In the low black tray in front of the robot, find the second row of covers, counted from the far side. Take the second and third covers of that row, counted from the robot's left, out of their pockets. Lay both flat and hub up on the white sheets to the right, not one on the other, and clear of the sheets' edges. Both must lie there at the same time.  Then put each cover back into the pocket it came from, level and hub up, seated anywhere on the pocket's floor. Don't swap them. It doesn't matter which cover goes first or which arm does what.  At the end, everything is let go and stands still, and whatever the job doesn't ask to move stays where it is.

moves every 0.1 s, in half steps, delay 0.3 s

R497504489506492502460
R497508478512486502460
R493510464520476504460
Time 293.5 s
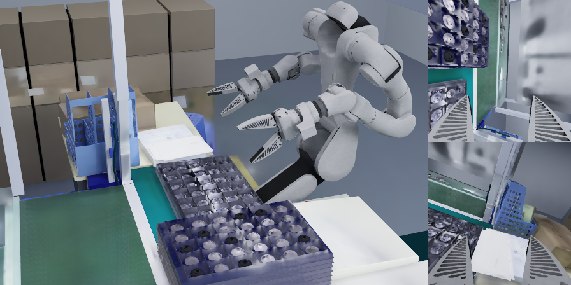C527 R502720768411536471459468585119e663684797 L525700641411534470468406488119e670710698

R493514458523472505460
R492514453525470506461
R490514453526470504485
R489514455526470504500
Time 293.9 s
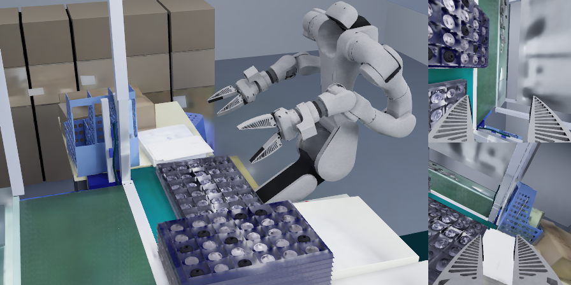C527 R501722763414537464450459576054e660688803 L525700641411534470468406488119e670710698

R489512455523470505500
R489514455523470505500
R487514456525470506500
R487512456525470506500
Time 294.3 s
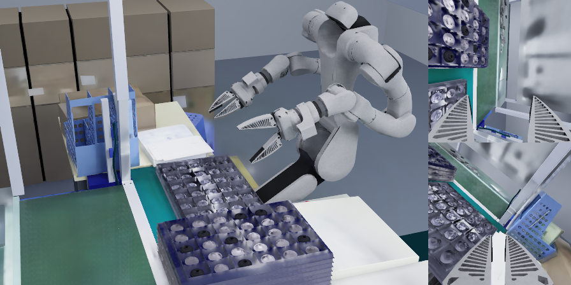C527 R500725754422543454437446556027e649697814 L525700641411534470468406488119e670710698

R487510456525470506500e411536537
R487512456525470506500e406532533
R486510453525470506500
R485510455525470508500
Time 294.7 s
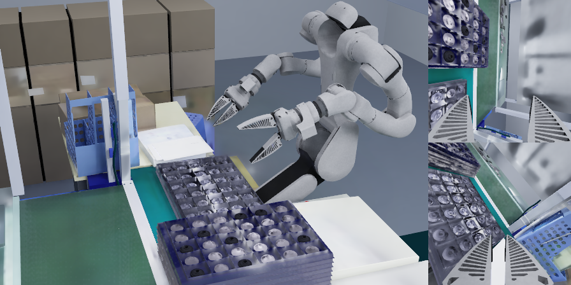C527 R499729745432549446429436531027e633703824 L525700641411534470468406488119e670710698

R482508457525470508500
R485510455525468506500
R482508457527470509500
R483508455525470508500
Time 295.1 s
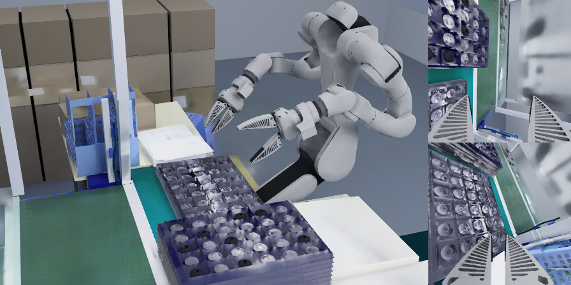C527 R497732735443557442427431504027e614708831 L525700641411534470468406488119e670710698

R480504458525470508500
R478504457524470510500
R479504455524470510500
R476502457525470508500e372464493
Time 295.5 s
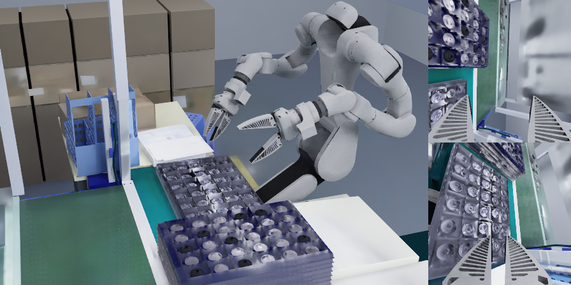C527 R496736726454567441431431476027e591708833 L525700641411534470468406488119e670710698

R472498457524470510500e372458486
R463494463525472512500
R470494457524472510500
R472494449522470509500e404472446
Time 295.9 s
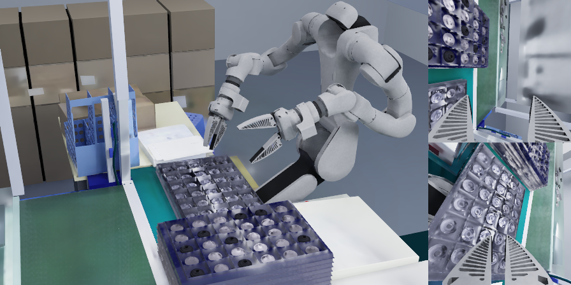C527 R496741716466576445442436449027e569705831 L525700641411534470468406488119e670710698

R475496448520470509500e408464447
R469492452522470511500
R477494448522470509500
R480498445523470507500
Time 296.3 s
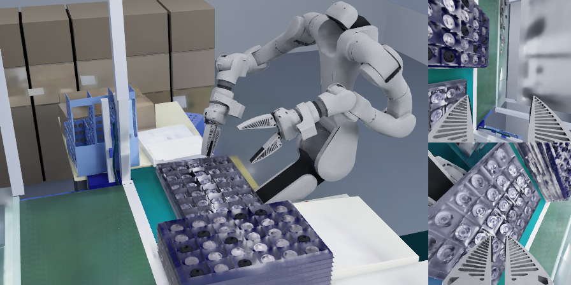C527 R494745708474584453457446428027e550700822 L525700641411534470468406488119e670710698

R472494449522470509500
R470490449520470511500
R479496447521470507500
R482500446523470507500e444430413
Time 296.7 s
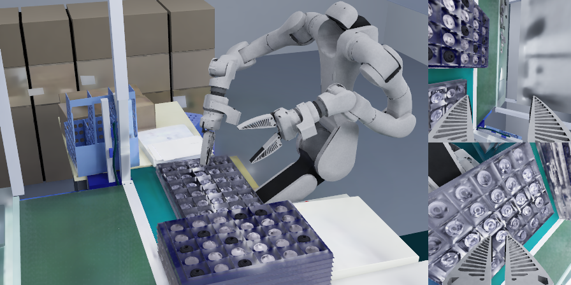C527 R492749699480591463476459412027e535692809 L525700641411534470468406488119e670710698

R480498443522470509500e455434406
R481496441520468509500
R488502446519470506500
R496504465514480502500
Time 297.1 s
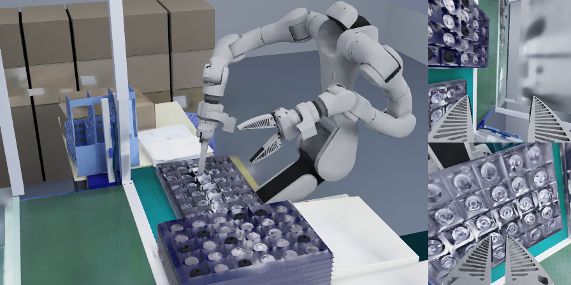C527 R490752691483596476497475403027e524680794 L525700641411534470468406488119e670710698

R500506473512484502500e490454446
R499508477512484502500e489448448
R488494471509486505500
R495496475507488504500
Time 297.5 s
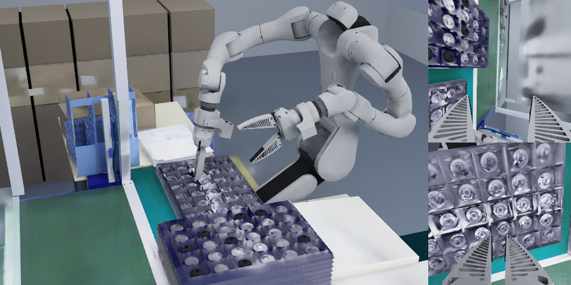C527 R488754683484598485514487402027e520673777 L525700641411534470468406488119e670710698

R504504482506490502500e501468465
R501504490504494501500e494462479
R493494489503494503500
R496500492504494501500
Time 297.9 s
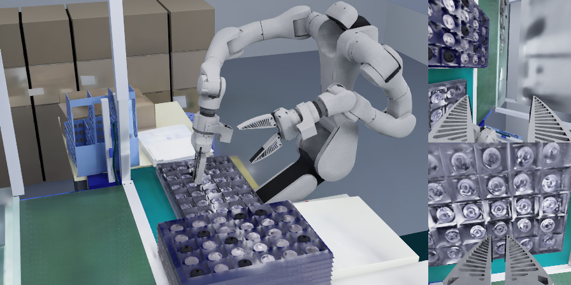C527 R487756679484598490523494403027e520667769 L525700641411534470468406488119e670710698

R502508494506492500500
R504510495506492500500e502472475
R504506495504494501500e497464482
R494490492
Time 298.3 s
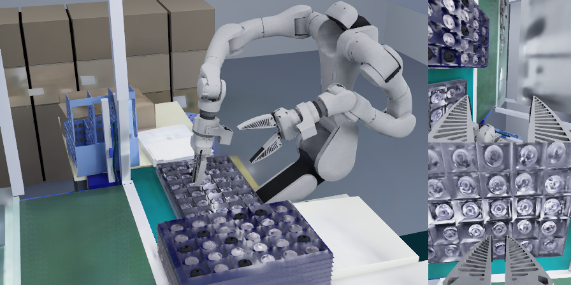C527 R486756678483598493527498404027e520662765 L525700641411534470468406488119e670710698

R497492495
hold
hold
hold
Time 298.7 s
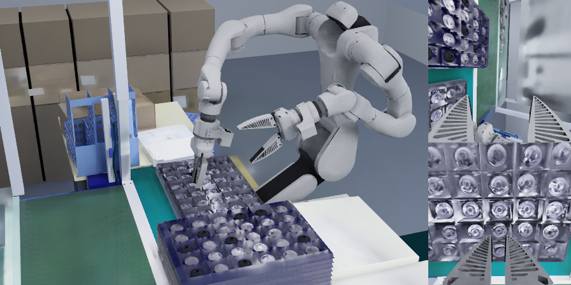C527 R487758678483598495530500405027e520658762 L525700641411534470468406488119e670710698

R502512501
R503522503
R503518503
R501518503e499490496
R500520500e500486494
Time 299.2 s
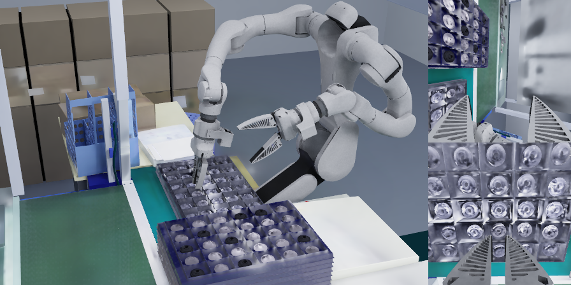C527 R487758677483598495530500404027e520658762 L525700641411534470468406488119e670710698

R496508494
R497506495
R498510499
R500514500
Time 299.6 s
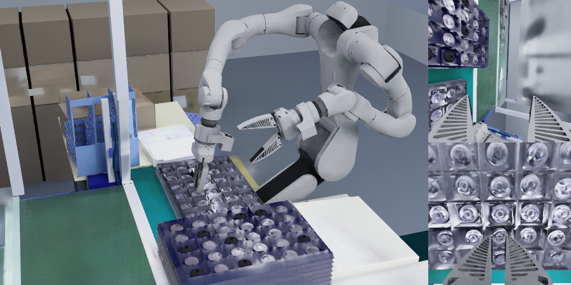C527 R488763678483598495530500405027e520658761 L525700641411534470468406488119e670710698

R500510500e499490496
R500508500e499488496
R497502495
R498504499
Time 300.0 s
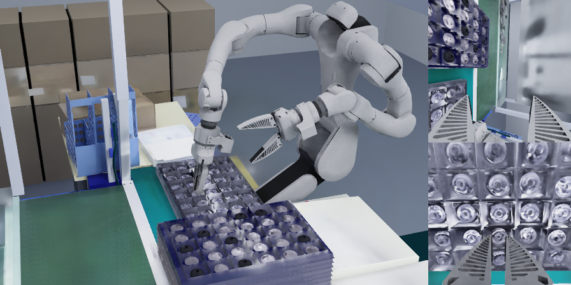C527 R488765678483598495530500404027e520658761 L525700641411534470468406488119e670710698

hold
R500502500500500500491
R500502500500500500491
hold
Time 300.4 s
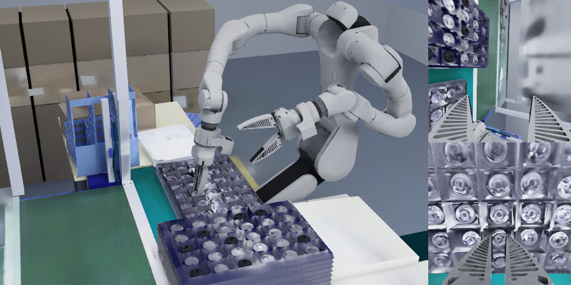C527 R487765678483598495530500405027e520657760 L525700641411534470468406488119e670710698

hold
hold
hold
R500502500500500500489
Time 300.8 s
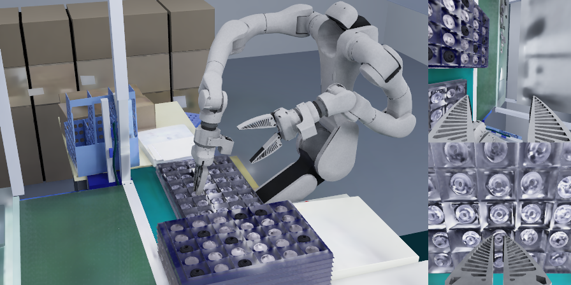C527 R487765678483598495530500405018e520657760 L525700641411534470468406488119e670710698

R500502500500500500489
R501496503500500500493
R501496503500500500495
R501498503500500500495
R499498502500500500495
hold
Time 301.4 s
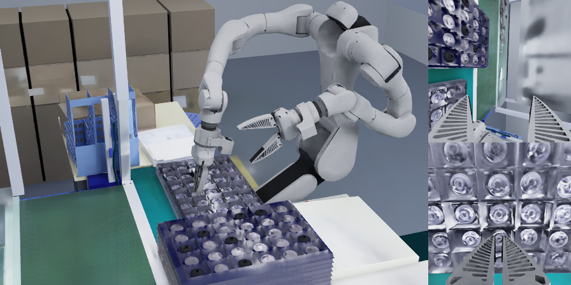C527 R487765678483598494530500404014e520657760 L525700641411534470468406488119e670710698

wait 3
R496488499
R496476499
R496460505
R496448511
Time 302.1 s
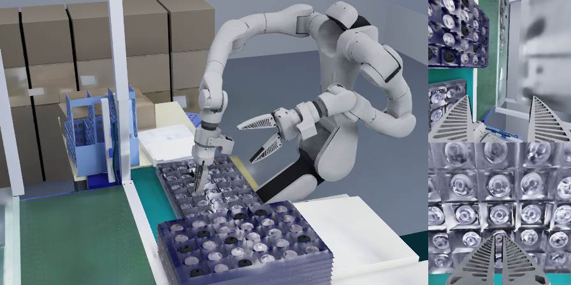C527 R488765678483598494530500404014e520656761 L525700641411534470468406488119e670710698

R491456535
R489466555
R484478569e481454561
R482486570e485458560
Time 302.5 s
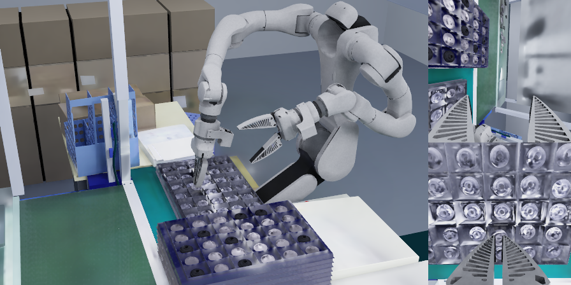C527 R487758680483598494530500405014e518652764 L525700641411534470468406488119e670710698

R483486566
R483492566
R482496570
R484496569
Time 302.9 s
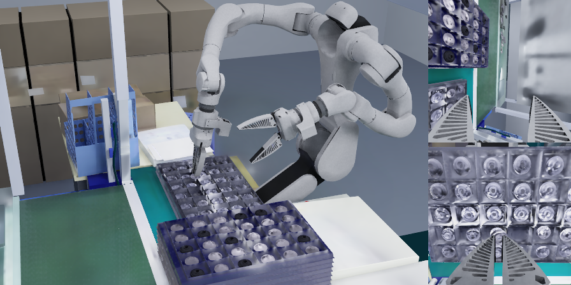C527 R486755693484598495530500405014e514645776 L525700641411534470468406488119e670710698

R484494569
R484494569
R484496569
R486496569
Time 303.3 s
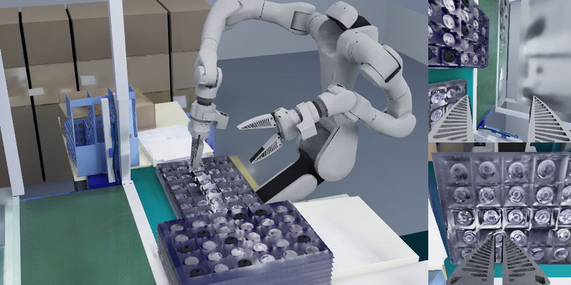C527 R483754707483598495530500405014e514641789 L525700641411534470468406488119e670710698

R486496569
R487496567
R489496568
R489496568e521512559
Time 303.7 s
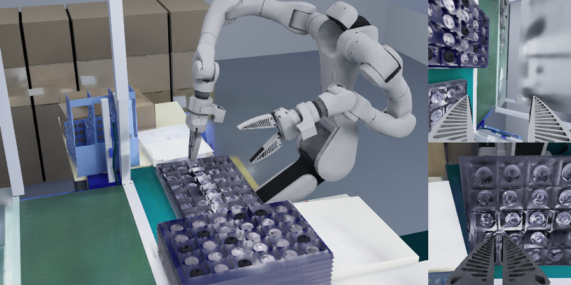C527 R481754721483598495530500405014e515639801 L525700641411534470468406488119e670710698

R486496569e523514560
R491502573
R492504571
R489500568
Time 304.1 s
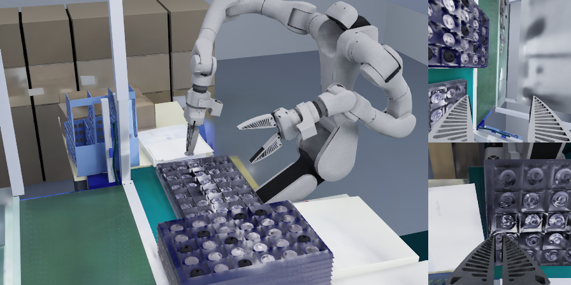C527 R478754735483598494530500405014e519639813 L525700641411534470468406488119e670710698

R493498542
R493500534
R494504538
R495504534
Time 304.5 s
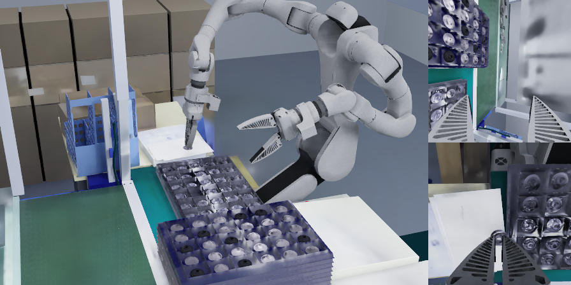C527 R476754749483598495530500404014e523640823 L525700641411534470468406488119e670710698

R496506526e512516516
R496510526e510518516
R500514527
R499508516
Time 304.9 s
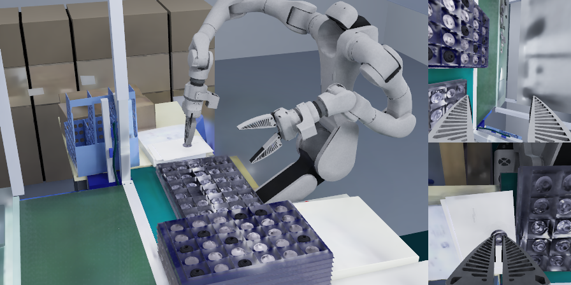C527 R475755755483598494530500404014e526641827 L525700641411534470468406488119e670710698

R499510510
R500514506
R502516507
R500514506
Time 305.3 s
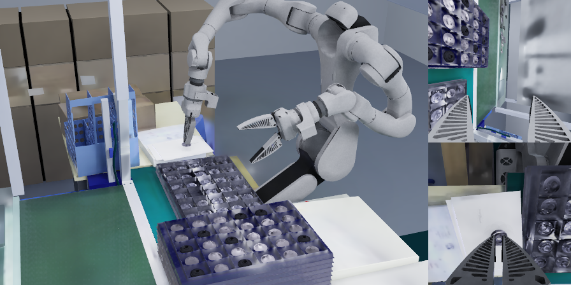C527 R475756759483598494530500404014e528643829 L525700641411534470468406488119e670710698

R499510504
R497510501
R497512501
R497510501
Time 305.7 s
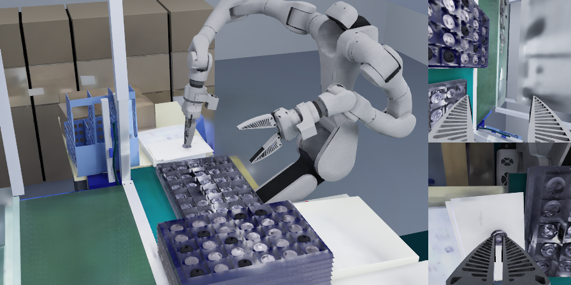C527 R475759759483598494530500405014e528644829 L525700641411534470468406488119e670710698

R499506502
R498502499500500500514
R498502499500500500513
R500502500500500500509
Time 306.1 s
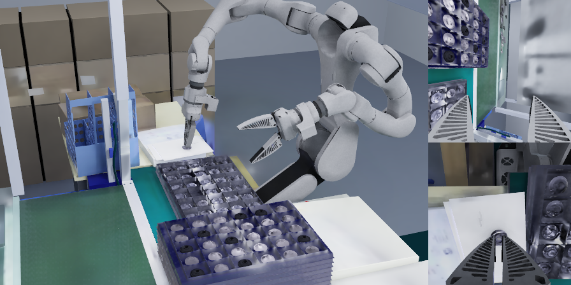C527 R475760760483598494530500405014e528645829 L525700641411534470468406488119e670710698

hold
hold
hold
hold
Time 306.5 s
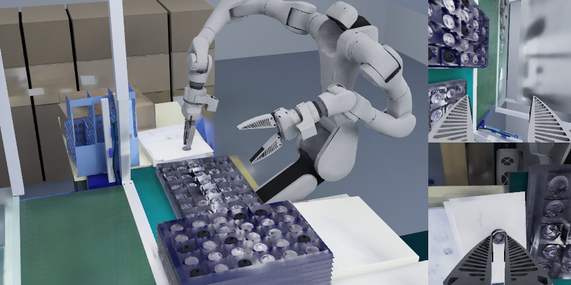C527 R475760760483598494530500404025e528644829 L525700641411534470468406488119e670710698

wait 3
R501484498
R501466496
R505464472
R507468446
R510478430
R510486428
R515494427
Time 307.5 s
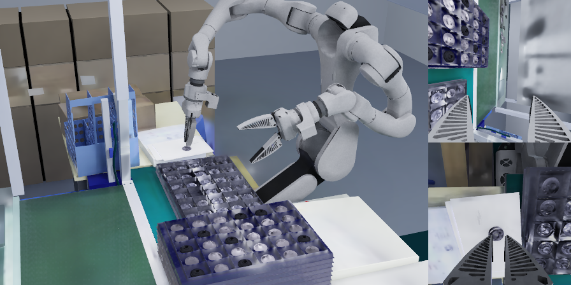C527 R476756756484598495529500404025e527643828 L525700641411534470468406488119e670710698

R515498427e473514452
R514500429e477516448
R519506433
R518502430
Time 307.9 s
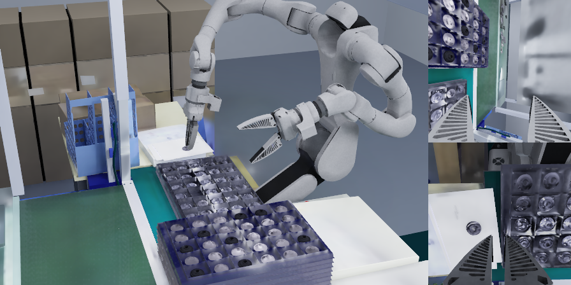C527 R478753742483598494530499405025e521642819 L525700641411534470468406488119e670710698

R515500427
R515500427
R517500428
R516502430
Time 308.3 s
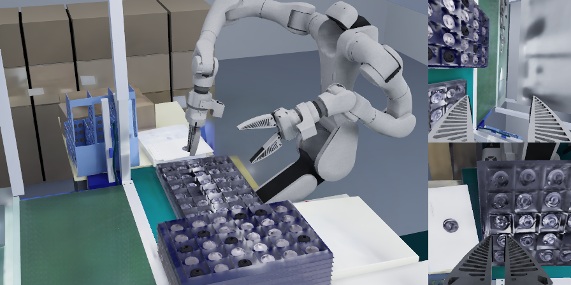C527 R480753728483598494530499404025e517644809 L525700641411534470468406488119e670710698

R516502430
R517500428
R517500428
R517500428e498496426
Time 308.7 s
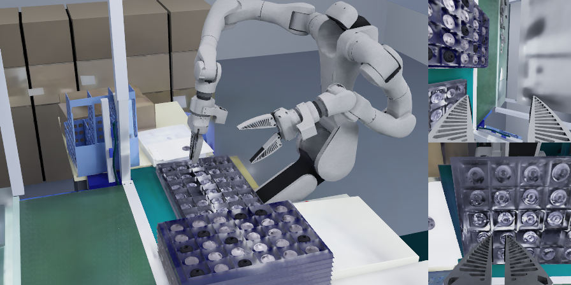C527 R483753713483598494530499404025e514645797 L525700641411534470468406488119e670710698

R517500428e503496425
R514496425
R516496423
R519500426
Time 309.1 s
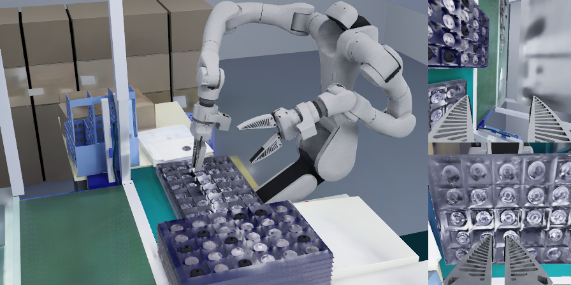C527 R486754699483598494529500404025e514646784 L525700641411534470468406488119e670710698

R519500426
R521502429e522506423
R523504430e529508423
R518504430
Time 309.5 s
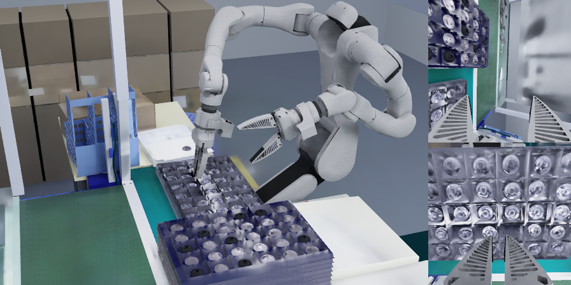C527 R488753685482598494529499404025e516648770 L525700641411534470468406488119e670710698

R519508439
R519510454
R517514466
R514516475
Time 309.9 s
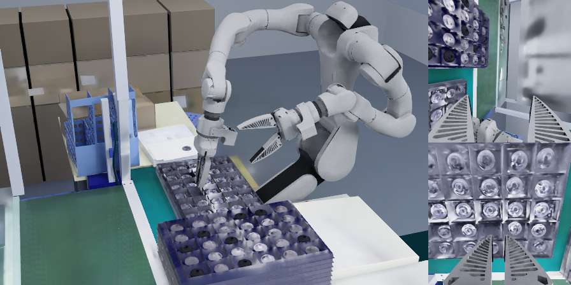C527 R490754671482598494529500404025e521651756 L525700641411534470468406488119e670710698

R512516481
R509512484
R508510488
R505510491
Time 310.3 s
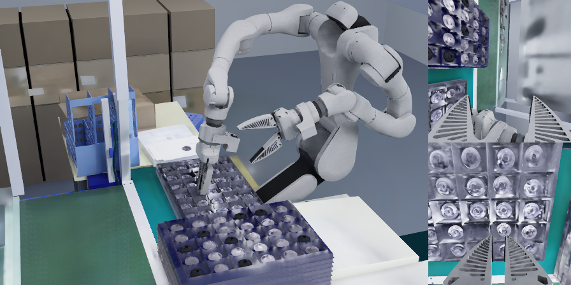C527 R492757665483598494529500404025e526655749 L525700641411534470468406488119e670710698

R504510495e508502488
R503512499
R503506497
R503506497
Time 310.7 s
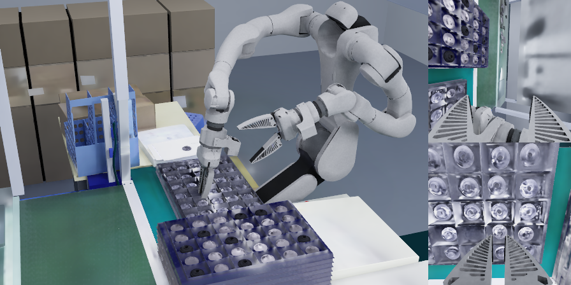C527 R492759663483598494529500404025e528657746 L525700641411534470468406488119e670710698

R504506499
R504502499
hold
hold
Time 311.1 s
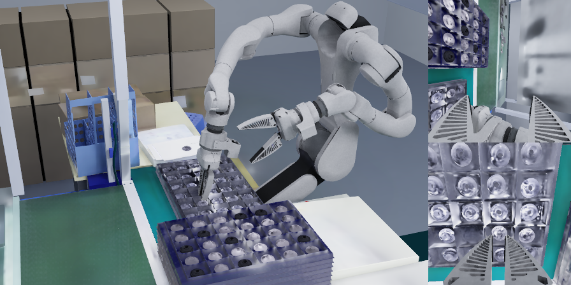C527 R492761662483598494529499404025e529658745 L525700641411534470468406488119e670710698

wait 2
R502508501
R500512500
R499514502
R500512500
R500512500
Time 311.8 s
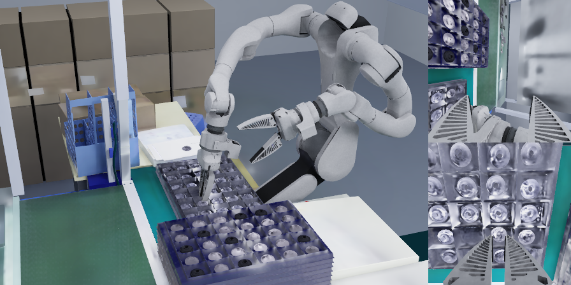C527 R493762662483598494529499404025e529659745 L525700641411534470468406488119e670710698

R500510500
R500510500
R500506500
R500504500
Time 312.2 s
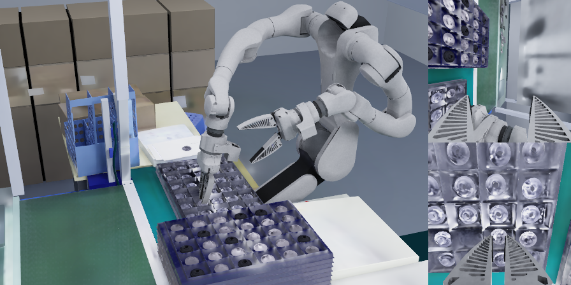C527 R493764662483598494529499404025e530660744 L525700641411534470468406488119e670710698

R500502500502500501494
R500502500502500501494
hold
hold
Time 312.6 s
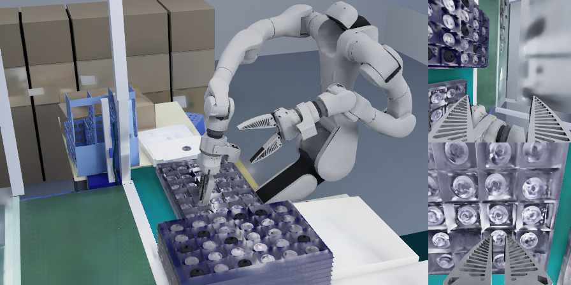C527 R493765662483598494529499404024e531661744 L525700641411534470468406488119e670710698

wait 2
R499500502500500500488
R499500502500500500488
R499502502500500500493
R499500502500500500495
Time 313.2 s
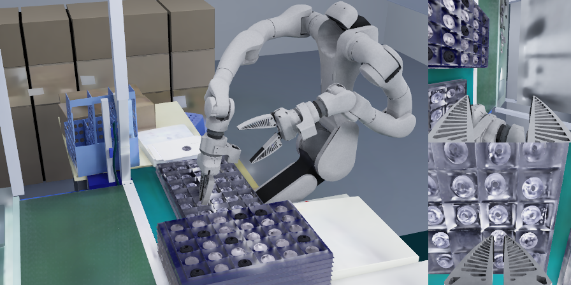C527 R493765662483598495530500404018e531662743 L525700641411534470468406488119e670710698

R497500501500500500495
R497500501500500500495
hold
hold
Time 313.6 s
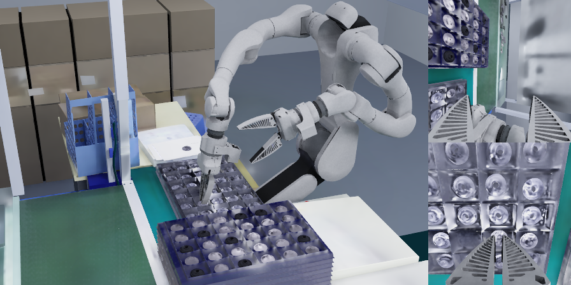C527 R493765662483598494530500405014e531661744 L525700641411534470468406488119e670710698

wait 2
R498490499
R496478499
R494460504
R493446510
R481452532
R473462552
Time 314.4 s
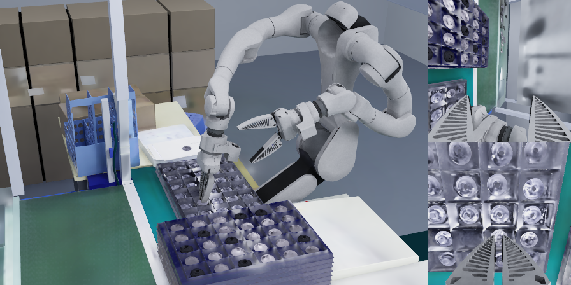C527 R493763663483598495531500405014e529659745 L525700641411534470468406488119e670710698

R469474564
R469482566
R469488566
R467492565
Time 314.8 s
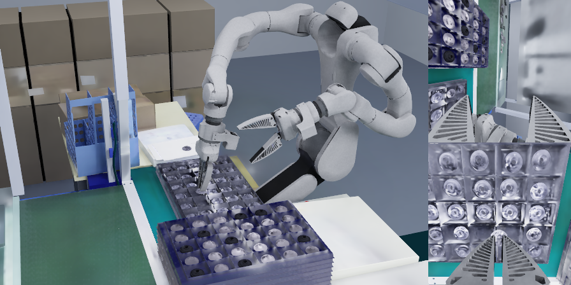C527 R491756670484599495531500405014e522651754 L525700641411534470468406488119e670710698

R467492565
R469492566
R469492566
R469494566
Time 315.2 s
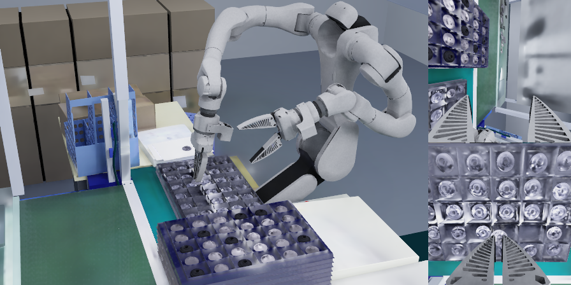C527 R487755684484599495531500405014e517646767 L525700641411534470468406488119e670710698

R469494564
R471494564
R471492564
R472494567
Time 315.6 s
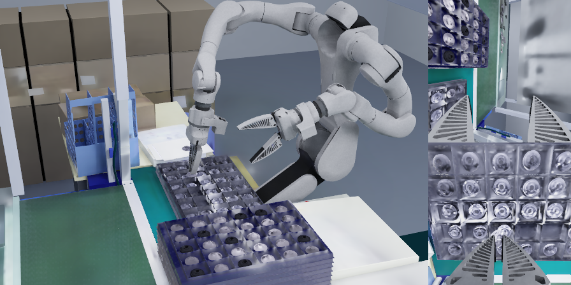C527 R482755697484598495530500405014e514642778 L525700641411534470468406488119e670710698

R472494567
R473494565
R471494564e505506556
R473494565e508510555
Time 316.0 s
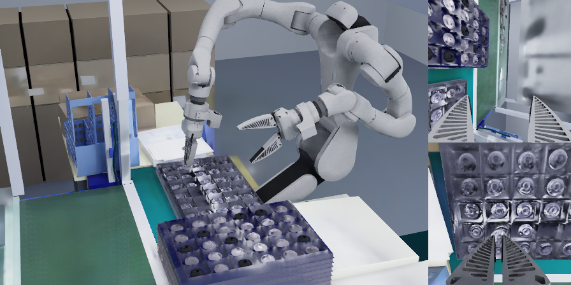C527 R477755711483598495530500405014e514640790 L525700641411534470468406488119e670710698

R476498568
R476498568
R474496567
R474496567
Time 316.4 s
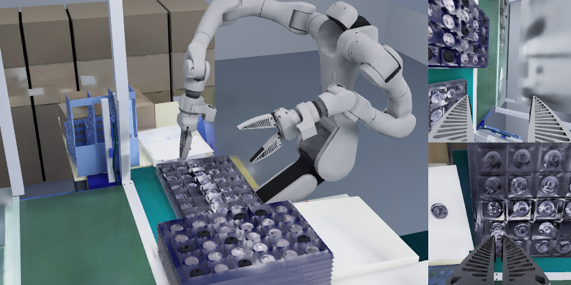C527 R472755724483598495530500405014e515640800 L525700641411534470468406488119e670710698

R472496567
R473496565
R481496540e510512526
R483498534e510516522
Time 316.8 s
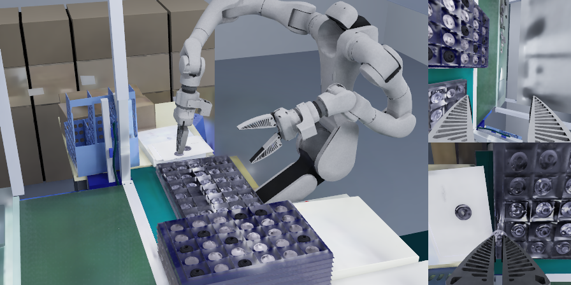C527 R468755738483598495530500405014e517640809 L525700641411534470468406488119e670710698

R485506541
R487506536
R489508528
R490510526
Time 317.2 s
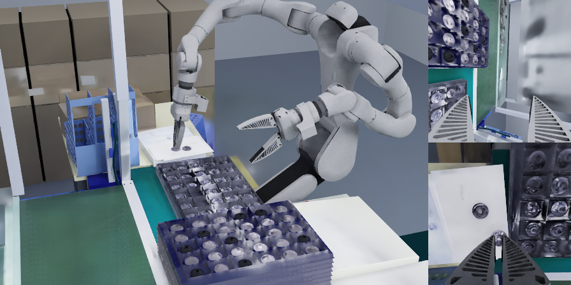C527 R465755746483598494530500405014e519642815 L525700641411534470468406488119e670710698

R490510524
R493506517
R494508511
R496510507
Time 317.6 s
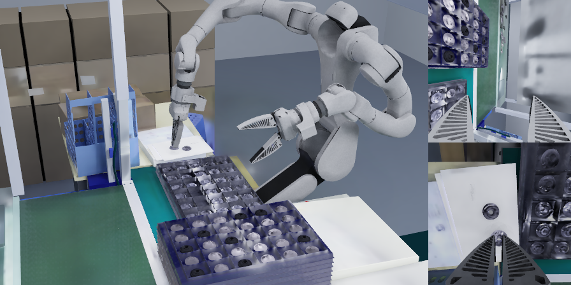C527 R463757752483598494530500405014e521643818 L525700641411534470468406488119e670710698

R498512508
R496512505
R494508504
R493508502
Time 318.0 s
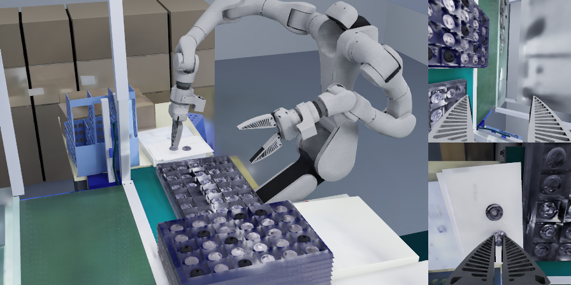C527 R463758753483598494530500405014e521643818 L525700641411534470468406488119e670710698

R493508502
R496506501
R496502501
R494500500500500500514
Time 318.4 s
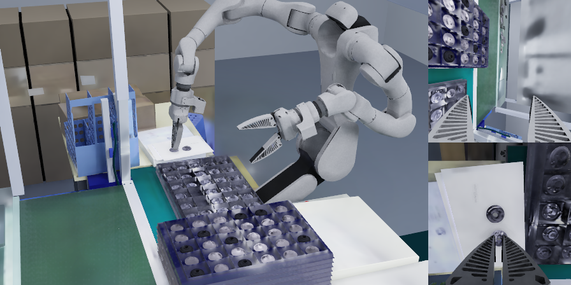C527 R463760754484598494530500405014e521644818 L525700641411534470468406488119e670710698

R494500500500500500514
R496500501502500501510
hold
hold
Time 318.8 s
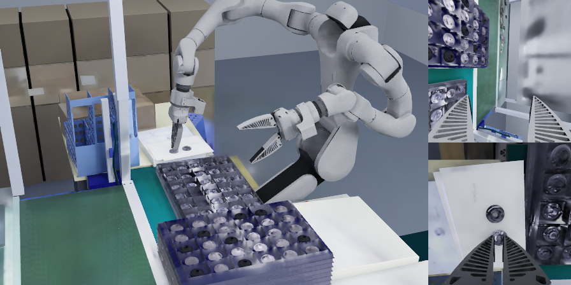C527 R462761754483598494530499405021e521645818 L525700641411534470468406488119e670710698

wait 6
R500488500
R500476500
R517470507
R533470515
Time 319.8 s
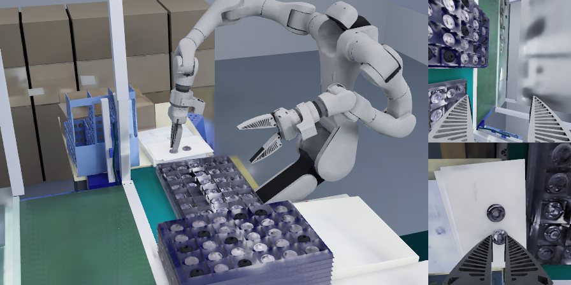C527 R462761754483598495530500405026e521644818 L525700641411534470468406488119e670710698

R536482518
R531492514
R527496513
R512496508
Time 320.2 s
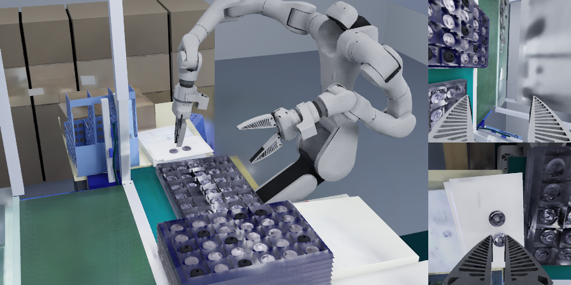C527 R467756756484599495531501405026e523642822 L525700641411534470468406488119e670710698

R506498508
R508500509e513510517
R510502507e513512517
R512506508
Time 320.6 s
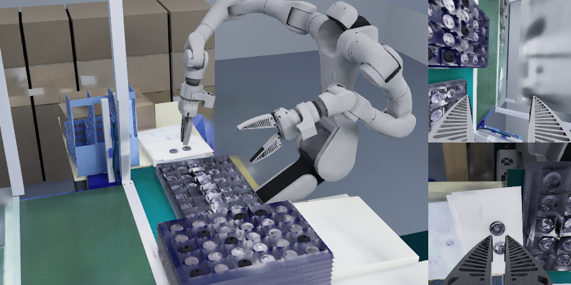C527 R472756758484599495530500405026e526642827 L525700641411534470468406488119e670710698

R508504507
R503504503
R501508503
R501512504
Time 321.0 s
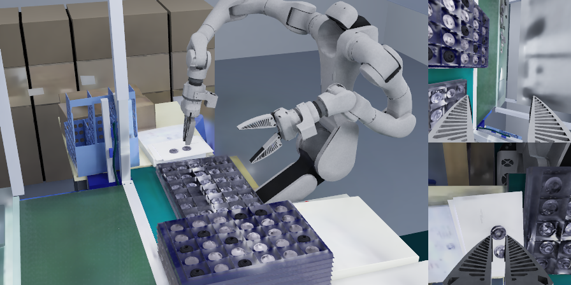C527 R475756759484599495530500405026e527644829 L525700641411534470468406488119e670710698

R499510504
R499504502
hold
hold
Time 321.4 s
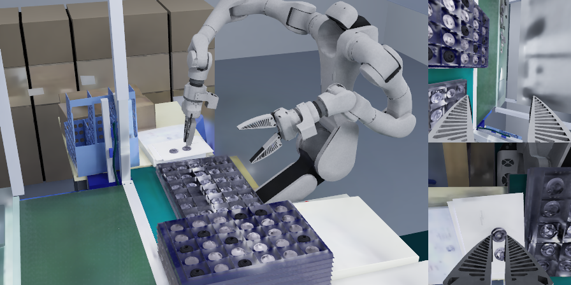C527 R475758760484599495530500405026e528644829 L525700641411534470468406488119e670710698

hold
R496506499
R496512499
R498514499
R498512499
R496510499
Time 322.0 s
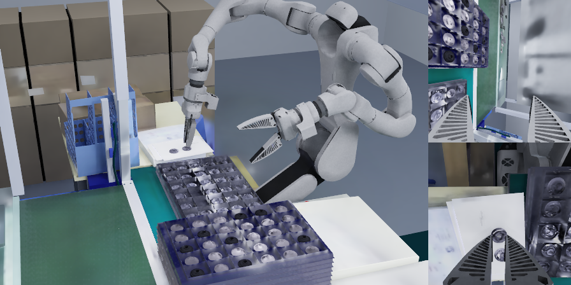C527 R475759760483598495530500405026e528645829 L525700641411534470468406488119e670710698

R497510501
R497510501
R500506500
R500504500
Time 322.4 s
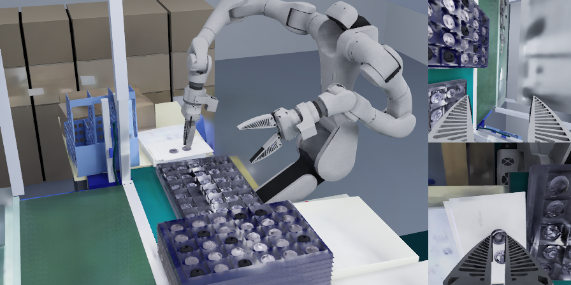C527 R475761760483598495530500405026e527645829 L525700641411534470468406488119e670710698

R500502500500500500493
R500502500500500500493
R500502500500500500496
hold
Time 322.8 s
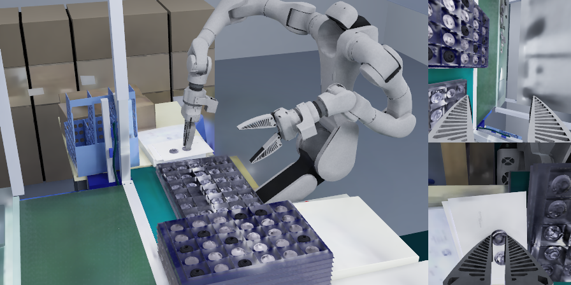C527 R474762760483598495530500405025e527646829 L525700641411534470468406488119e670710698

hold
hold
R500500500500500500488
R500500500500500500488
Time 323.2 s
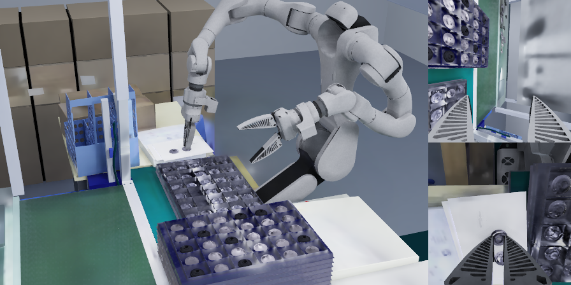C527 R475762760483598495530500405020e527646829 L525700641411534470468406488119e670710698

R500500500500500500494
R500500500500500500495
R500500500500500500495
R500500500500500500495
R500500500500500500504
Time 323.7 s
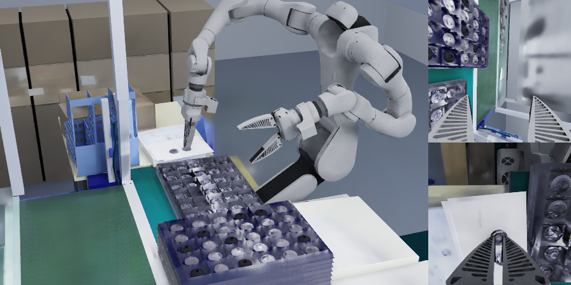C527 R474762760483598495530500405014e527646828 L525700641411534470468406488119e670710698

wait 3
R500490500
R500478500
R504468482
R505462464
R506468441
R505478430
R509488425
R511494426e476512457
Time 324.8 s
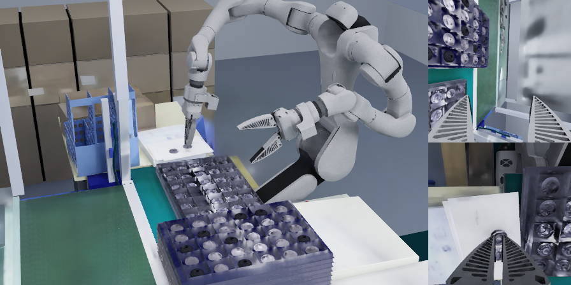C527 R476757756484599495530500404014e526644826 L525700641411534470468406488119e670710698

R513498426e477514455
R518506432
R514502429
R513498426
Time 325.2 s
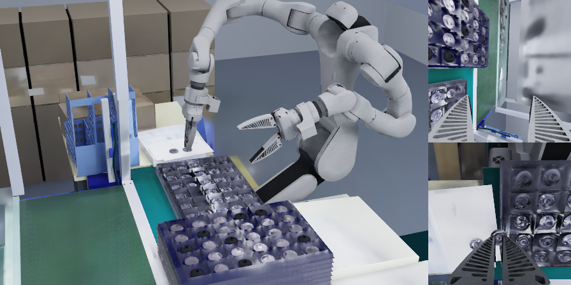C527 R477754741483598495530500405014e521644818 L525700641411534470468406488119e670710698

R513498426
R514498425
R514500425
R515500427
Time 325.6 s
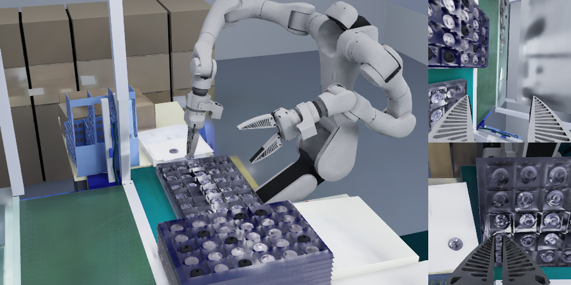C527 R479755727483598495530500405014e517645807 L525700641411534470468406488119e670710698

R515500427
R516500425
R516500425
R516498425
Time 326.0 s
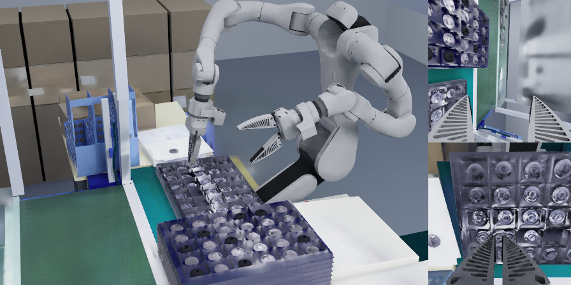C527 R481755713483598495530500405014e514647795 L525700641411534470468406488119e670710698

R516500425e504496430
R516500425e508496429
R510498428
R512500437
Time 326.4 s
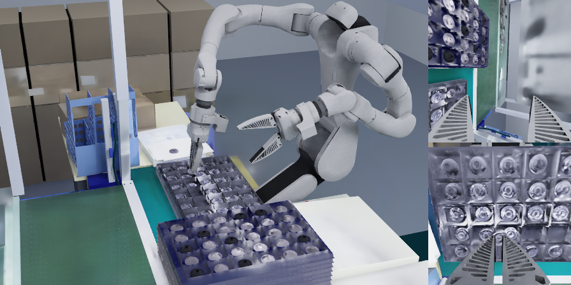C527 R484755699483598495530500405014e514649782 L525700641411534470468406488119e670710698

R517504455
R514506463
R512508470e510496470
R512508475e509492473
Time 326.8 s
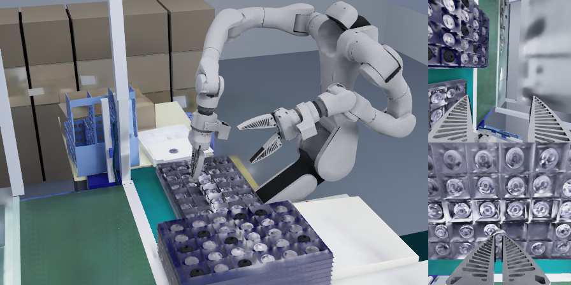C527 R485756686483598495529500404014e516649770 L525700641411534470468406488119e670710698

R505500477
R506500481
R506502489
R508506494
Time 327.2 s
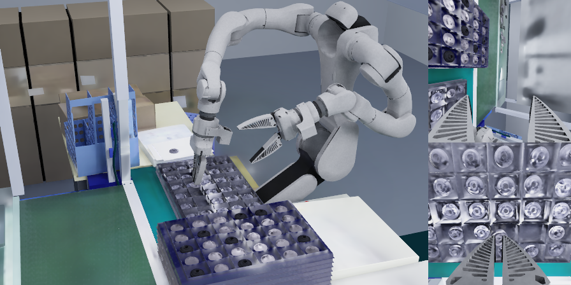C527 R486757681483598495530500404014e518650764 L525700641411534470468406488119e670710698

R508508496
R506510496e502492494
R504510495e502492492
R502500492
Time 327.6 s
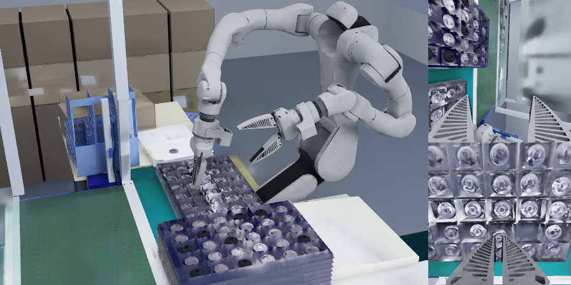C527 R486758679483598495530500405014e519651761 L525700641411534470468406488119e670710698

R504498495
R503498497
R503498497
hold
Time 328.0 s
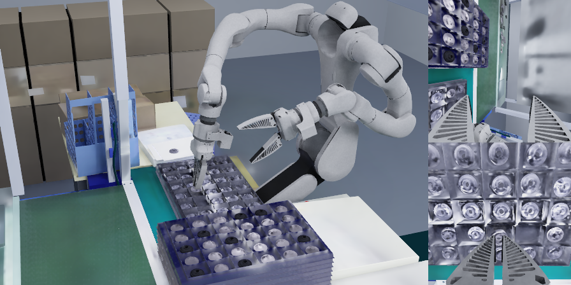C527 R487760679483598495530500405014e519651760 L525700641411534470468406488119e670710698

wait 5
R499502497
R499508497
R503512499
R504514501
R499516502
R497516503
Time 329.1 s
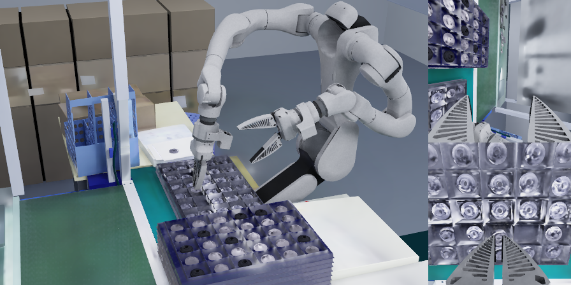C527 R487761678483598495530500405014e519651760 L525700641411534470468406488119e670710698

R499512504
R499508504
R497508503
R497508503
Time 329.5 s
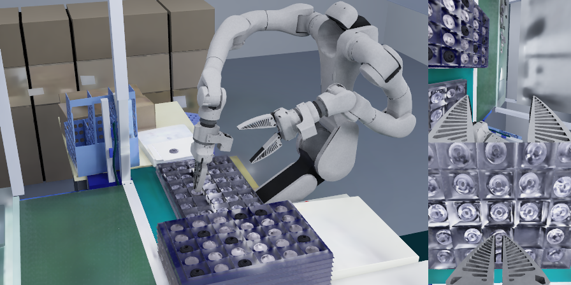C527 R487763678484599494530500405014e520652759 L525700641411534470468406488119e670710698

R502504501
R502504501500500500514
R499502502499500502514
R499502502499500502510
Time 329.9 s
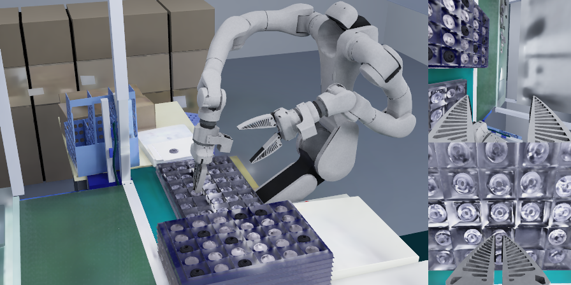C527 R487764678484598495530500405014e520653759 L525700641411534470468406488119e670710698

R495500503
R493498502
R496500501
hold
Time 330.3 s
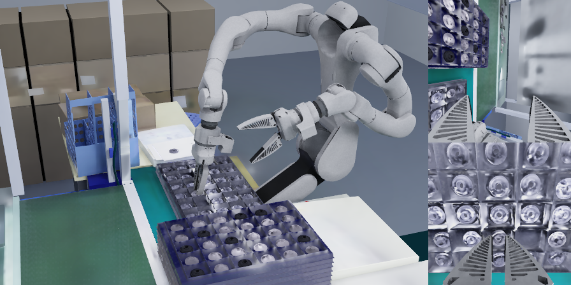C527 R488764678484598494530499405026e520653760 L525700641411534470468406488119e670710698

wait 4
R502484501
R499468502
R495456517
R490452532
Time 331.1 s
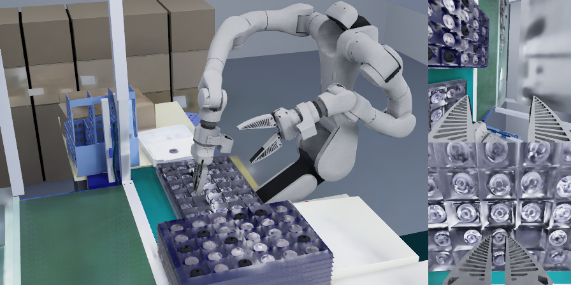C527 R487764678483598494530500405026e519652760 L525700641411534470468406488119e670710698

R482462551
R479472560
R477484566
R475488565
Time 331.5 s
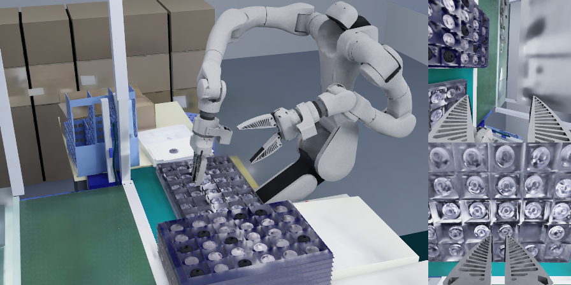C527 R486757683483598494530500405026e517647765 L525700641411534470468406488119e670710698

R475494564
R477496566
R479496567
R479496565
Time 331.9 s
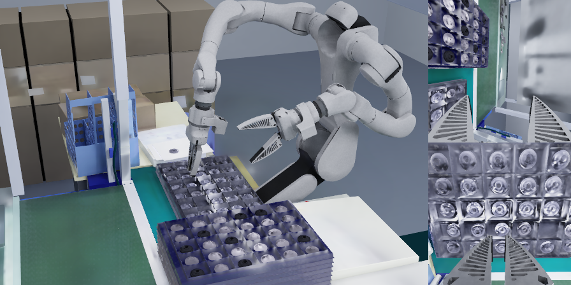C527 R481754696483598494530500405026e514641777 L525700641411534470468406488119e670710698

R479498565
R481498565e503506556
R481498565e505508556
R482502568
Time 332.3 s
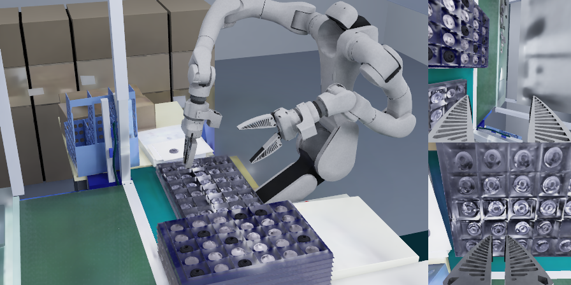C527 R477754709483598494530500405026e514639788 L525700641411534470468406488119e670710698

R482502568
R481498567
R481496565
R481496565
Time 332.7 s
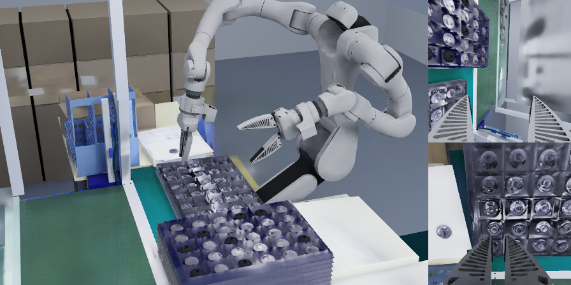C527 R472754722482598494530500405026e515639799 L525700641411534470468406488119e670710698

R481498565e513512544
R481500565e515516545
R486506563
R489508553
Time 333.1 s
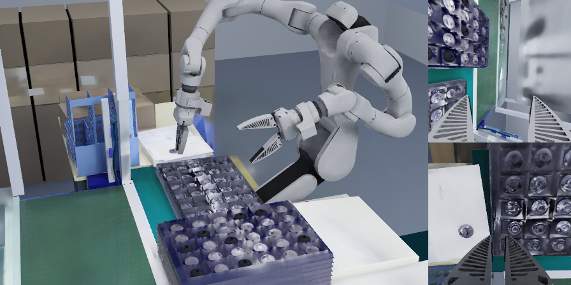C527 R468753735482598494530500405026e517639808 L525700641411534470468406488119e670710698

R490506543
R492504533
R491506527
R495506523
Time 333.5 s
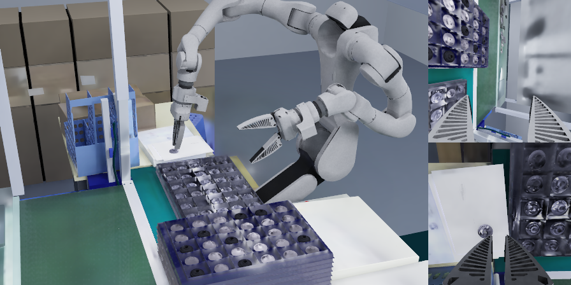C527 R465754746483598494530500405026e519641815 L525700641411534470468406488119e670710698

R496506518
R498506514
R501504511
R504508508
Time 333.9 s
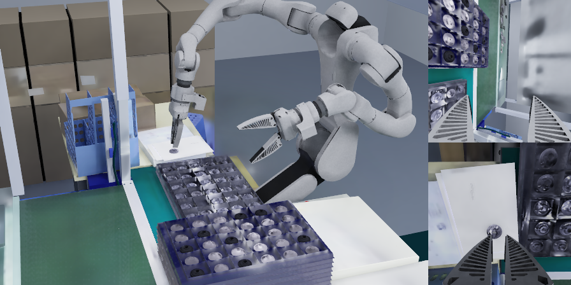C527 R463755751482598494530500405026e521641818 L525700641411534470468406488119e670710698

R503512505
R503514505
R503514505
R503510503
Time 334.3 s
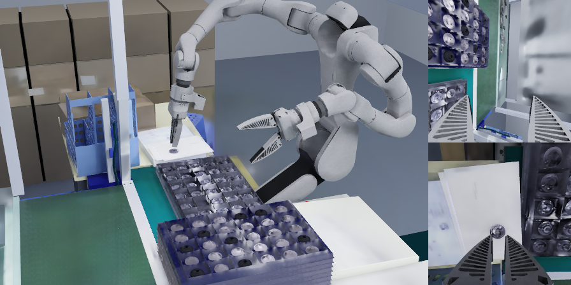C527 R462756753482598494530500404026e521641819 L525700641411534470468406488119e670710698

R501506503
hold
hold
hold
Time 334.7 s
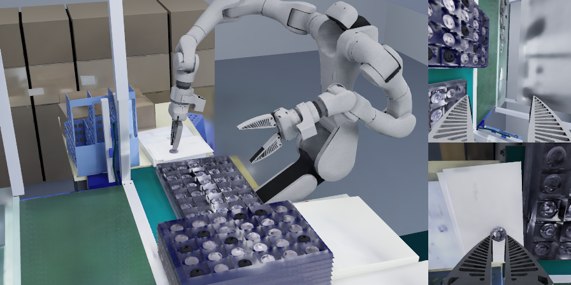C527 R462758753483598494530500405026e521642818 L525700641411534470468406488119e670710698

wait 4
R500508500
R500512500
R500512500
R500512500
R500510500
R500510500
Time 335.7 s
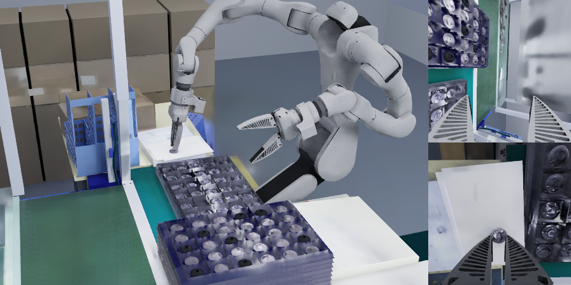C527 R462759754483598494530500405026e521643818 L525700641411534470468406488119e670710698

R498508499
R498506499
R498504499
R498502499500500500493
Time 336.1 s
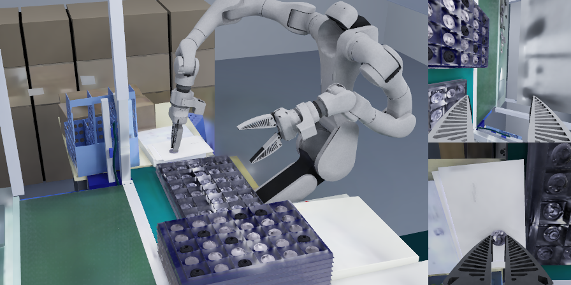C527 R462761754483598494530500405026e521644818 L525700641411534470468406488119e670710698

R498500499500500500493
R500500500500500500495
hold
hold
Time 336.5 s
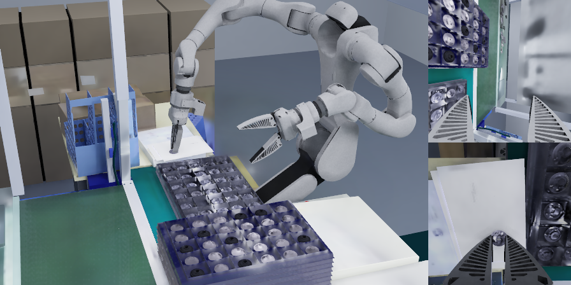C527 R462762754483598494530500405023e521644818 L525700641411534470468406488119e670710698

hold
R500500500500500500488
R500500500500500500488
R502500501500500500492
R501498503500500500495
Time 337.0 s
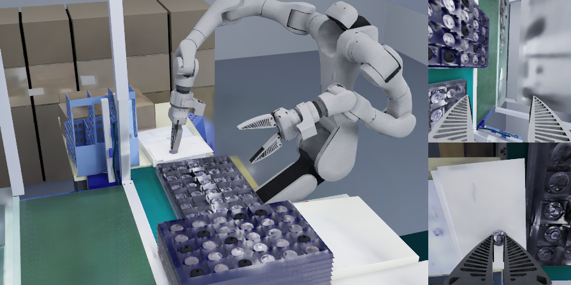C527 R462762754483598494530500405019e521644818 L525700641411534470468406488119e670710698

R501496503500500500495
R499498502500500500495
R500498500502500501504
hold
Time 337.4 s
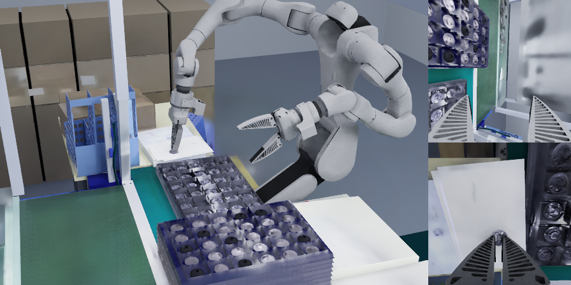C527 R462762754483598494530499405014e521644818 L525700641411534470468406488119e670710698

hold
hold
hold
R500488500
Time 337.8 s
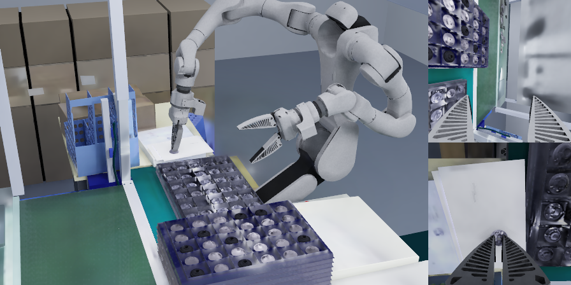C527 R462762754483598495530500405014e521644818 L525700641411534470468406488119e670710698

R498478499
R503468484
R510464468
R516472444
R517482434
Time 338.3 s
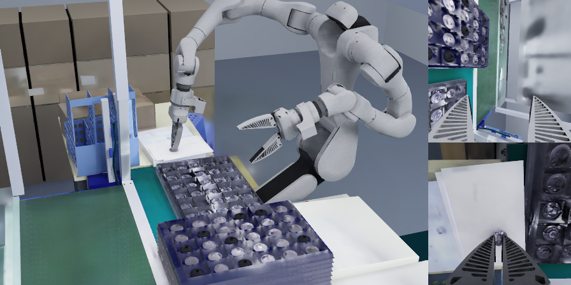C527 R463759754483598495530501405014e521643817 L525700641411534470468406488119e670710698

R519490428
R521494429
R523500428e487518462
R525502428e487522460
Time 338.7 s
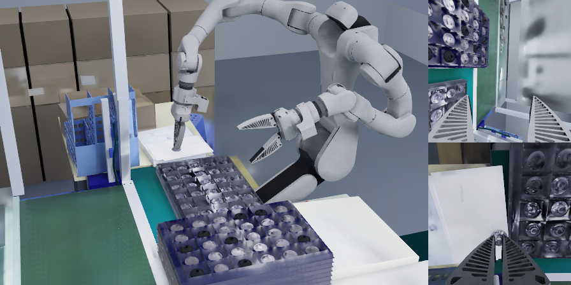C527 R466754744483598495530500404014e519641813 L525700641411534470468406488119e670710698

R530508434
R526504433
R523502430
R523502430
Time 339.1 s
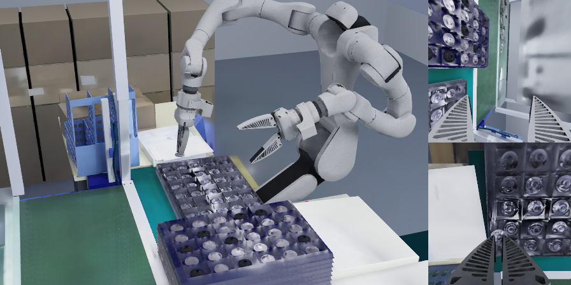C527 R470754730483598495530500405014e516643805 L525700641411534470468406488119e670710698

R523502428
R525502428
R525502428
R525502428
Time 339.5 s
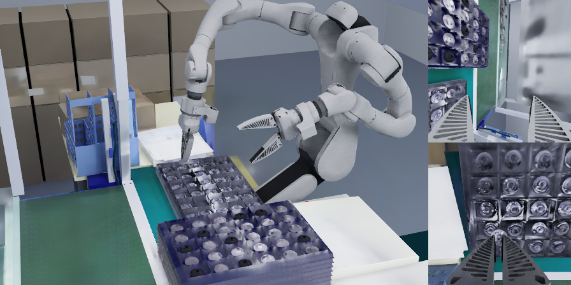C527 R475754716483598495530501405014e514644795 L525700641411534470468406488119e670710698

R525502428
R525502428
R525502428
R527502429
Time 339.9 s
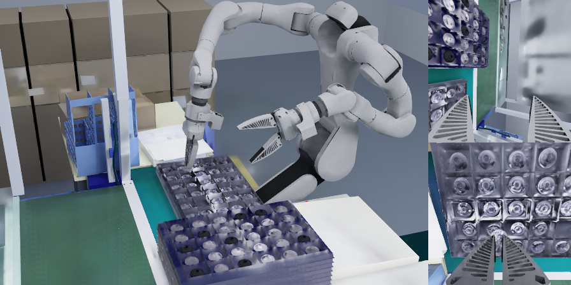C527 R479754702483598495530501405014e514646784 L525700641411534470468406488119e670710698

R527502429
R527502429
R528502427e521504433
R529504428e526504431
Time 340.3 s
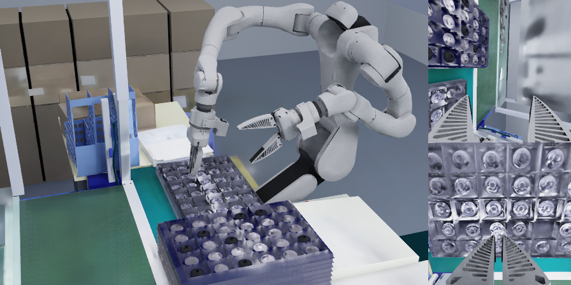C527 R483754689482598495530501405014e515648772 L525700641411534470468406488119e670710698

R524502430
R523504440
R523506455
R520510464
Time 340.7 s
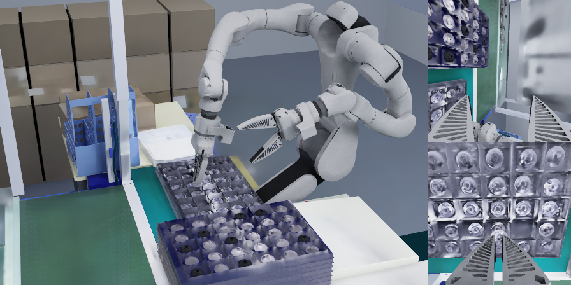C527 R488754675482598495529501404014e520650759 L525700641411534470468406488119e670710698

R518512470
R516510476
R512508481
R511506485
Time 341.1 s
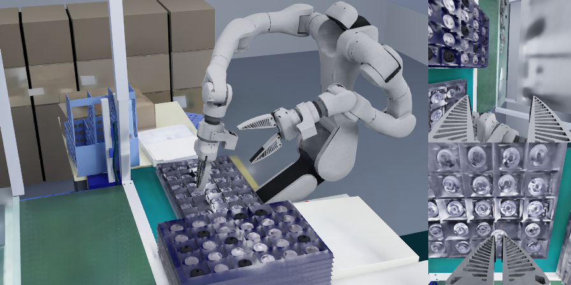C527 R490755667482598495530501404014e525654750 L525700641411534470468406488119e670710698

R509504490e507496490
R506506494
R501504492
R502508492
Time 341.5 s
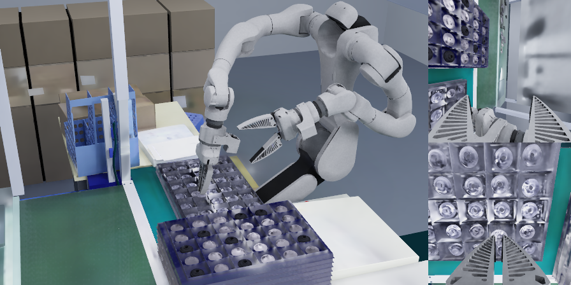C527 R492757664483598495530501404014e527656746 L525700641411534470468406488119e670710698

R506514496
R506512496
R503506497
hold
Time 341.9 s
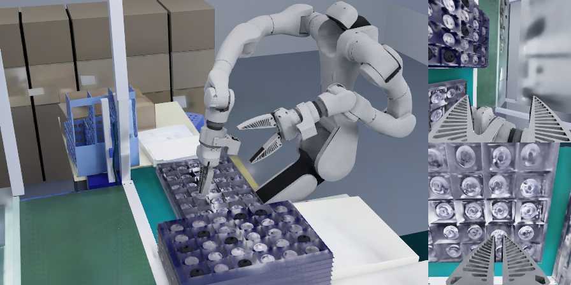C527 R492758663483598495530500404014e528656745 L525700641411534470468406488119e670710698

hold
hold
hold
hold
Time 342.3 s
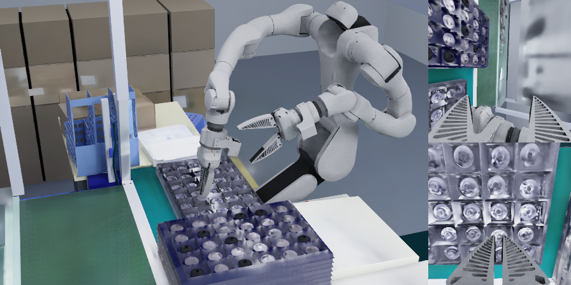C527 R493759662483598495530500405014e529657745 L525700641411534470468406488119e670710698

hold
R498508499
R496514501
R497516501
R500514500
R502512501
R502512501
R500512500
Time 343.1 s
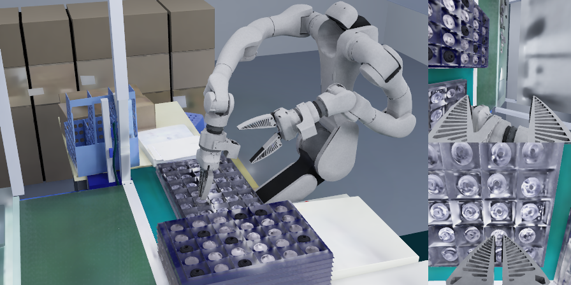C527 R492762662483598495530500405014e530659744 L525700641411534470468406488119e670710698

R502510501
R502506501
R500506500
R498504499
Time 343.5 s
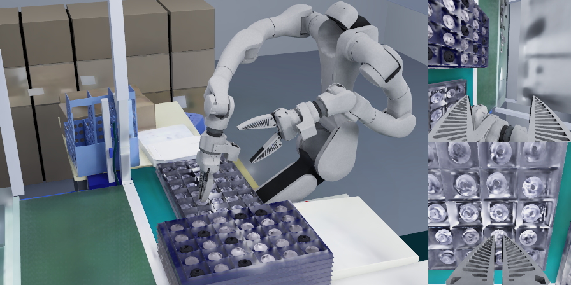C527 R492764662483598495530500405014e531661743 L525700641411534470468406488119e670710698

hold
R500502500500500500514
R499500502500500500514
R499500502500500500510
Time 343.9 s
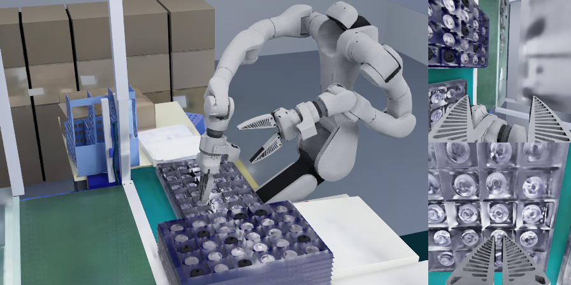C527 R492765662483598495530500405014e531661743 L525700641411534470468406488119e670710698

hold
hold
hold
hold
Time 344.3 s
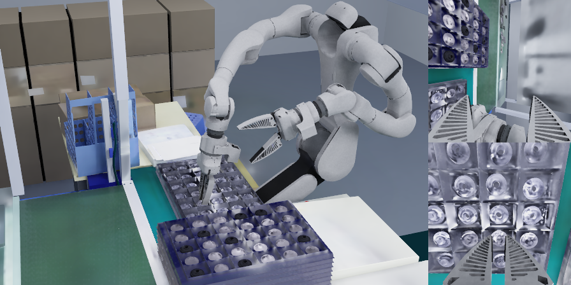C527 R493765662483598495530500405026e531661743 L525700641411534470468406488119e670710698

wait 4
R500484500
R500468500
R501448504
R501436509
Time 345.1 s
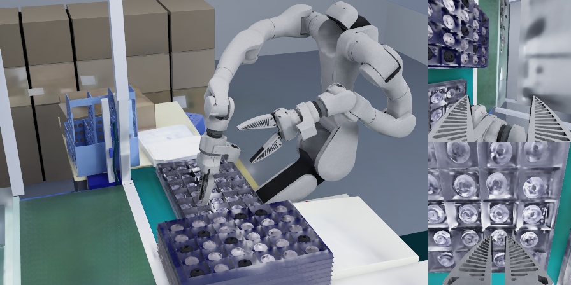C527 R492764662483598495530500405026e531660744 L525700641411534470468406488119e670710698

R497432522
R497434530
R495446534
R497458530
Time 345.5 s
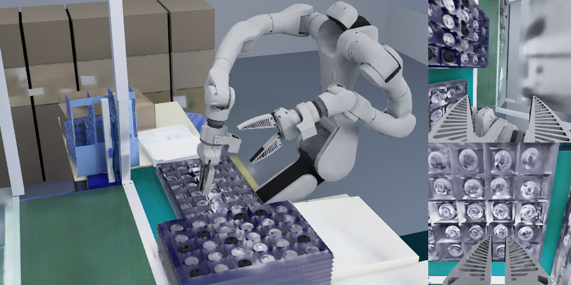C527 R493755664483598495531500405026e527653747 L525700641411534470468406488119e670710698

R498476518
R498490506e496482505
Re501488498
R503496497
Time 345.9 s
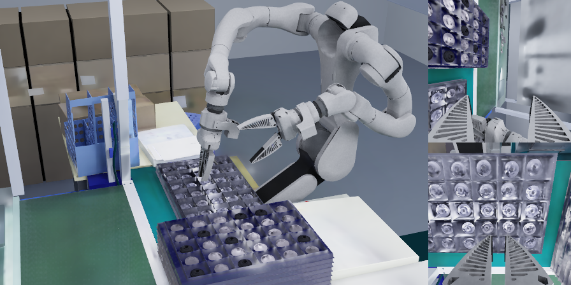C527 R492746670482598495530501405026e521645755 L525700641411534470468406488119e670710698

R505498497
R505500497
R504500499
hold
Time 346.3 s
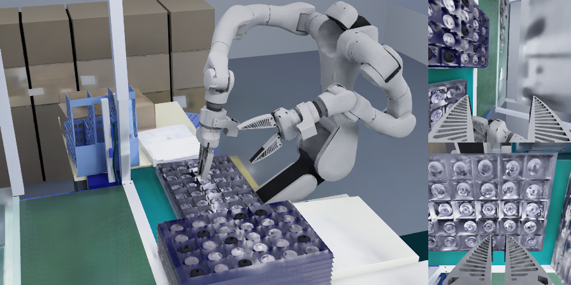C527 R492745671482598495530500405026e521642755 L525700641411534470468406488119e670710698

hold
hold
hold
hold
hold
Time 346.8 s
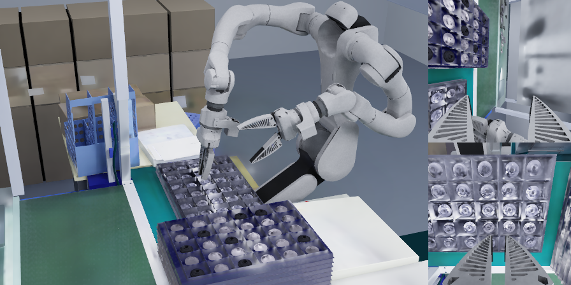C527 R492745670483598495530500405026e521642755 L525700641411534470468406488119e670710698

hold
hold
hold
hold
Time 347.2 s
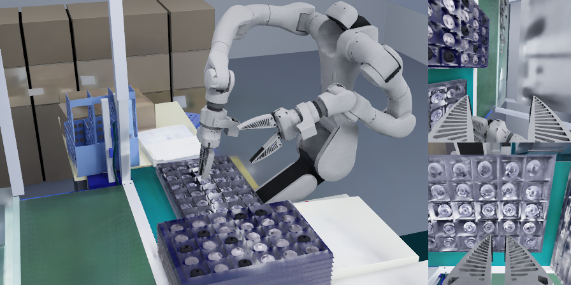C527 R492745670483598495530500405026e521642755 L525700641411534470468406488119e670710698

hold
hold
hold
hold
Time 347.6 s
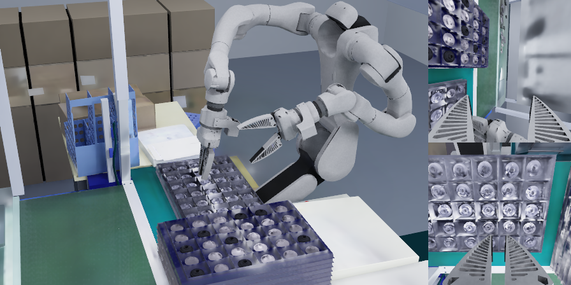C527 R492745670483598495530500405026e521642755 L525700641411534470468406488119e670710698

done
